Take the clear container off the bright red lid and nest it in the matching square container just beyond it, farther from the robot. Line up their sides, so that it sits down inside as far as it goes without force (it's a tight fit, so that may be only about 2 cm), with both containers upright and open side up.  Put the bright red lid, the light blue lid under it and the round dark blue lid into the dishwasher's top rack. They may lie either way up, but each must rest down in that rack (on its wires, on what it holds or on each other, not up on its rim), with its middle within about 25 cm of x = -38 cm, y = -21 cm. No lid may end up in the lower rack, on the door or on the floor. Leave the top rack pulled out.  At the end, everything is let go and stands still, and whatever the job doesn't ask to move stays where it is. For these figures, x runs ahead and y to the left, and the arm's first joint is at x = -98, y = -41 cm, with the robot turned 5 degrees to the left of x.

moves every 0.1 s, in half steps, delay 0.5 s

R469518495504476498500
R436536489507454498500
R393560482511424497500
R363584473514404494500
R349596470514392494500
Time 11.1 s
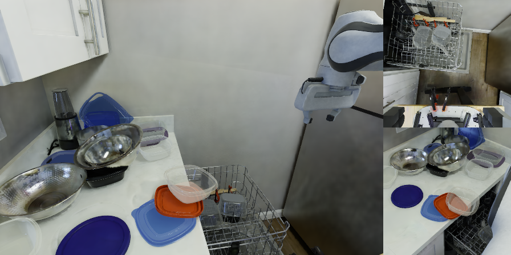C524 R601558396497600502595502530078e640504280

R346602470514388494500
R348602474514386497495
R349602476516386498495
R348602477514386502491
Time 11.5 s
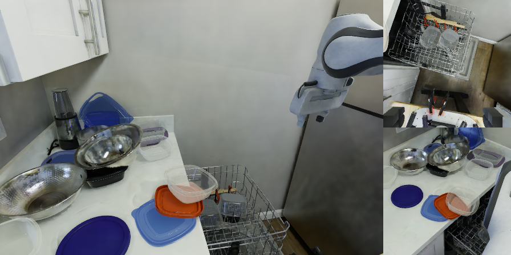C524 R592561395496600507586500551078e642504282

R347602476513386504500
R347602476511386505486
R345604477510386507500
R359596483507398507489
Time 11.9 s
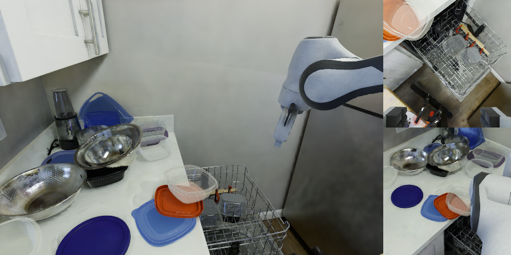C524 R571572391493599513552493585073e645502289

R371588488507408507500
R409562500504438504500
R444538507503464500500
R472520512501484499500
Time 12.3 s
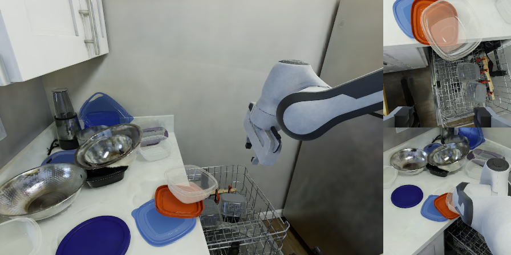C524 R546585386481597515490483598055e639496304

R486508509500492500500
R492504506
R494506503
R494508500
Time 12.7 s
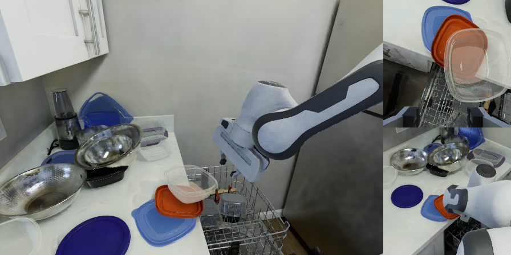C524 R530596382472596509452478585047e628494317

R494508500
R496506502
R496504502
hold
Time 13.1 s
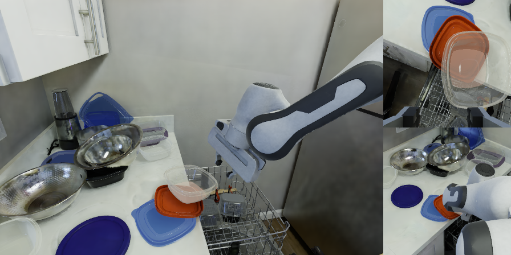C524 R528597384472596509448477582047e625494319

hold
hold
hold
hold
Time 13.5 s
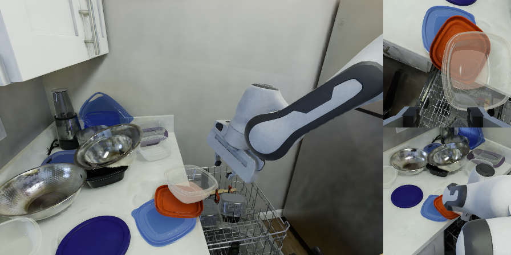C524 R527598384472596508447478582047e625494320

R480522492499500499500
R457546484
R437572479497500497500
R423592477496500496500
R432596485496502496500
R440594493
R458576501
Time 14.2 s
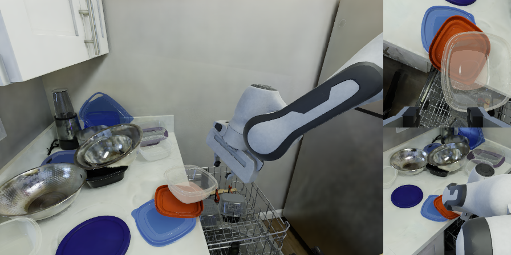C524 R526599383472596508447478582047e623495321

R470558505
R480532503
R486514500
R490502499
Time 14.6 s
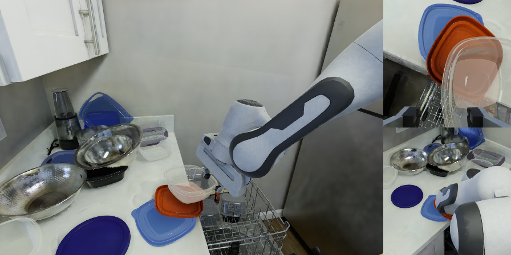C524 R518610380473596506445479581047e612496326

R491496497
R494496497
R496498496
R497498497
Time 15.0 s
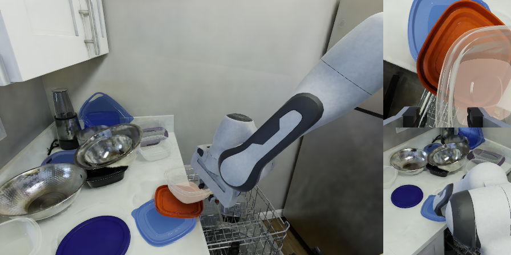C524 R514619381474596506447480582047e603499330

hold
hold
R503500503
R503500503
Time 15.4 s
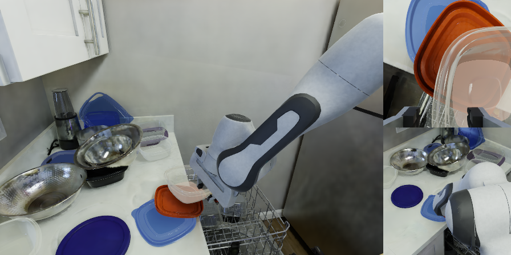C524 R513619381473596506447480582047e602499331

hold
hold
R501500499500500500460
R501500499500500500460
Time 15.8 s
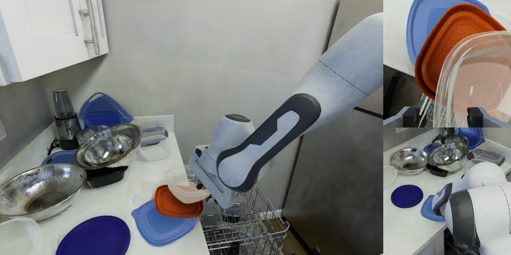C524 R513619380473596506446480582047e602499331

R501500499500500500467
R500500500500500500483
R500500500500500500483
R500500500500500500483
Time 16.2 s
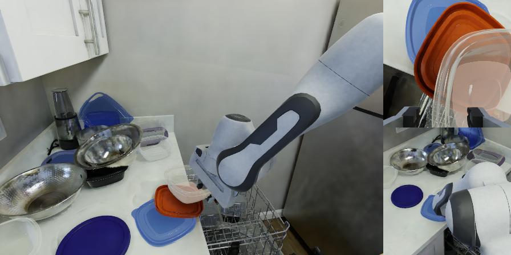C524 R513619381473596506447480582040e602499331

hold
hold
hold
hold
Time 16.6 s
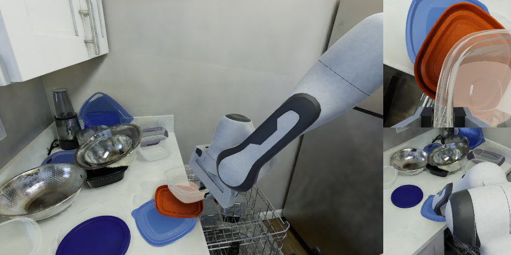C524 R513619381473596506447480582018e602499331

R507468501510500493490
R514436502517500485490
R511406524524504481490
R507382542524506481490
R488398580519508485490
R470424610512510490490
R457458633507510493490
R446484647503510491490
R438500653503506491490
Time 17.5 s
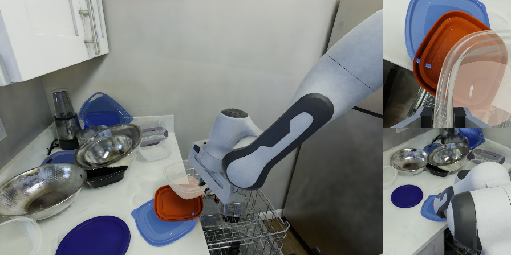C524 R513613382479597513444477580018e605498330

R429506656500506492490
R424506653498504493490
R421502654498504493490
R419502641498504496490
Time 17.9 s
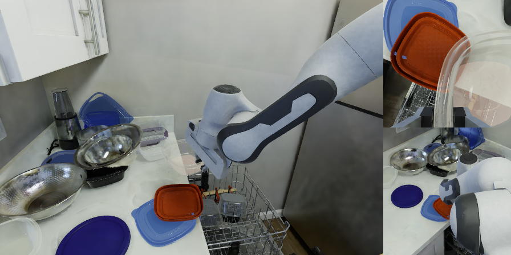C524 R509600396481596520447473580018e606498331

R417504631
R415508610
R415512596
R412516582498502496490
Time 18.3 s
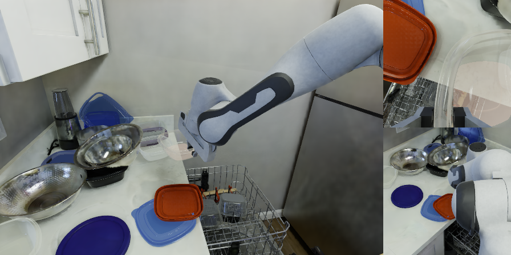C524 R502599417483596521449473582018e596504340

R410518575
R417516570
R425516567
R440514564
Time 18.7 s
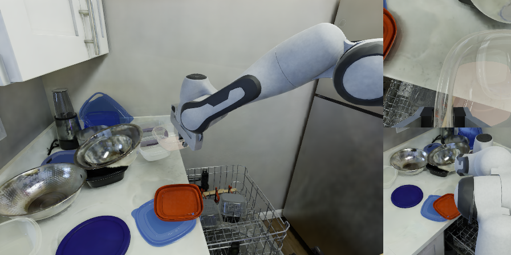C524 R492600434484596522450473583018e585514350

R451510561
R464504546
R474498530
R482494516
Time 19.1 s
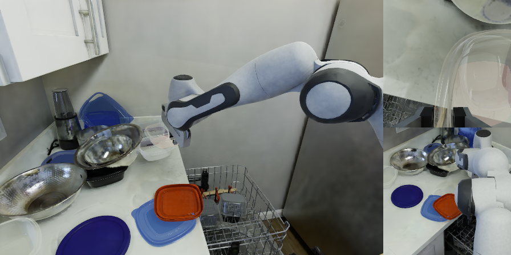C524 R482603443485597521450474583018e577525357

R487490507
R490488505
R492488503
R494492503
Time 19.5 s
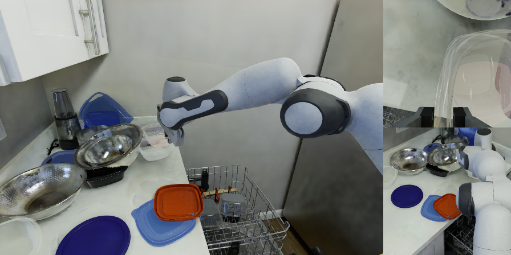C524 R476606450485597521451474583018e572535362

hold
hold
hold
hold
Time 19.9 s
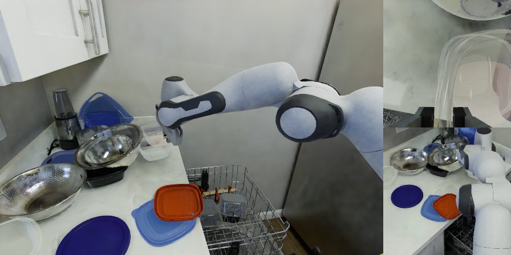C524 R475605452486597521451475583018e571538363

hold
hold
hold
R491510497
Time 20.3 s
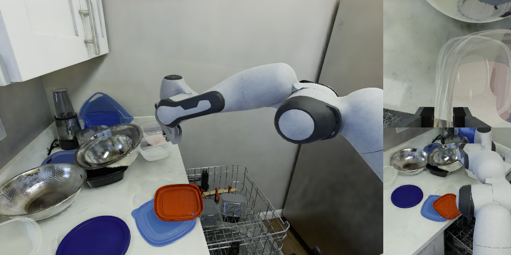C524 R474605452486597521451475583018e571539363

R480520495503502500490
R472530495
R466538495
R469540498
R475538501
R483526503504504501490
R485520505504504501490
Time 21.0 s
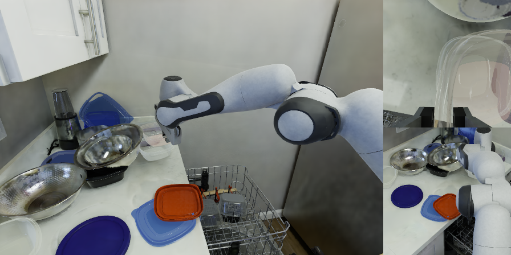C524 R473606452486597521450475583018e570540364

R486516506504504501490
R486514503504504501490
R486518503504504501490
R486520503504506501490
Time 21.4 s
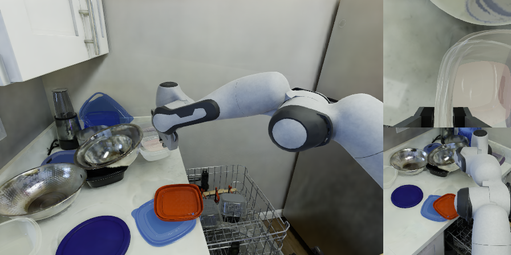C524 R470612450486597520449476583018e568544364

R486520503504506501490
R487516502506506503490
R489510503506504503490
R492508503504504501490
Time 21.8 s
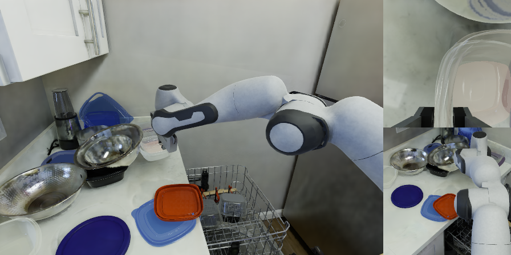C524 R469614451487597520449476583018e567546365

R493506502504504501490
R493506502504504501490
R493506502504504501490
R494506503
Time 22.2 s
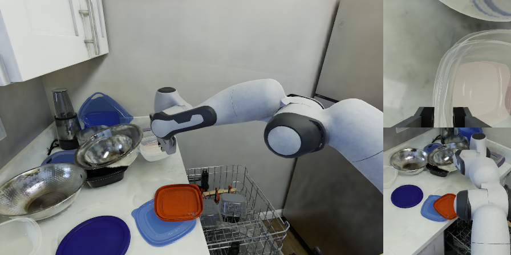C524 R468616450486597520449476583018e567548365

R497504503
hold
hold
hold
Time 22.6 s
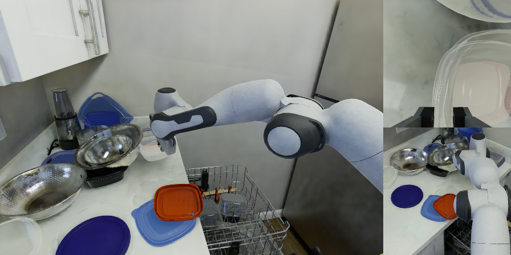C524 R468616450486597520450475583018e566548365

R501498501501500499525
R501498501501500499525
R501498501500500500524
R500498500500500500505
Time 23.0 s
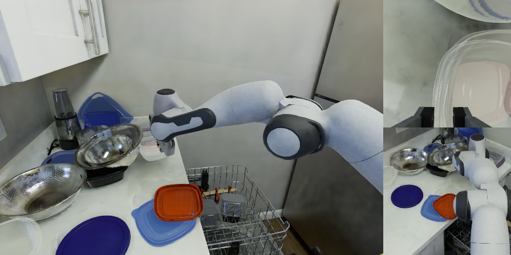C524 R467617451486597522451474583018e566549365

hold
hold
hold
hold
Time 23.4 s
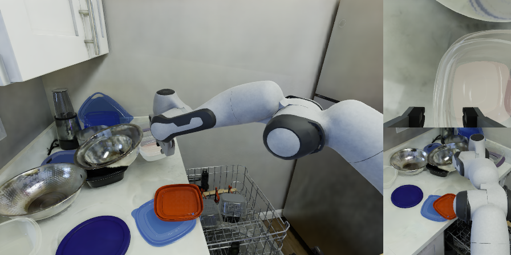C524 R467617451486596522451474583041e566549365

hold
hold
hold
hold
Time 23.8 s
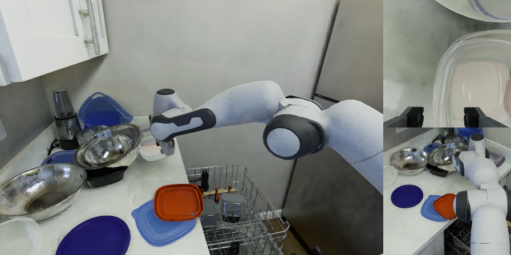C524 R467617451486596522451474583040e566548364

hold
R510472493
R518444487
R534424467494512500511
R554410443487520502511
R577426407477538503524
R593444379468552505517
R591466355461562507520
R585480343459566508507
R562494336459566508508
R542502333461568510500
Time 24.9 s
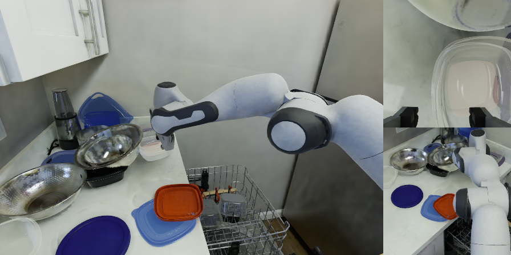C524 R468608450485596523457473586054e568543363

R522508334462568511500
R510512336464568512500
R504512339464568512500
R501512342464568512500
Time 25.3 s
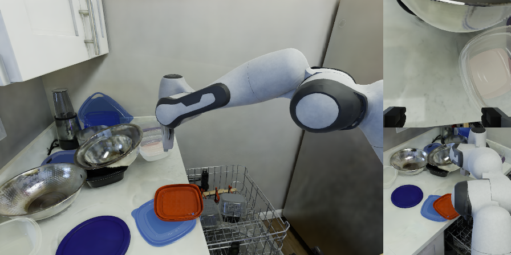C524 R475603435485598512486486598076e574527356

R501510344464568512500
R501508344464568512500
R503508346464568512500
R503506346464568512500
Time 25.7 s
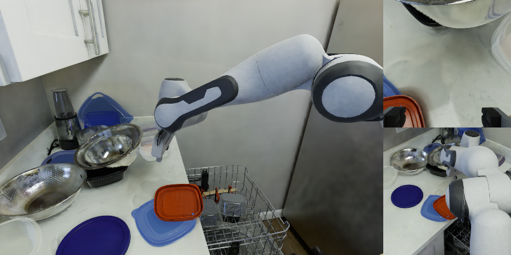C524 R474604414482598500520504598076e577519348

R503506349464568512500
R504506350465568511500
R507506358466566509500
R510506367469562509500
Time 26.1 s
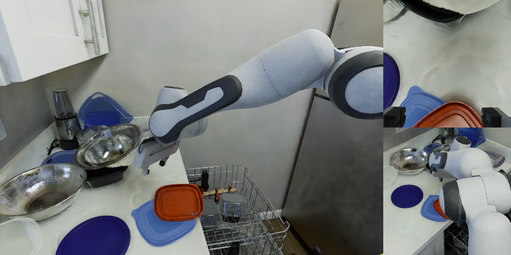C524 R469607393474596490551522583076e578515342

R520502406478542506500
R528500444487524502500
R533496474494512500500
R532494489497506500500
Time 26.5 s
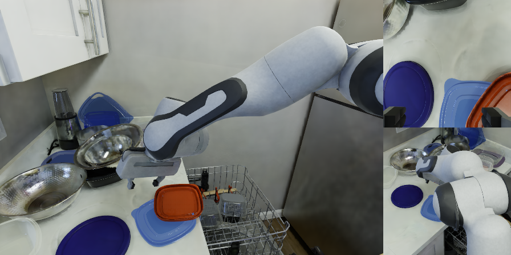C524 R464608373463592484573539555076e579513337

R532494489
R532494489
R529496489
R524500489
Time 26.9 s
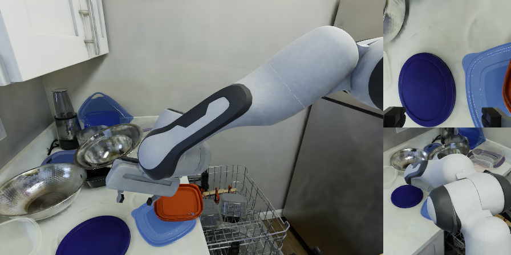C524 R462610360457589483581546535076e580511332

R517504491
R508506494
R501506499
R496504502
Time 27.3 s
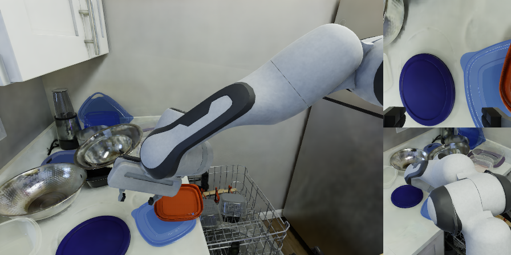C524 R463609360456588483582547533076e581510332

R494502503
R492502503
R493502502
R493502502
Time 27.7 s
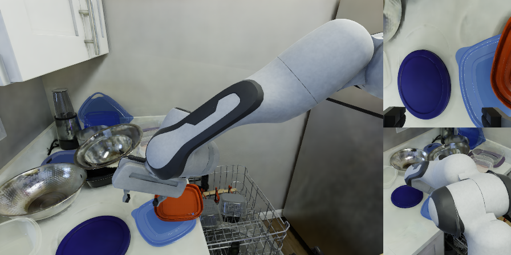C524 R467608359457589483583546532076e583508331

R493502502
R493502502
R493502502
R493502502
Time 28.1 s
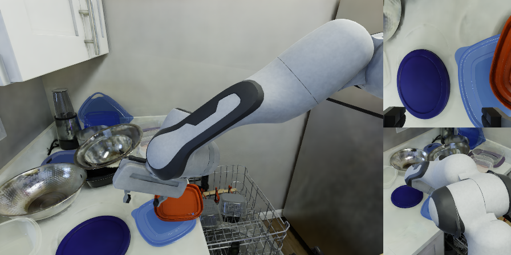C524 R467609359457589483582546533076e583508331

R477526495
R464552488
R454574484
R450588483
R459580488
R469564495
R479550499
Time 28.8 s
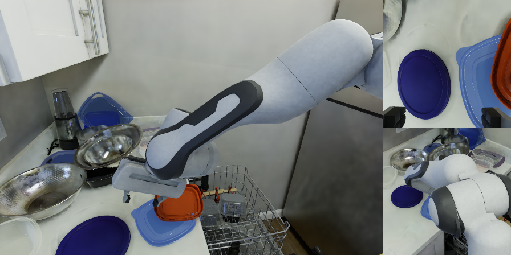C524 R466609358457588483582547533076e582509332

R484540502
R499524501
R511516503
R524516504
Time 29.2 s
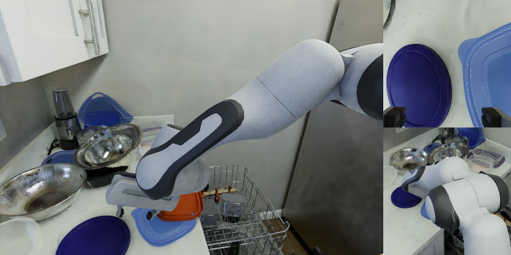C524 R461620356457589482582546533076e575515333

R535516503
R547518503
R557518504
R568518504
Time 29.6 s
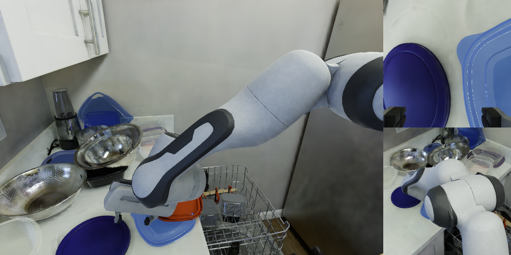C524 R460625356456588483582547533076e572518334

R574518504501500493500
R576518501501500493500
R578518499501500493500
R578518496501498493500
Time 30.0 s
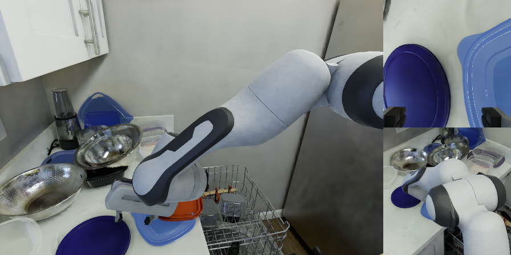C524 R460624357455587482581549532076e573517335

R579518495501498493500
R579518495501498493500
R578516496500498494500
R572494497
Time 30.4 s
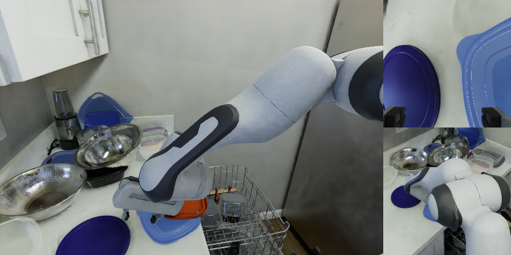C524 R465624358454587483581549532076e576515336

R565472495501500496500
R582460498501510501500
R598450499500518511500
R619454502499526518496
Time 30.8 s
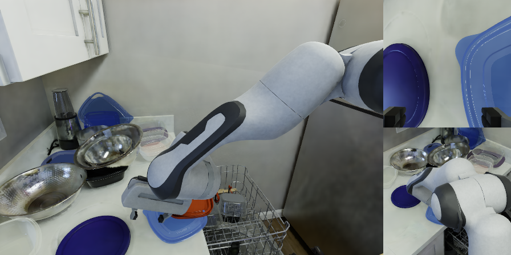C524 R471624359454587482581549532076e579513336

R622466502500524517500
R626476506500524517500
R616482505502522516508
R620484507502526518500
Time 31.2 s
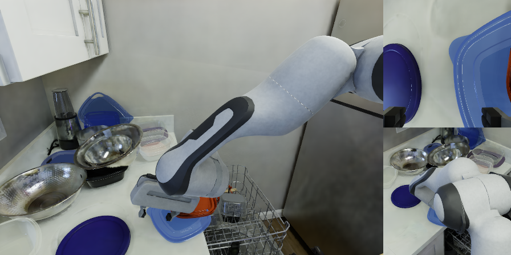C524 R476623360454587483582549531076e582510336

R608484506503524517500
R625482508503530523500
R602482506503522520500
R626478512502530527496
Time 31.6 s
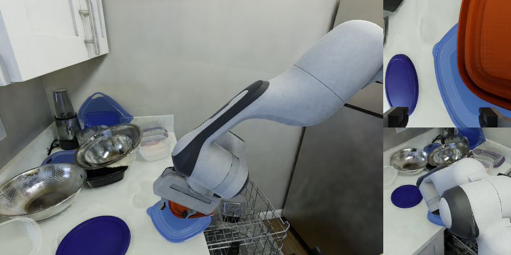C524 R490619361442581489579559516070e592504333

R648476519501538537500
R658474520501540540495
R658472520502538538505
R615472510504526528500
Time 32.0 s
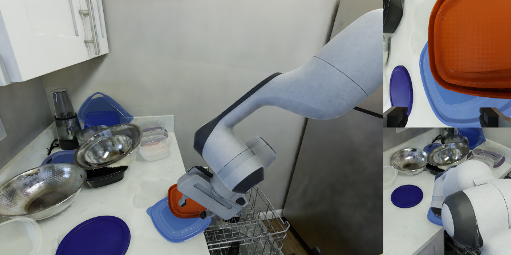C524 R504619362434575499575566505072e600500330

R572474499503514520500
R537476493503506514500
R518482492502502510500
R514488494502500507500
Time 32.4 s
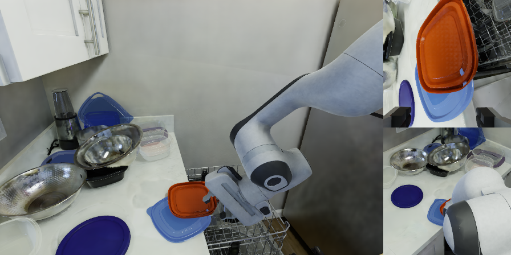C524 R519619365427567509567574492065e608497325

R513494495
R513496495
R510496495
R506496497
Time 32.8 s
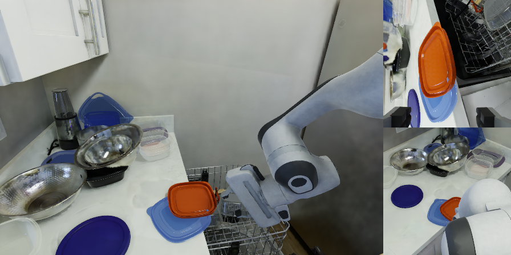C524 R531616366422560519558580486065e618495317

R501496499
hold
R497500497
R497502497
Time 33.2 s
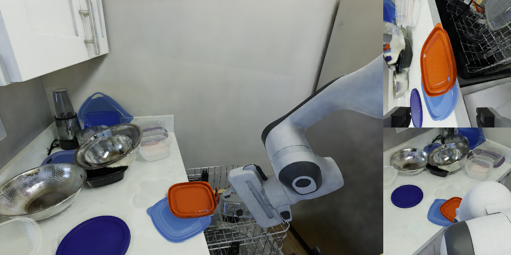C524 R533616366421558519556582487065e620495316

R497504497
R497504500
hold
hold
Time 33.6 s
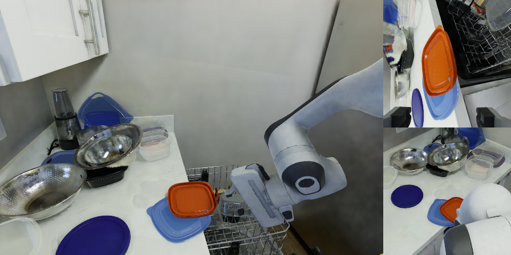C524 R533615366420557520555582487065e621495315

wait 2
R493516504502500513500
R485530507505500527500
R482544510508500541500
R486556517510502545500
R486562523511504546500
R485564524513506545500
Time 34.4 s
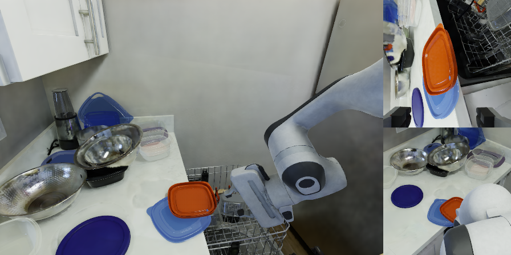C524 R533615365420557519555583487065e620495315

R482564525513506545500
R479566522511506546500
R462562525510506542500
R444560527509502537500
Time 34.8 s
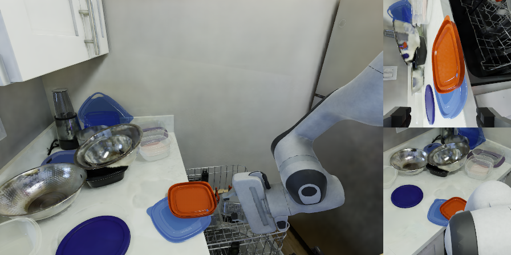C524 R530618365410538519537592491065e615496322

R422548530505500524500
R408534534503500514500
R420520526503498508500e472544556
R435508516503498506500e488528539
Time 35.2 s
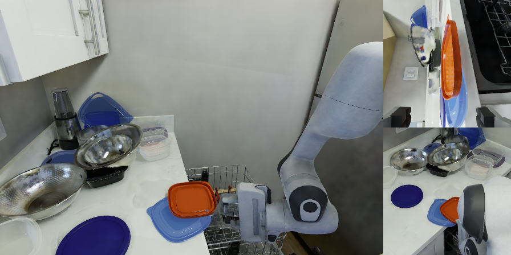C524 R528624367403514522513599497065e603501339

R455504510
R468506511
R479504510
R482504508
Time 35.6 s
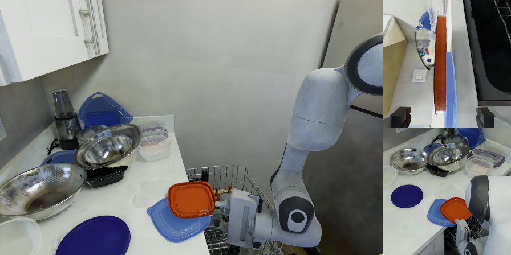C524 R520630371403502524502600499065e593511352

R486504506
R487504505
R489504506
R489504506
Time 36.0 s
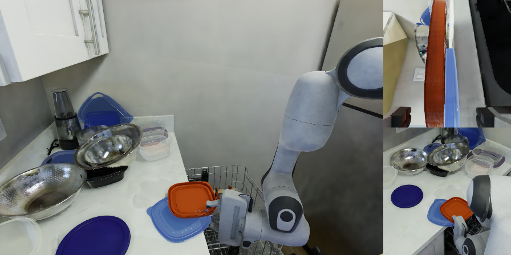C524 R514630371403500522500600500065e591513355

R489504506
R492504506
R494504503
hold
hold
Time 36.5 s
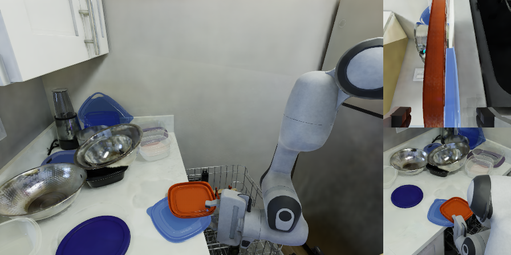C524 R513630372403500522500600500065e591513356

hold
hold
hold
hold
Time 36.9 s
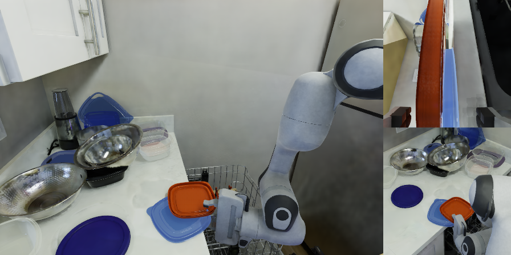C524 R512631372403500523500600500065e591514357

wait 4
R501498499500500500460
R501498499500500500460
R501498499500500500460
R501498499500500500471
R501498499500500500480
R501498499499500499480
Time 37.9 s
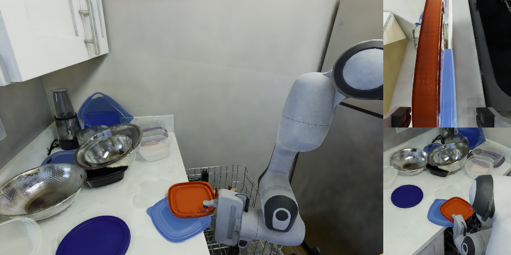C524 R512631373403500523500600500059e591514357

R501498499499500499480
hold
hold
hold
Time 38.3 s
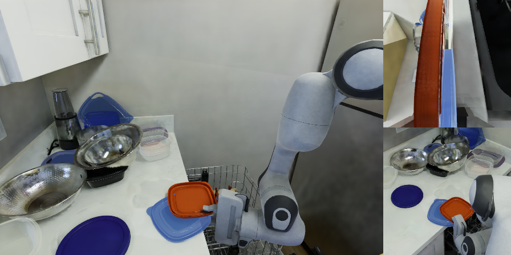C524 R512631373403500523500600500021e591514357

hold
hold
hold
hold
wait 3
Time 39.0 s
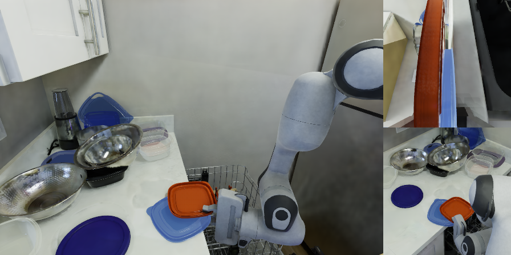C524 R512631373403501523501600500021e591514357

hold
hold
R524486506
R547472511500498500490
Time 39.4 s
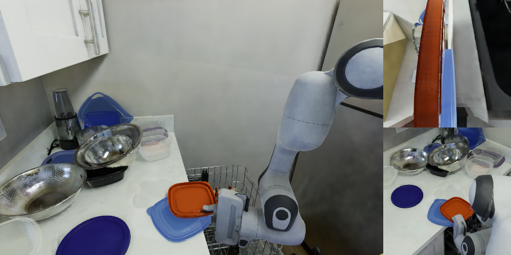C524 R512631372403501523501600500021e592513356

R576458533504488496490
R595444551508476491490
R608434578512462487490
R617426594515456481490
R617426600518450478490
R615430600519448477490
R602442596519446477490
R592456592518444475490
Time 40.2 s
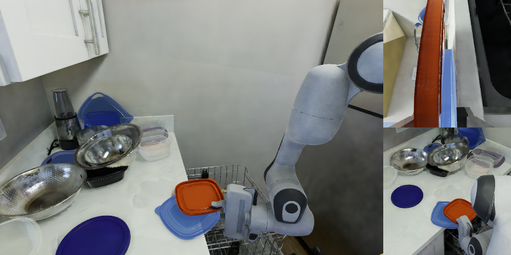C524 R521628376401504516505600501021e598509353

R573484583518442473490
R559506575518440473490
R540532565516440471490
R526552560515440473490
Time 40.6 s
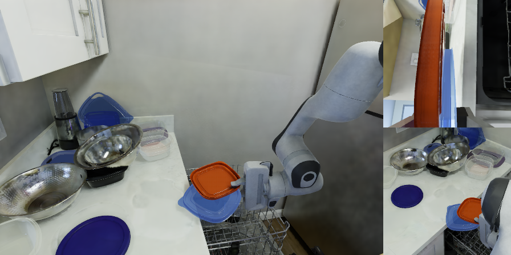C524 R539618389401514493514598510021e611502348

R519570556512438473490
R516580556512438473490
R516584556509436473490
R514582555509436473490
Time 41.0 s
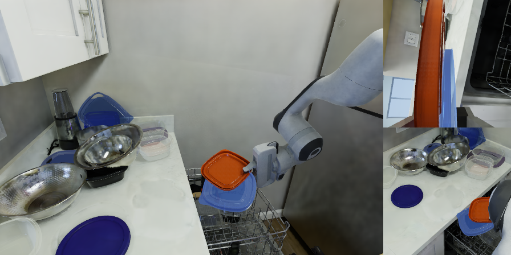C524 R550612399408527473521595523021e617500346

R517580555509436473490
R519578556509436473490
R523576557508438471490
R526576557508438471490
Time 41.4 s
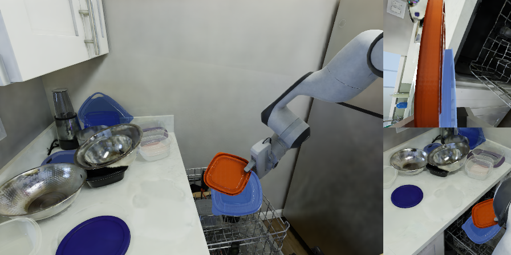C524 R554618407426546451527587541021e613505354

R527576559509438470490
R528576557508438469490
R530576559508438469490
R530574559508438469490e451584555
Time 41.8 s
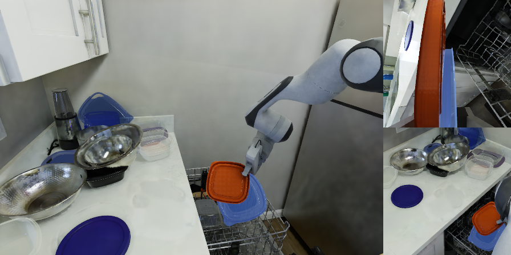C524 R555626413449559438525579555021e607511363

R533574561508436469490e451586552
R533574561508436469490
R533580559508438469490
R533586556508438469490
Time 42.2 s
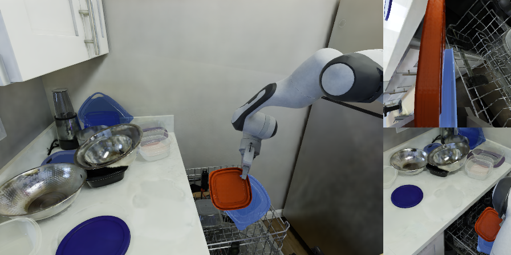C524 R557634419476570433518571568021e601519369

R534596549506442470490
R534602543506446473490
R534608537506452476490
R535612533505456477490
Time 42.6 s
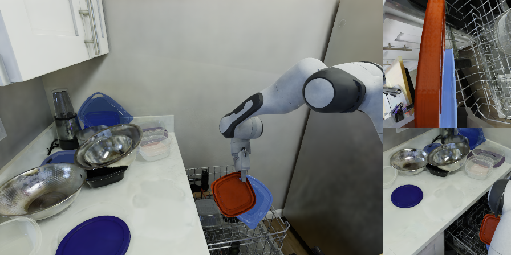C524 R559642425506577437508563577021e594527373

R535612530505458477490
R536612529504460479490
R532584527502470483490
R529556525500480489490
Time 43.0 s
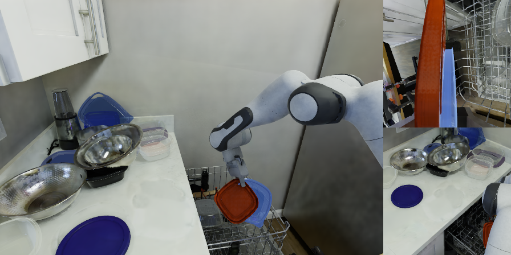C524 R561653430531578446496558582021e587535375

R526532525497486492490
R525516526497490494490
R526512525497490494490
R525514521496490493490
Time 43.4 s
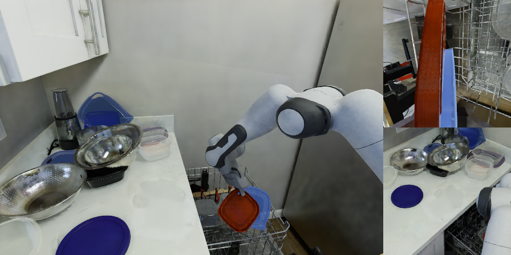C524 R562666431545578456487555583021e581543376

R523516514496492493490
R516514507494496495490
R509510503
hold
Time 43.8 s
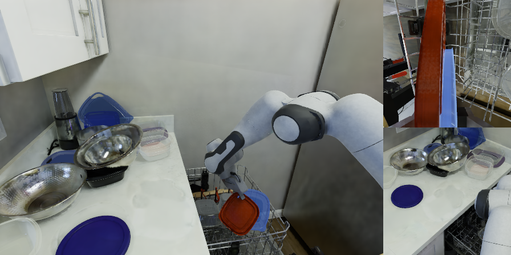C524 R563670432548577459485554583021e579547377

hold
R497494500
R499494499
R500496497
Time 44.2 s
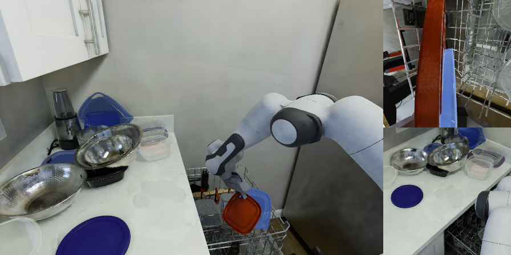C524 R566672434552576460483555582021e579549378

R501496496
R500496494
R500496494
R498496493
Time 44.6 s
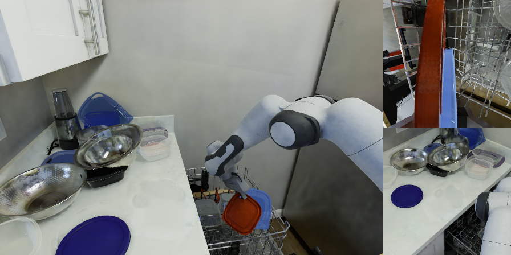C524 R566672434552575459483556581021e579551378

R500496494
R500496494
R501496496
R501496496
R501496496
R501496496
R501498496
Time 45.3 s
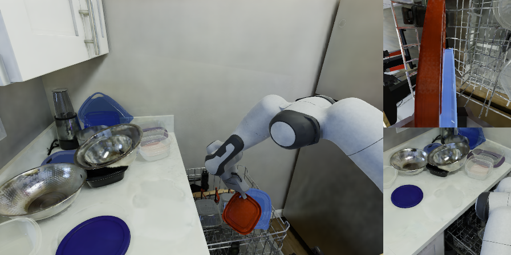C524 R565672434552575459483556581021e579550378

hold
hold
hold
hold
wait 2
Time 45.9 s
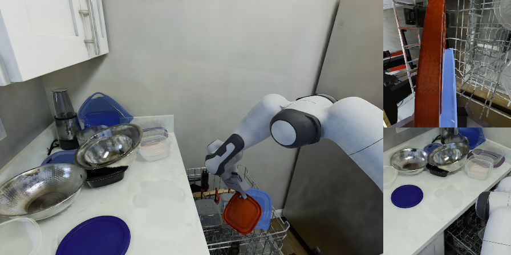C524 R566671434552575458483556581021e579550378

R500528497
R501554490
R502582483
R504600482
R502590486
R503584491
R500572497
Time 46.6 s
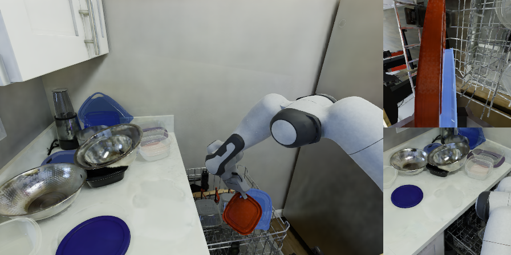C524 R566672433552575458483557581021e579550378

R496562502
R493548507
R490544510
R489542512
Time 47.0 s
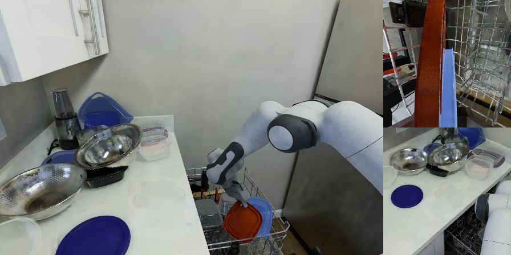C524 R567682429552575458482557580021e578554379

R489542512
R492538512
R492538512
R492540512
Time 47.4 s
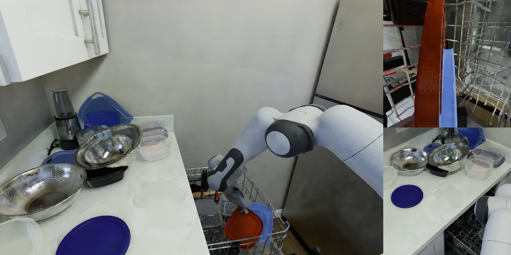C524 R568688427552574459482557580021e578558380

R492542512
R492542512
R492538512
R492532512
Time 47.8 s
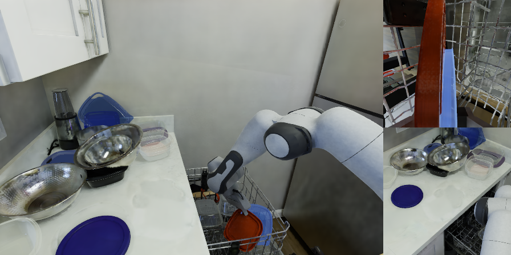C524 R568691427552574459482557580021e577560380

R492526512
R492524512
R492522512
R492522512
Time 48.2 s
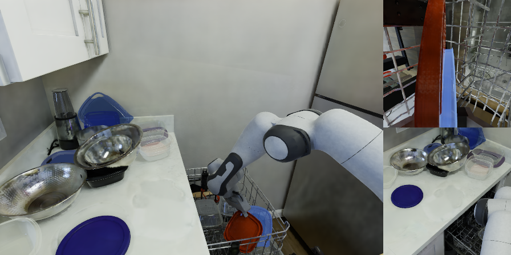C524 R568693427553574459482557580021e577562380

R490520510
R493516507
R496510504
R497502506
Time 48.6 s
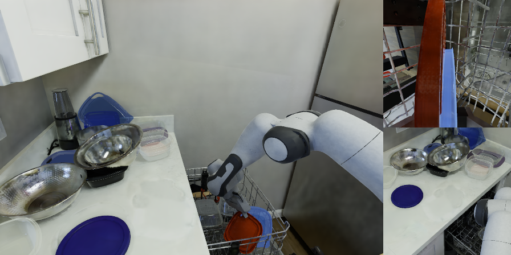C524 R568694427553574459482557580021e577563381

R497498506
R499496504
R499496504
R499496504
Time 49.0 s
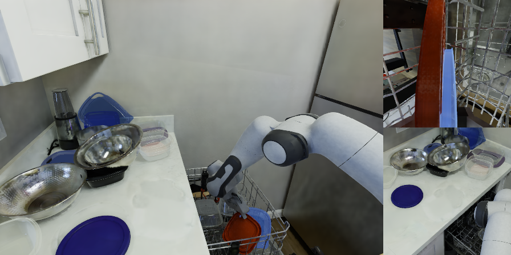C524 R567697428552575458483556581021e577566381

R499496504
R499496504
R499496504
R499498504
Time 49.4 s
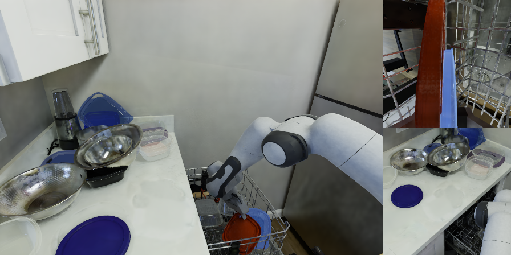C524 R567697428552575458484557581021e577566381

R500498503
R500498503501498501526
R500498503501498501526
R500498503501498501525
R505498494499500499506
R511502488
R511502486
R510502487
R508502488
R505500491
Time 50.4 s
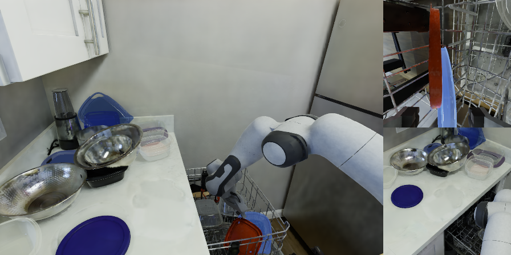C524 R565696430551576460483555582047e577566381

R503498494
R500496497
R499496499
R499496499
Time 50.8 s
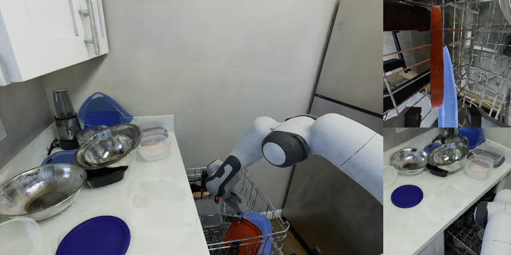C524 R566697429551576459483555582044e577566381

R499496499
R499496499
R499496499
R499496499
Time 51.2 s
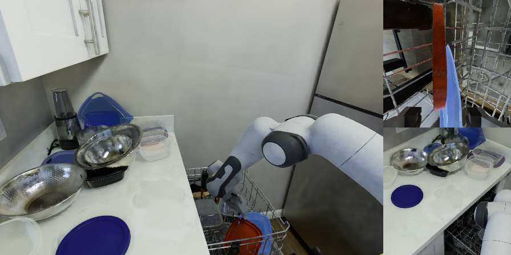C524 R567697428551575459484556581044e577566381

R499496501
R499496501
R499496501
R499496501
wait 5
R483474509
R467448521
R447406516503510503506
R432376508503520506506
R426350482505534510510
R428336460506544511507
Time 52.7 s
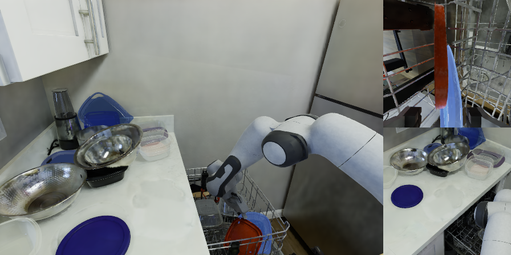C524 R567696428551575458484556581044e577565381

R435332438506550511510
R441330428505554513506
R444330422505554513510
R447330422505554513507
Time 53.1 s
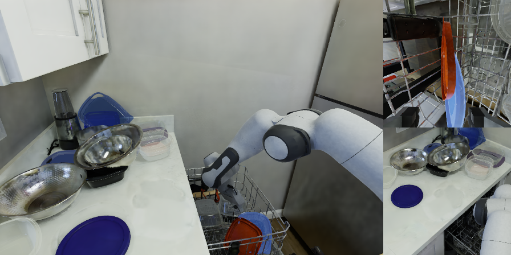C524 R560684430549576457486556582050e577559379

R443334418505554510510
R437338415505556510506
R423352410505554510509e562390423
R413364406505554510505e557402422
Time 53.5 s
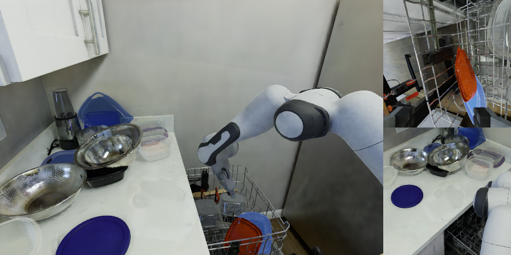C524 R549663426536579450498554584059e579543375

R398384401506552508507
R388400400507552510500
R377426400507550510505
R368444398507548507500
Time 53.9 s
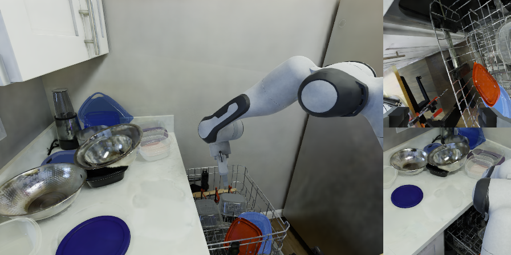C524 R538636415514582445518553583069e587523365

R361468399507544507500
R357484401506542505500
R352496404504540507500
R352500406503538506500
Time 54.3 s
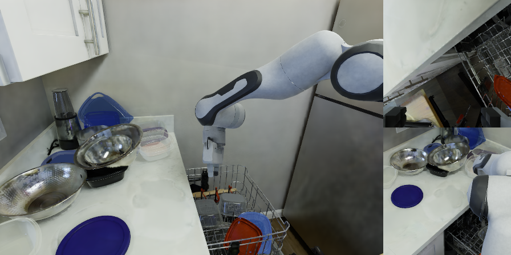C524 R521616401496583444534554577075e592512354

R348504411503538506500
R343506415503538506500
R335508418503536506500
R328510420502536507500
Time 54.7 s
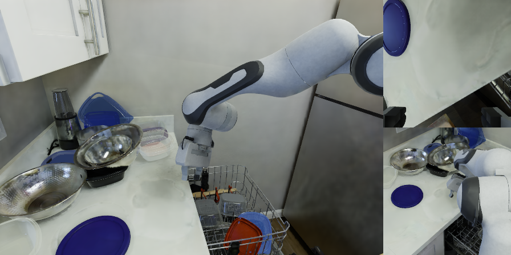C524 R499610385483584448545553571075e591509346

R321510421500536508500
R318510422500538508500
R315512422497538509500
R315512422497538509500
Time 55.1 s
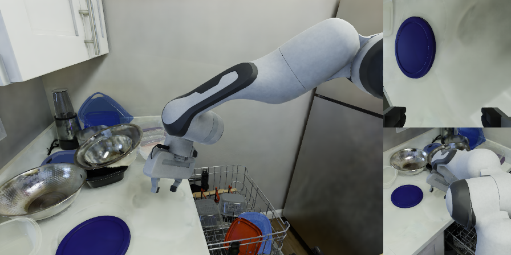C524 R479608368472584454554553565075e586510341

R328512431499534507500
R343514445502530507500
R385514476503524506500
R422514504502516504500
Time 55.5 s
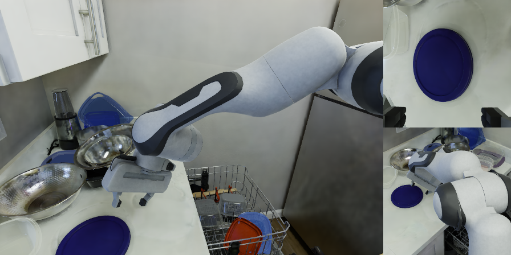C524 R457607353463584460561554558075e577515337

R452514521501512501500e471542514
R468510531501510501500
R474508528501510501500
R475506520500508503500
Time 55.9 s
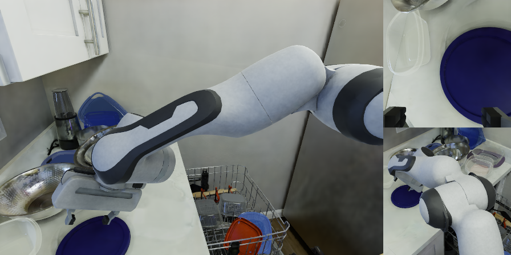C524 R439606339456582464566557550075e567522333

R479508513499506501500
R485508507
R490506502
R496502499
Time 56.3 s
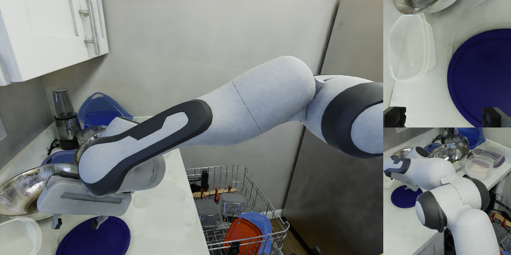C524 R432607338454583467567556548075e563527331

hold
R503496497
R504496498
R506496500
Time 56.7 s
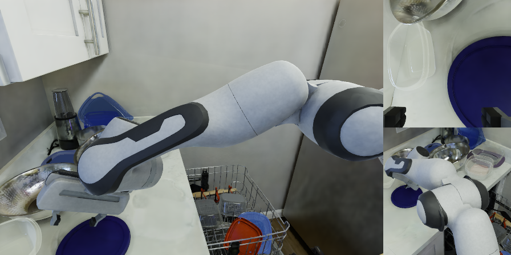C524 R429608340453582468569557545075e562529333

R506498500
R506498500
R506498500
R506498500
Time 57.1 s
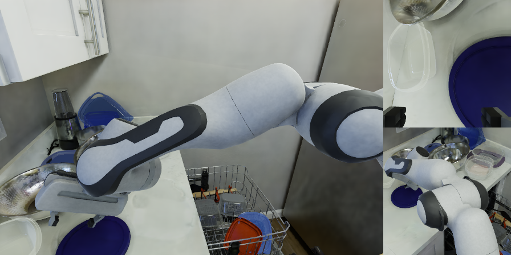C524 R428609340452582468568557545075e561531333

R506498500
R493522493
R480546484
R471568478
R458586474
R458580480
R463568487
R470556494
R474546498
R487530505
R500518508
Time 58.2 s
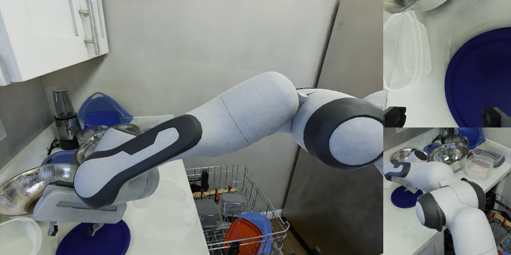C524 R427616337454583468569556546075e559534333

R513510515
R526510522
R539510523
R550510526
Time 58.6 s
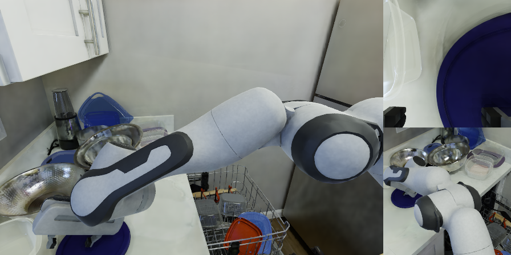C524 R425624337454583468570556545075e556539333

R559510525
R564510525
R567510522
R570510522
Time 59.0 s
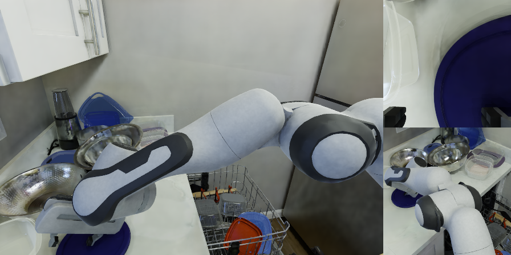C524 R426624339453582469569557545075e556539334

R570510522
R570510522
R570510522
R568510521
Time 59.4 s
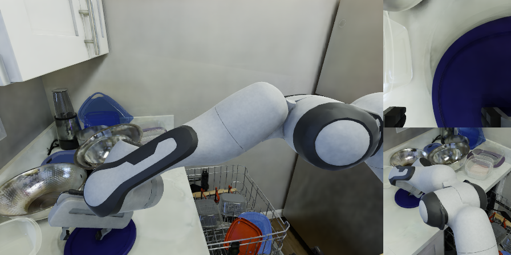C524 R430624343452582469569557545075e558536337

R570510519
R568510521
R570508522
R570508522
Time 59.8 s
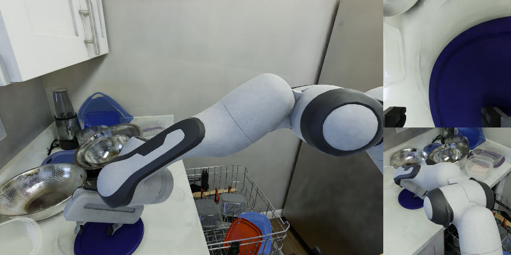C524 R437624347452582469569557545075e562531339

R570508522
R568508521
R568508521
R568508521
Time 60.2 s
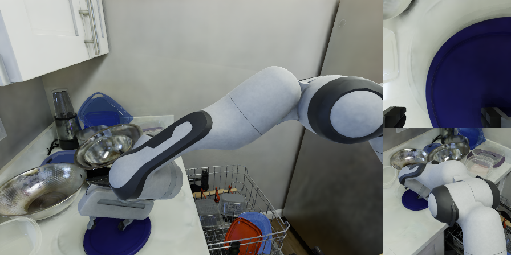C524 R444624351453582468569557545075e566527341

R567508522
R567508522
R567508522
R566508521
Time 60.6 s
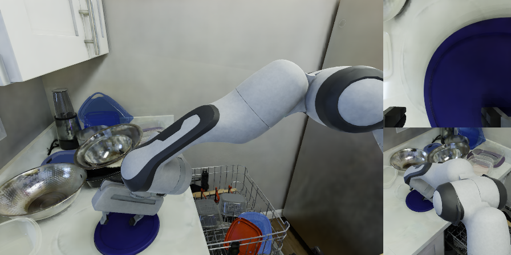C524 R451624355453582468569557545075e569524343

R566508521
R567508519
R567508519
R568508521
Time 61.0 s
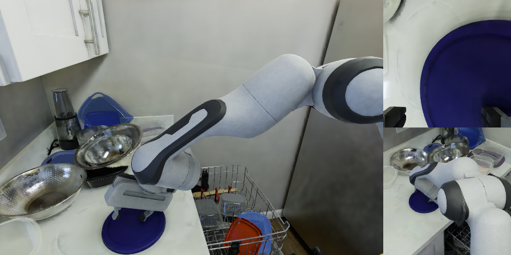C524 R457624359453582468569557545075e573521344

R568508521
R567508519
R567506519
R567506517
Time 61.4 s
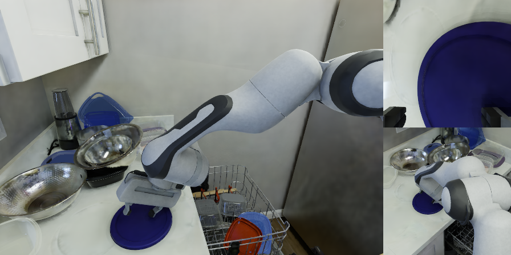C524 R464624363453582469569557545075e577518345

R567506517
R567506517
R567506517
R567506517
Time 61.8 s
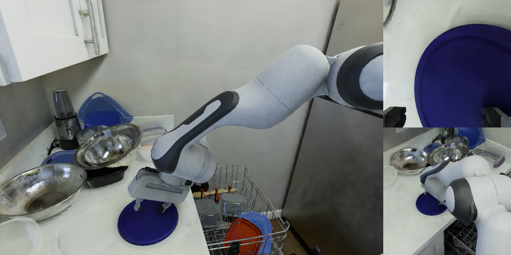C524 R470624367452582469569557545075e580516346

R567506517
R567506517
R564506517
R564506517
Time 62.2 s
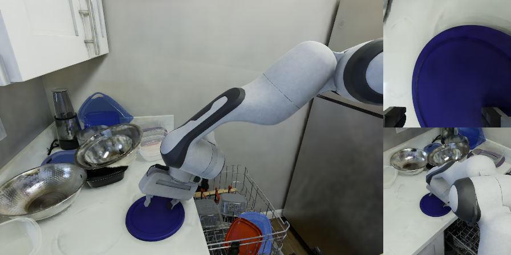C524 R477624372453583470569556545075e584513347

R563506515
R560506515
R553484508
R545460504497498503500
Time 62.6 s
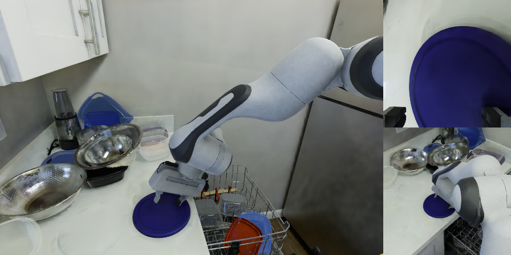C524 R484624376453583470569556545075e587511347

R558450517493502510500
R573446531491504516500
R605460558485508524496
R629476578482510530500
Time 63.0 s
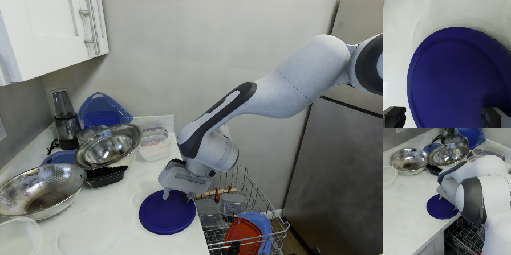C524 R490624379453583469569556545075e590509347

R645488591480512536494
R648494594480512539500
R630494581481512537500
R609492568484512534500
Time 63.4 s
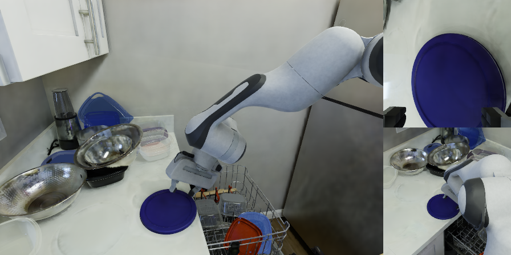C524 R496619383450580468568560543075e595506346

R565490536489508526500
R529490513495504517500
R501492496499500510500
R491494489500500508500
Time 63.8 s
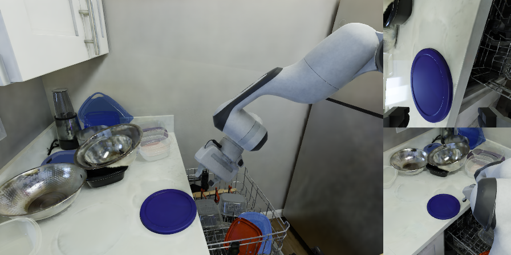C524 R516618397437568464560573532068e604504348

R490494490500500508500
R493494493500500508500
R497496494500500506500
R501498496
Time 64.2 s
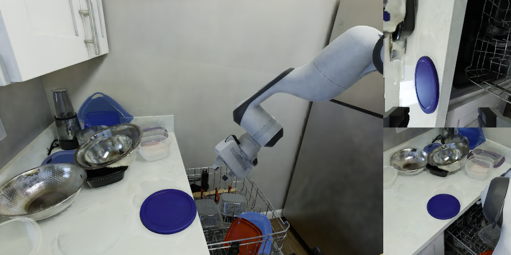C524 R528617405429560463554580526068e608504351

hold
hold
hold
hold
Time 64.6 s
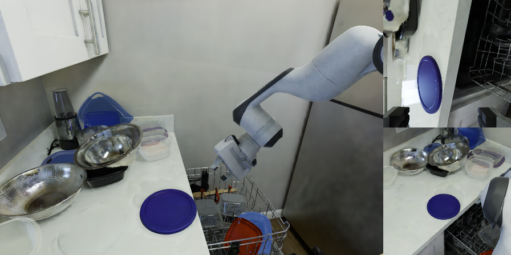C524 R527617404428558463552581526068e608504351

hold
hold
hold
hold
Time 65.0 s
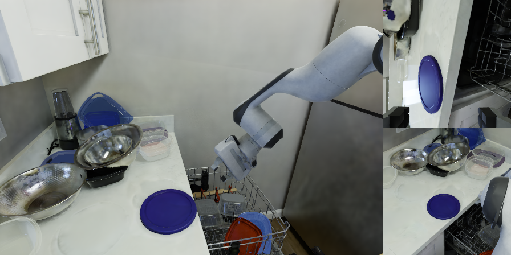C524 R527617404427557463551582526068e608504351

hold
hold
R470498482503498494500
R442496465507496490500
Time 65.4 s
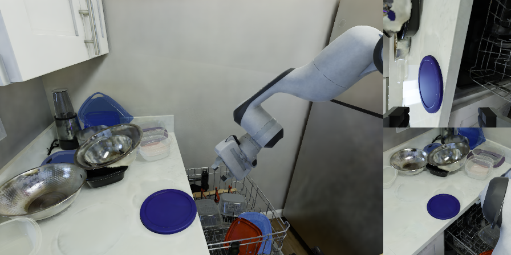C524 R527617404427557463551582526068e608504350

R404492439511494483500
R372488420515494476500
R352484412516494471505
R346482412518492470505
R346482418518492470508
R349486426518492470505
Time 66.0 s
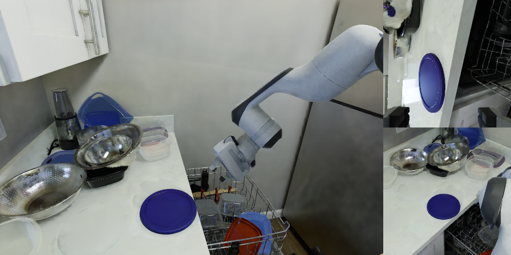C524 R524616401429559462552581528068e607503349

R355500437516494474506
R357518447514496477500
R379550471508500486500
R398576491505502491500
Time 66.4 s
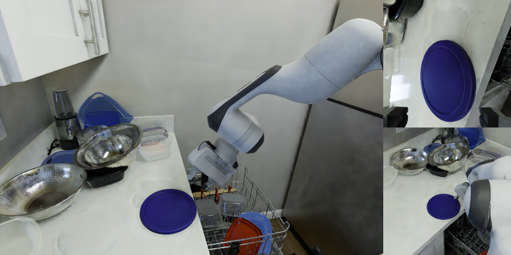C524 R504614385439570463560571536072e601503343

R428582512
R448578523
R462566525
R467554521
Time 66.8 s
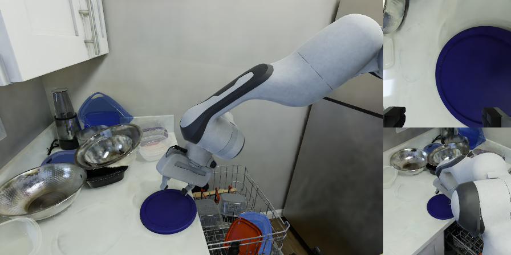C524 R486611372451580466566560545076e594505340

R479536522
R489522523
R499512524
R509512528
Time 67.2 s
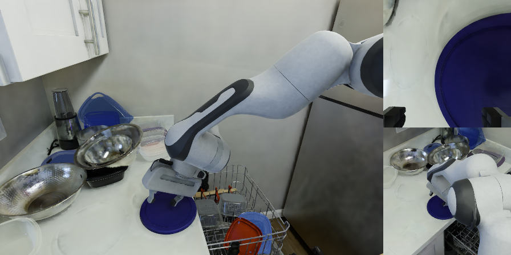C524 R479620370453582467569557545076e586510343

R519512529
R526512528
R535510525
R540512522
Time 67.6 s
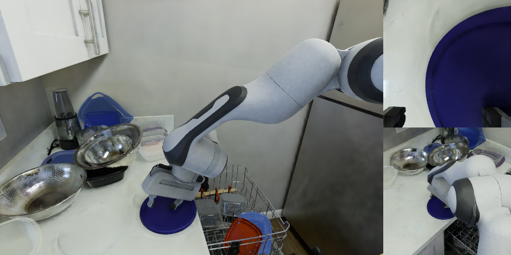C524 R479624371454582467569557545076e584512345

R544510517
R546510516
R547510514
R546510513
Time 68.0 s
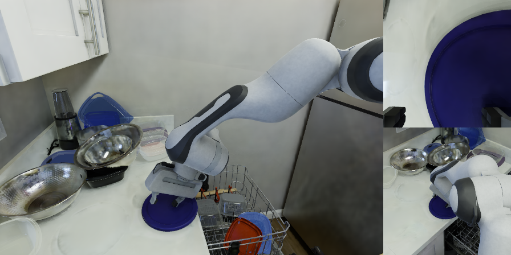C524 R481624374453582468569557545076e585512346

R546510513
R546510513
R539488512
R533466509
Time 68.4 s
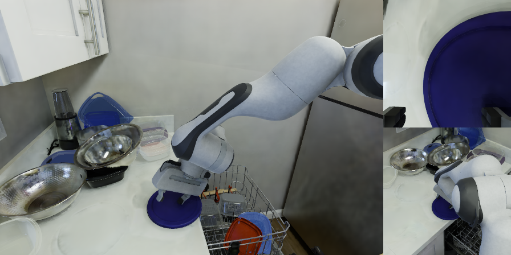C524 R486624377452582469569557545076e587511346

R546454521493500507500
R560448535492504514500
R594460561486508523496
R621476579484510529500
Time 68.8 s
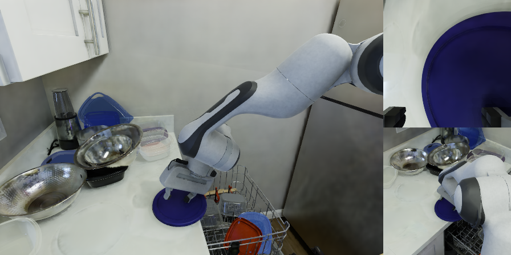C524 R491624379452582469569557545076e590509346

R640488591483512533494
R644494595483512536500
R628496583483512533500
R608496569485510530500
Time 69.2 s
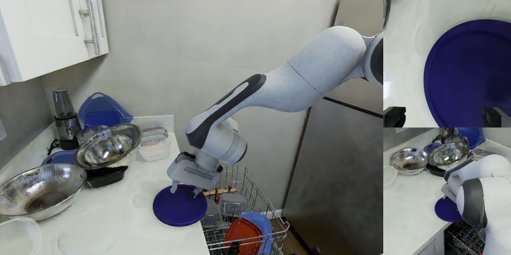C524 R497619382449580467567561542076e595506345

R563496541491506521500
R527496518496502513500
hold
R491500495
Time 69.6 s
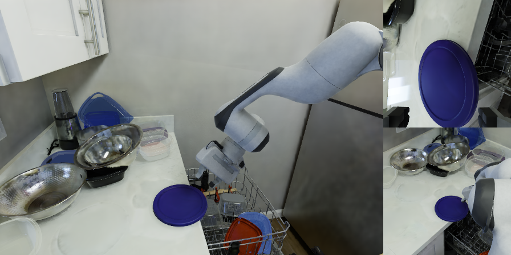C524 R517617395435567464559574532069e604503346

R491500497
R493500499
R494502500
hold
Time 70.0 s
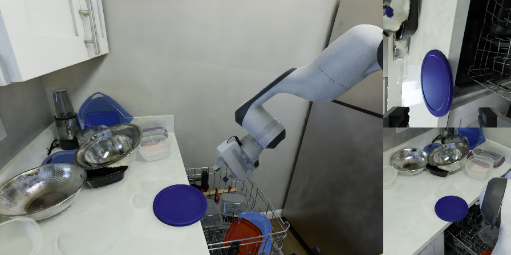C524 R529617403427558464552582525069e608503349

R499502504
R502502507
R502502507
R502502507
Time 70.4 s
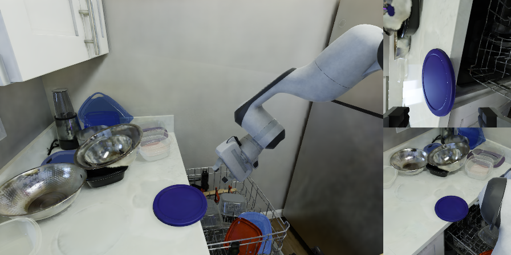C524 R528617402427557463551582526069e608503349

R500502503
hold
R497504500
R499504501
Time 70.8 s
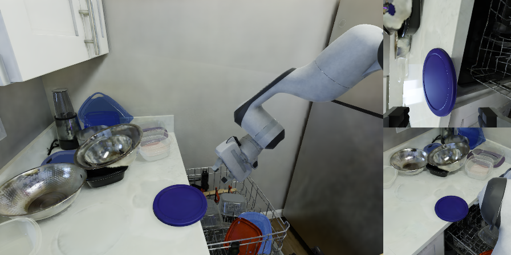C524 R527617402427557463551582526069e608503349

R499504501
R500504503
R493516499493500513500
R486530495487500526500
R480542492480500536500
R477550492476500543500
R476552496474500547500
R472552498474498550500
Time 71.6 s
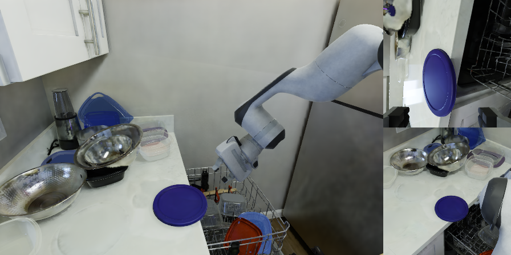C524 R527617402426557463551582526069e608503350

R470550499474498550500
R470548499474498550500
R455544493477500544500
R442538486481500540500
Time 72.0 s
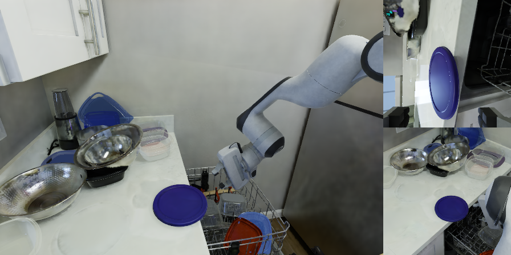C524 R526621399418542460537591518069e607507357

R426526477487498529500
R419512470491498519500
R433502475496498510500
R450496483497498506500
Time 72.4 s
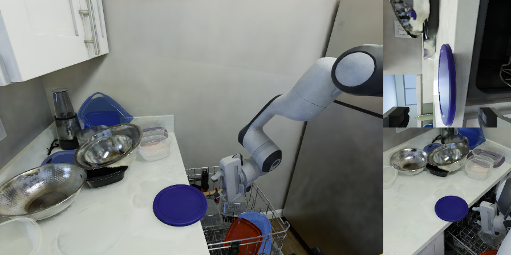C524 R523628398412517456515599507069e605517369

R469496490
R479500496
R486504498
R490506499
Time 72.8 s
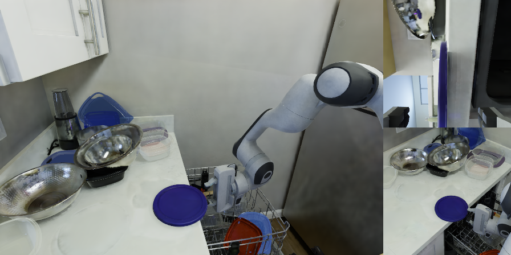C524 R514633394410502456502600500069e603526377

R491506497
R491506497
R491506497
R493504499
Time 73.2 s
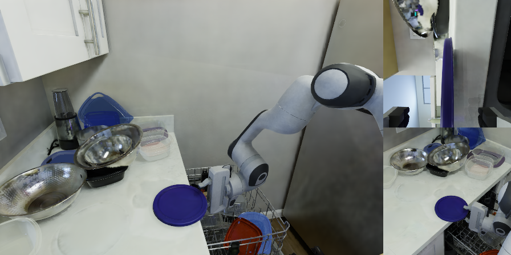C524 R509632392410499456499600500069e601527377

R497504500
hold
R504500504
R504500504
R504498501
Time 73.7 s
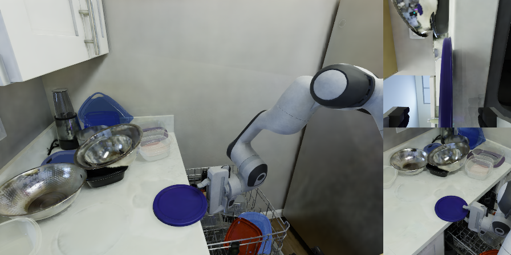C524 R508632392410499456499600500069e600528377

hold
R500496497
R500496497
R500496497
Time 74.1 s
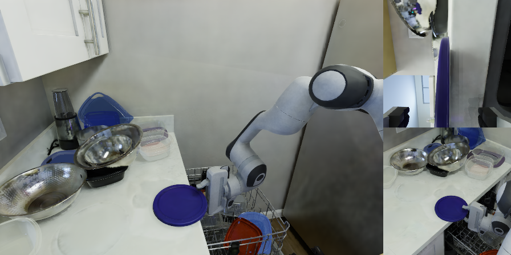C524 R508633392410500456500600500069e599528378

R501496499
R501496499
R503496500500498500460
R503496500500498500460
R503496500500498500460
R503496500500498500468
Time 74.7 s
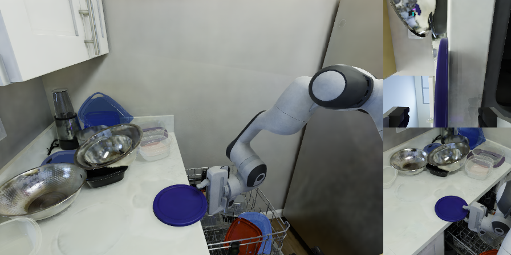C524 R508633392410500456500600500069e599528378

R503498500500498500489
R501498499501498499492
R501498499500498500492
R501498499500498500492
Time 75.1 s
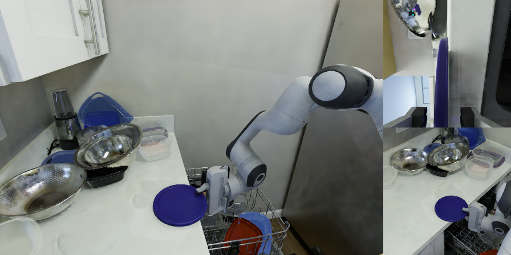C524 R508633392410500456500600499022e599528377

hold
hold
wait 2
R524484506
R548470513503500500492
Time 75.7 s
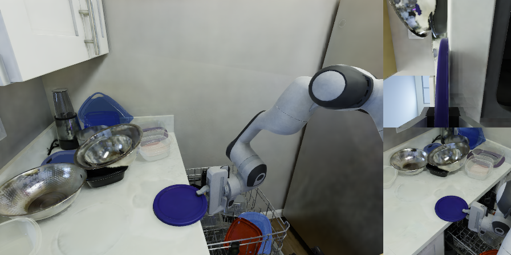C524 R508633392411500455500600499009e599528378

R573458539508496497492
R594450561515492495492
R603446586522486494492
R605446602527482492492
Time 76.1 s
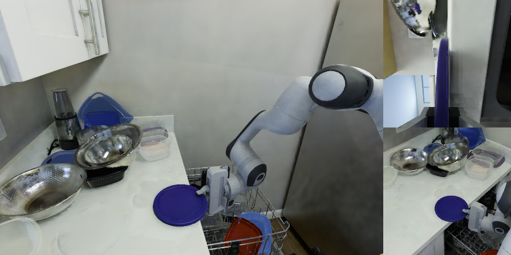C524 R508632392411500455500600499009e600528377

R601454615531478491492
R595464620534474491492
R590488621538470492492
R587510621541466492492
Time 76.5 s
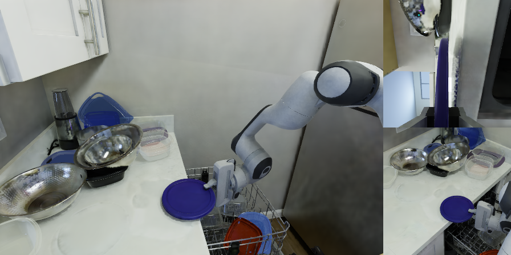C524 R517628398413503451501600504009e603525376

R578538615542464490492
R571564611544462492492
R567582607547460494492
R564592604545458496492
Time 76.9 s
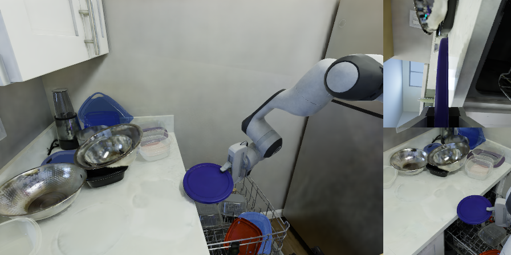C524 R531621413419515444505598519009e609521375

R562594606547456494492
R561594607547456494492
R558594610549456494492
R557594612549456494492
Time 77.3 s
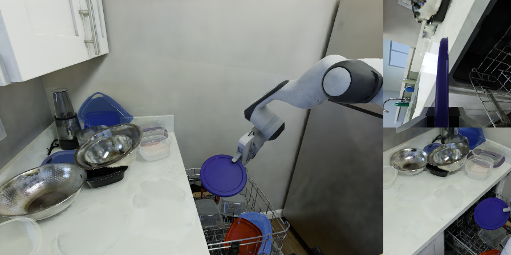C524 R548622431433538436509589544009e611524378

R549604599548458496492
R542614587545460496492
R530620564538466498492
R520622546532470498492
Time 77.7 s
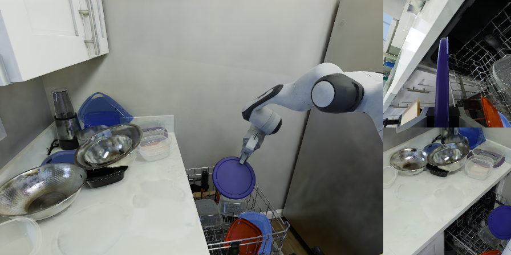C524 R560632444450557435503576564009e610533384

R511620532525474499492
R506616522523478499492
R500586517516484501492
R498558514510490504492
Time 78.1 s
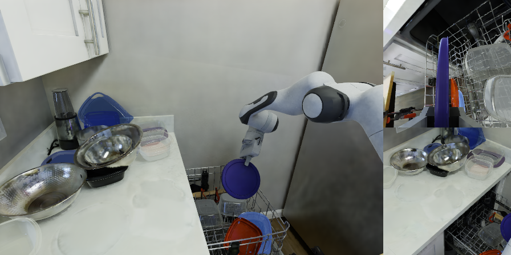C524 R569644457466574442494560580009e608541389

R496534513506492505492
R496520513506494505492
R496516513506496505492
R496518510503496506492
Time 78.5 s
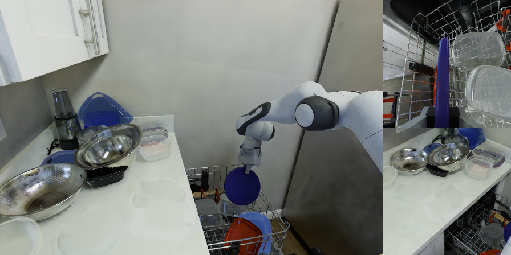C524 R572658461475582448487550585009e606548391

R496520504
R497518503
R497512503
R496504502
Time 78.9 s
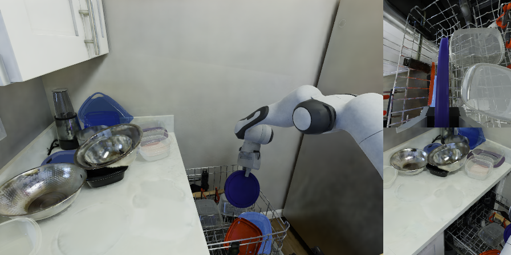C524 R572662462476583449485549586009e605550392

R496498502
R496494502
R497494500
R497494497
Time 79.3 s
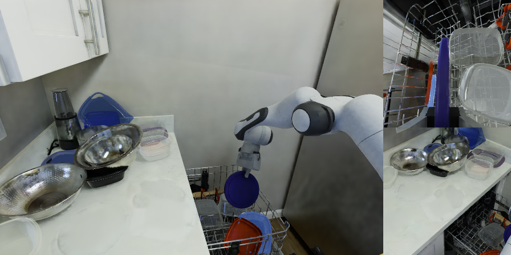C524 R572664462477583449482547586009e605552392

R497496497
R498496496
R500496497
R501496496
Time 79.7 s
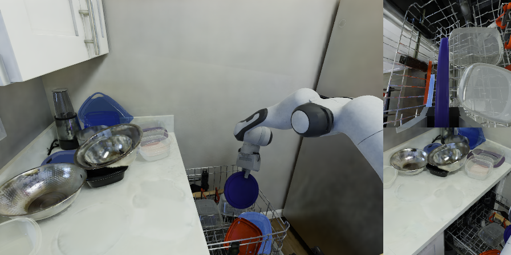C524 R572665463477583450482547586009e605553392

R501498496
R501498496
R501498496
R501498496
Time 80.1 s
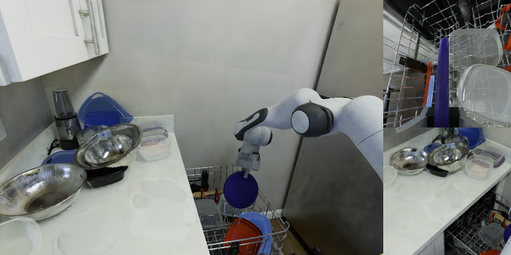C524 R572664463476583450482547586009e605553392

R504522484
R506548473
R507574463
R509594459
R508580469
R508582469
R508578471
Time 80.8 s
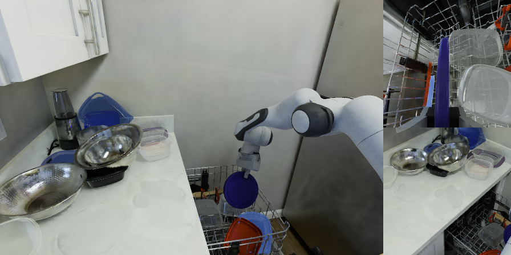C524 R572665463475583450482547586009e605553392

R506566479
R505564480
R505560483
R505554486
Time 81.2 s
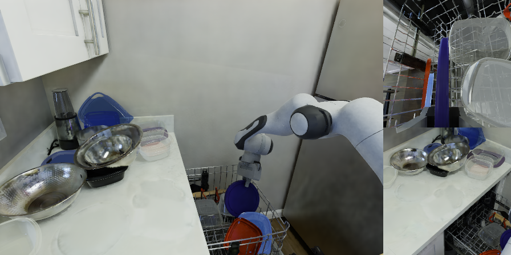C524 R573676456475582448483549586009e605555393

R504550490
R504542493
R503536497
R503528500
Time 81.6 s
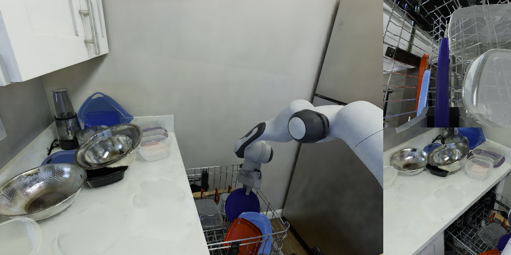C524 R574685452475582448483549586009e604559394

R503526503
R503528503
R503530503
R503532503
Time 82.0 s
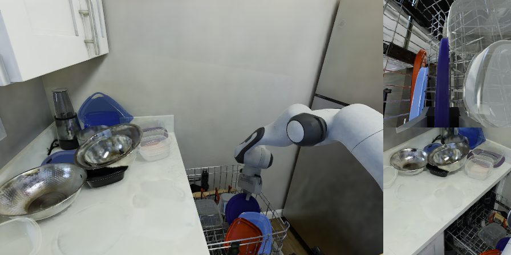C524 R574690450475582448483549586009e604562394

R502528504
R500522506
R500518508
R499514510
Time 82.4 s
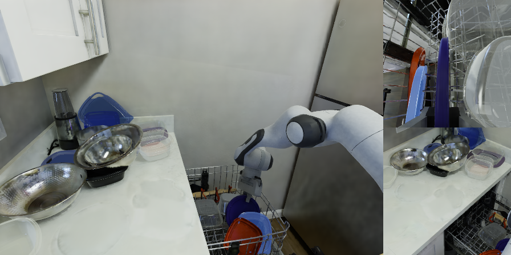C524 R574692449475582448483549586009e604563395

R500514511
R500514511
R499514510
R499510507
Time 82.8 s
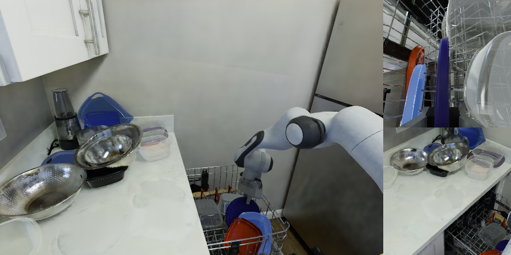C524 R575694448475582448483549586009e604564395

R499508504
R499504504
R499500507
R499500507
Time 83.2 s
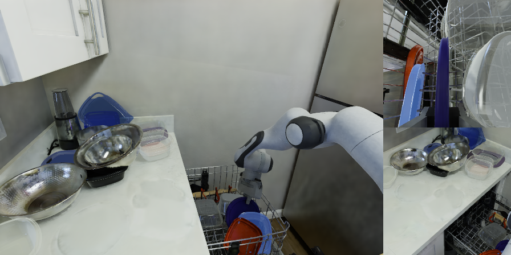C524 R575695449475582449483548586009e604565395

R499500507
R499500507
R499500507
R500498506
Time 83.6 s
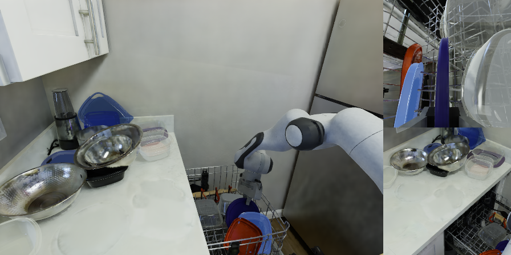C524 R575696449475582449482548586009e604566395

R500498506
R500498506
R500498506
R500498506501500499526
R500498506501500499526
R500498506501500499524
R501500493
R504504484
R505504483
R504502484
R503498489
R509468505
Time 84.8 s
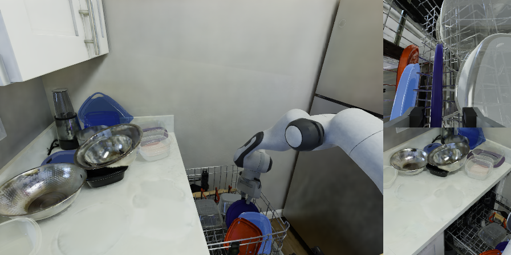C524 R574696452475583451482546587035e604567395

R516440524
R522406535
R528378543
R528356537
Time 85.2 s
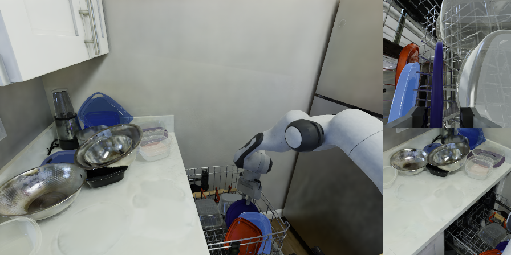C524 R574697451475583450482546587032e604567395

R526344525
R523348508
R522356491
R518400481
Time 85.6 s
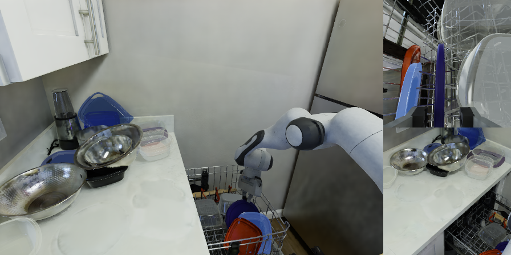C524 R576692453475583450482547587032e605564395

R516438477
R515472476
R514490477
R512494481
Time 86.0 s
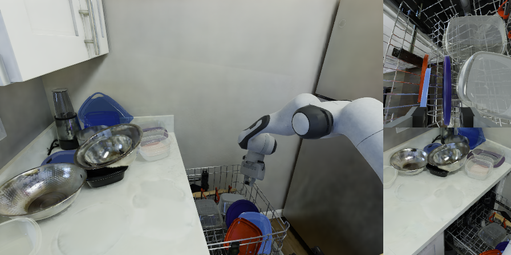C524 R578672460474583451482546587032e607554393

R510490487
R504486496
R503486500
R500490503
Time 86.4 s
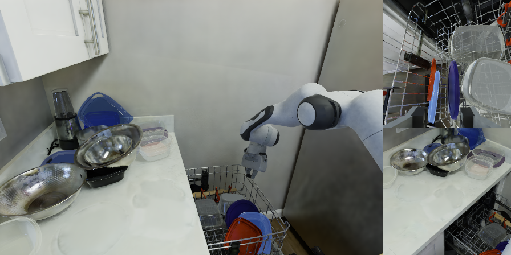C524 R579663459474583451482546587032e608546391

hold
hold
R500506500
R500506500
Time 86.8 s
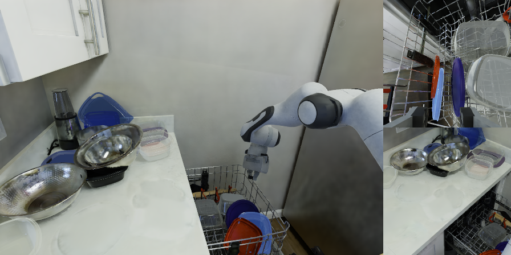C524 R580663457476583449482548586032e608545390

R499506501
R499506504
R499504504
R499504504
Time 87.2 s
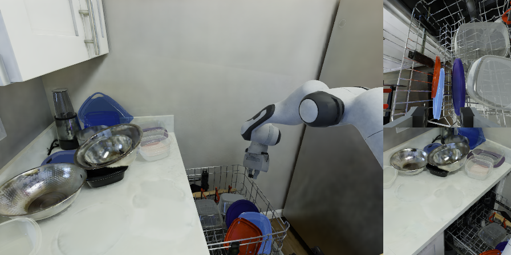C524 R580661457476583450482547586032e608544390

R499504504
R499504504
R499504504
R499504504
R499504504
R499504504
R499504504
R499504504
R499502504
R499500504
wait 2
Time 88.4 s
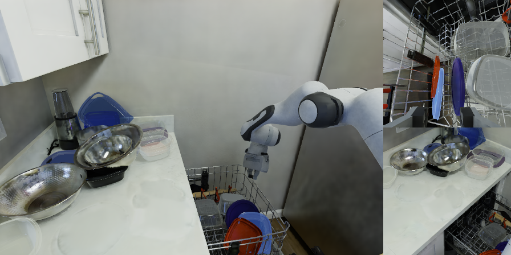C524 R580662457476583450482547586032e608544390

done
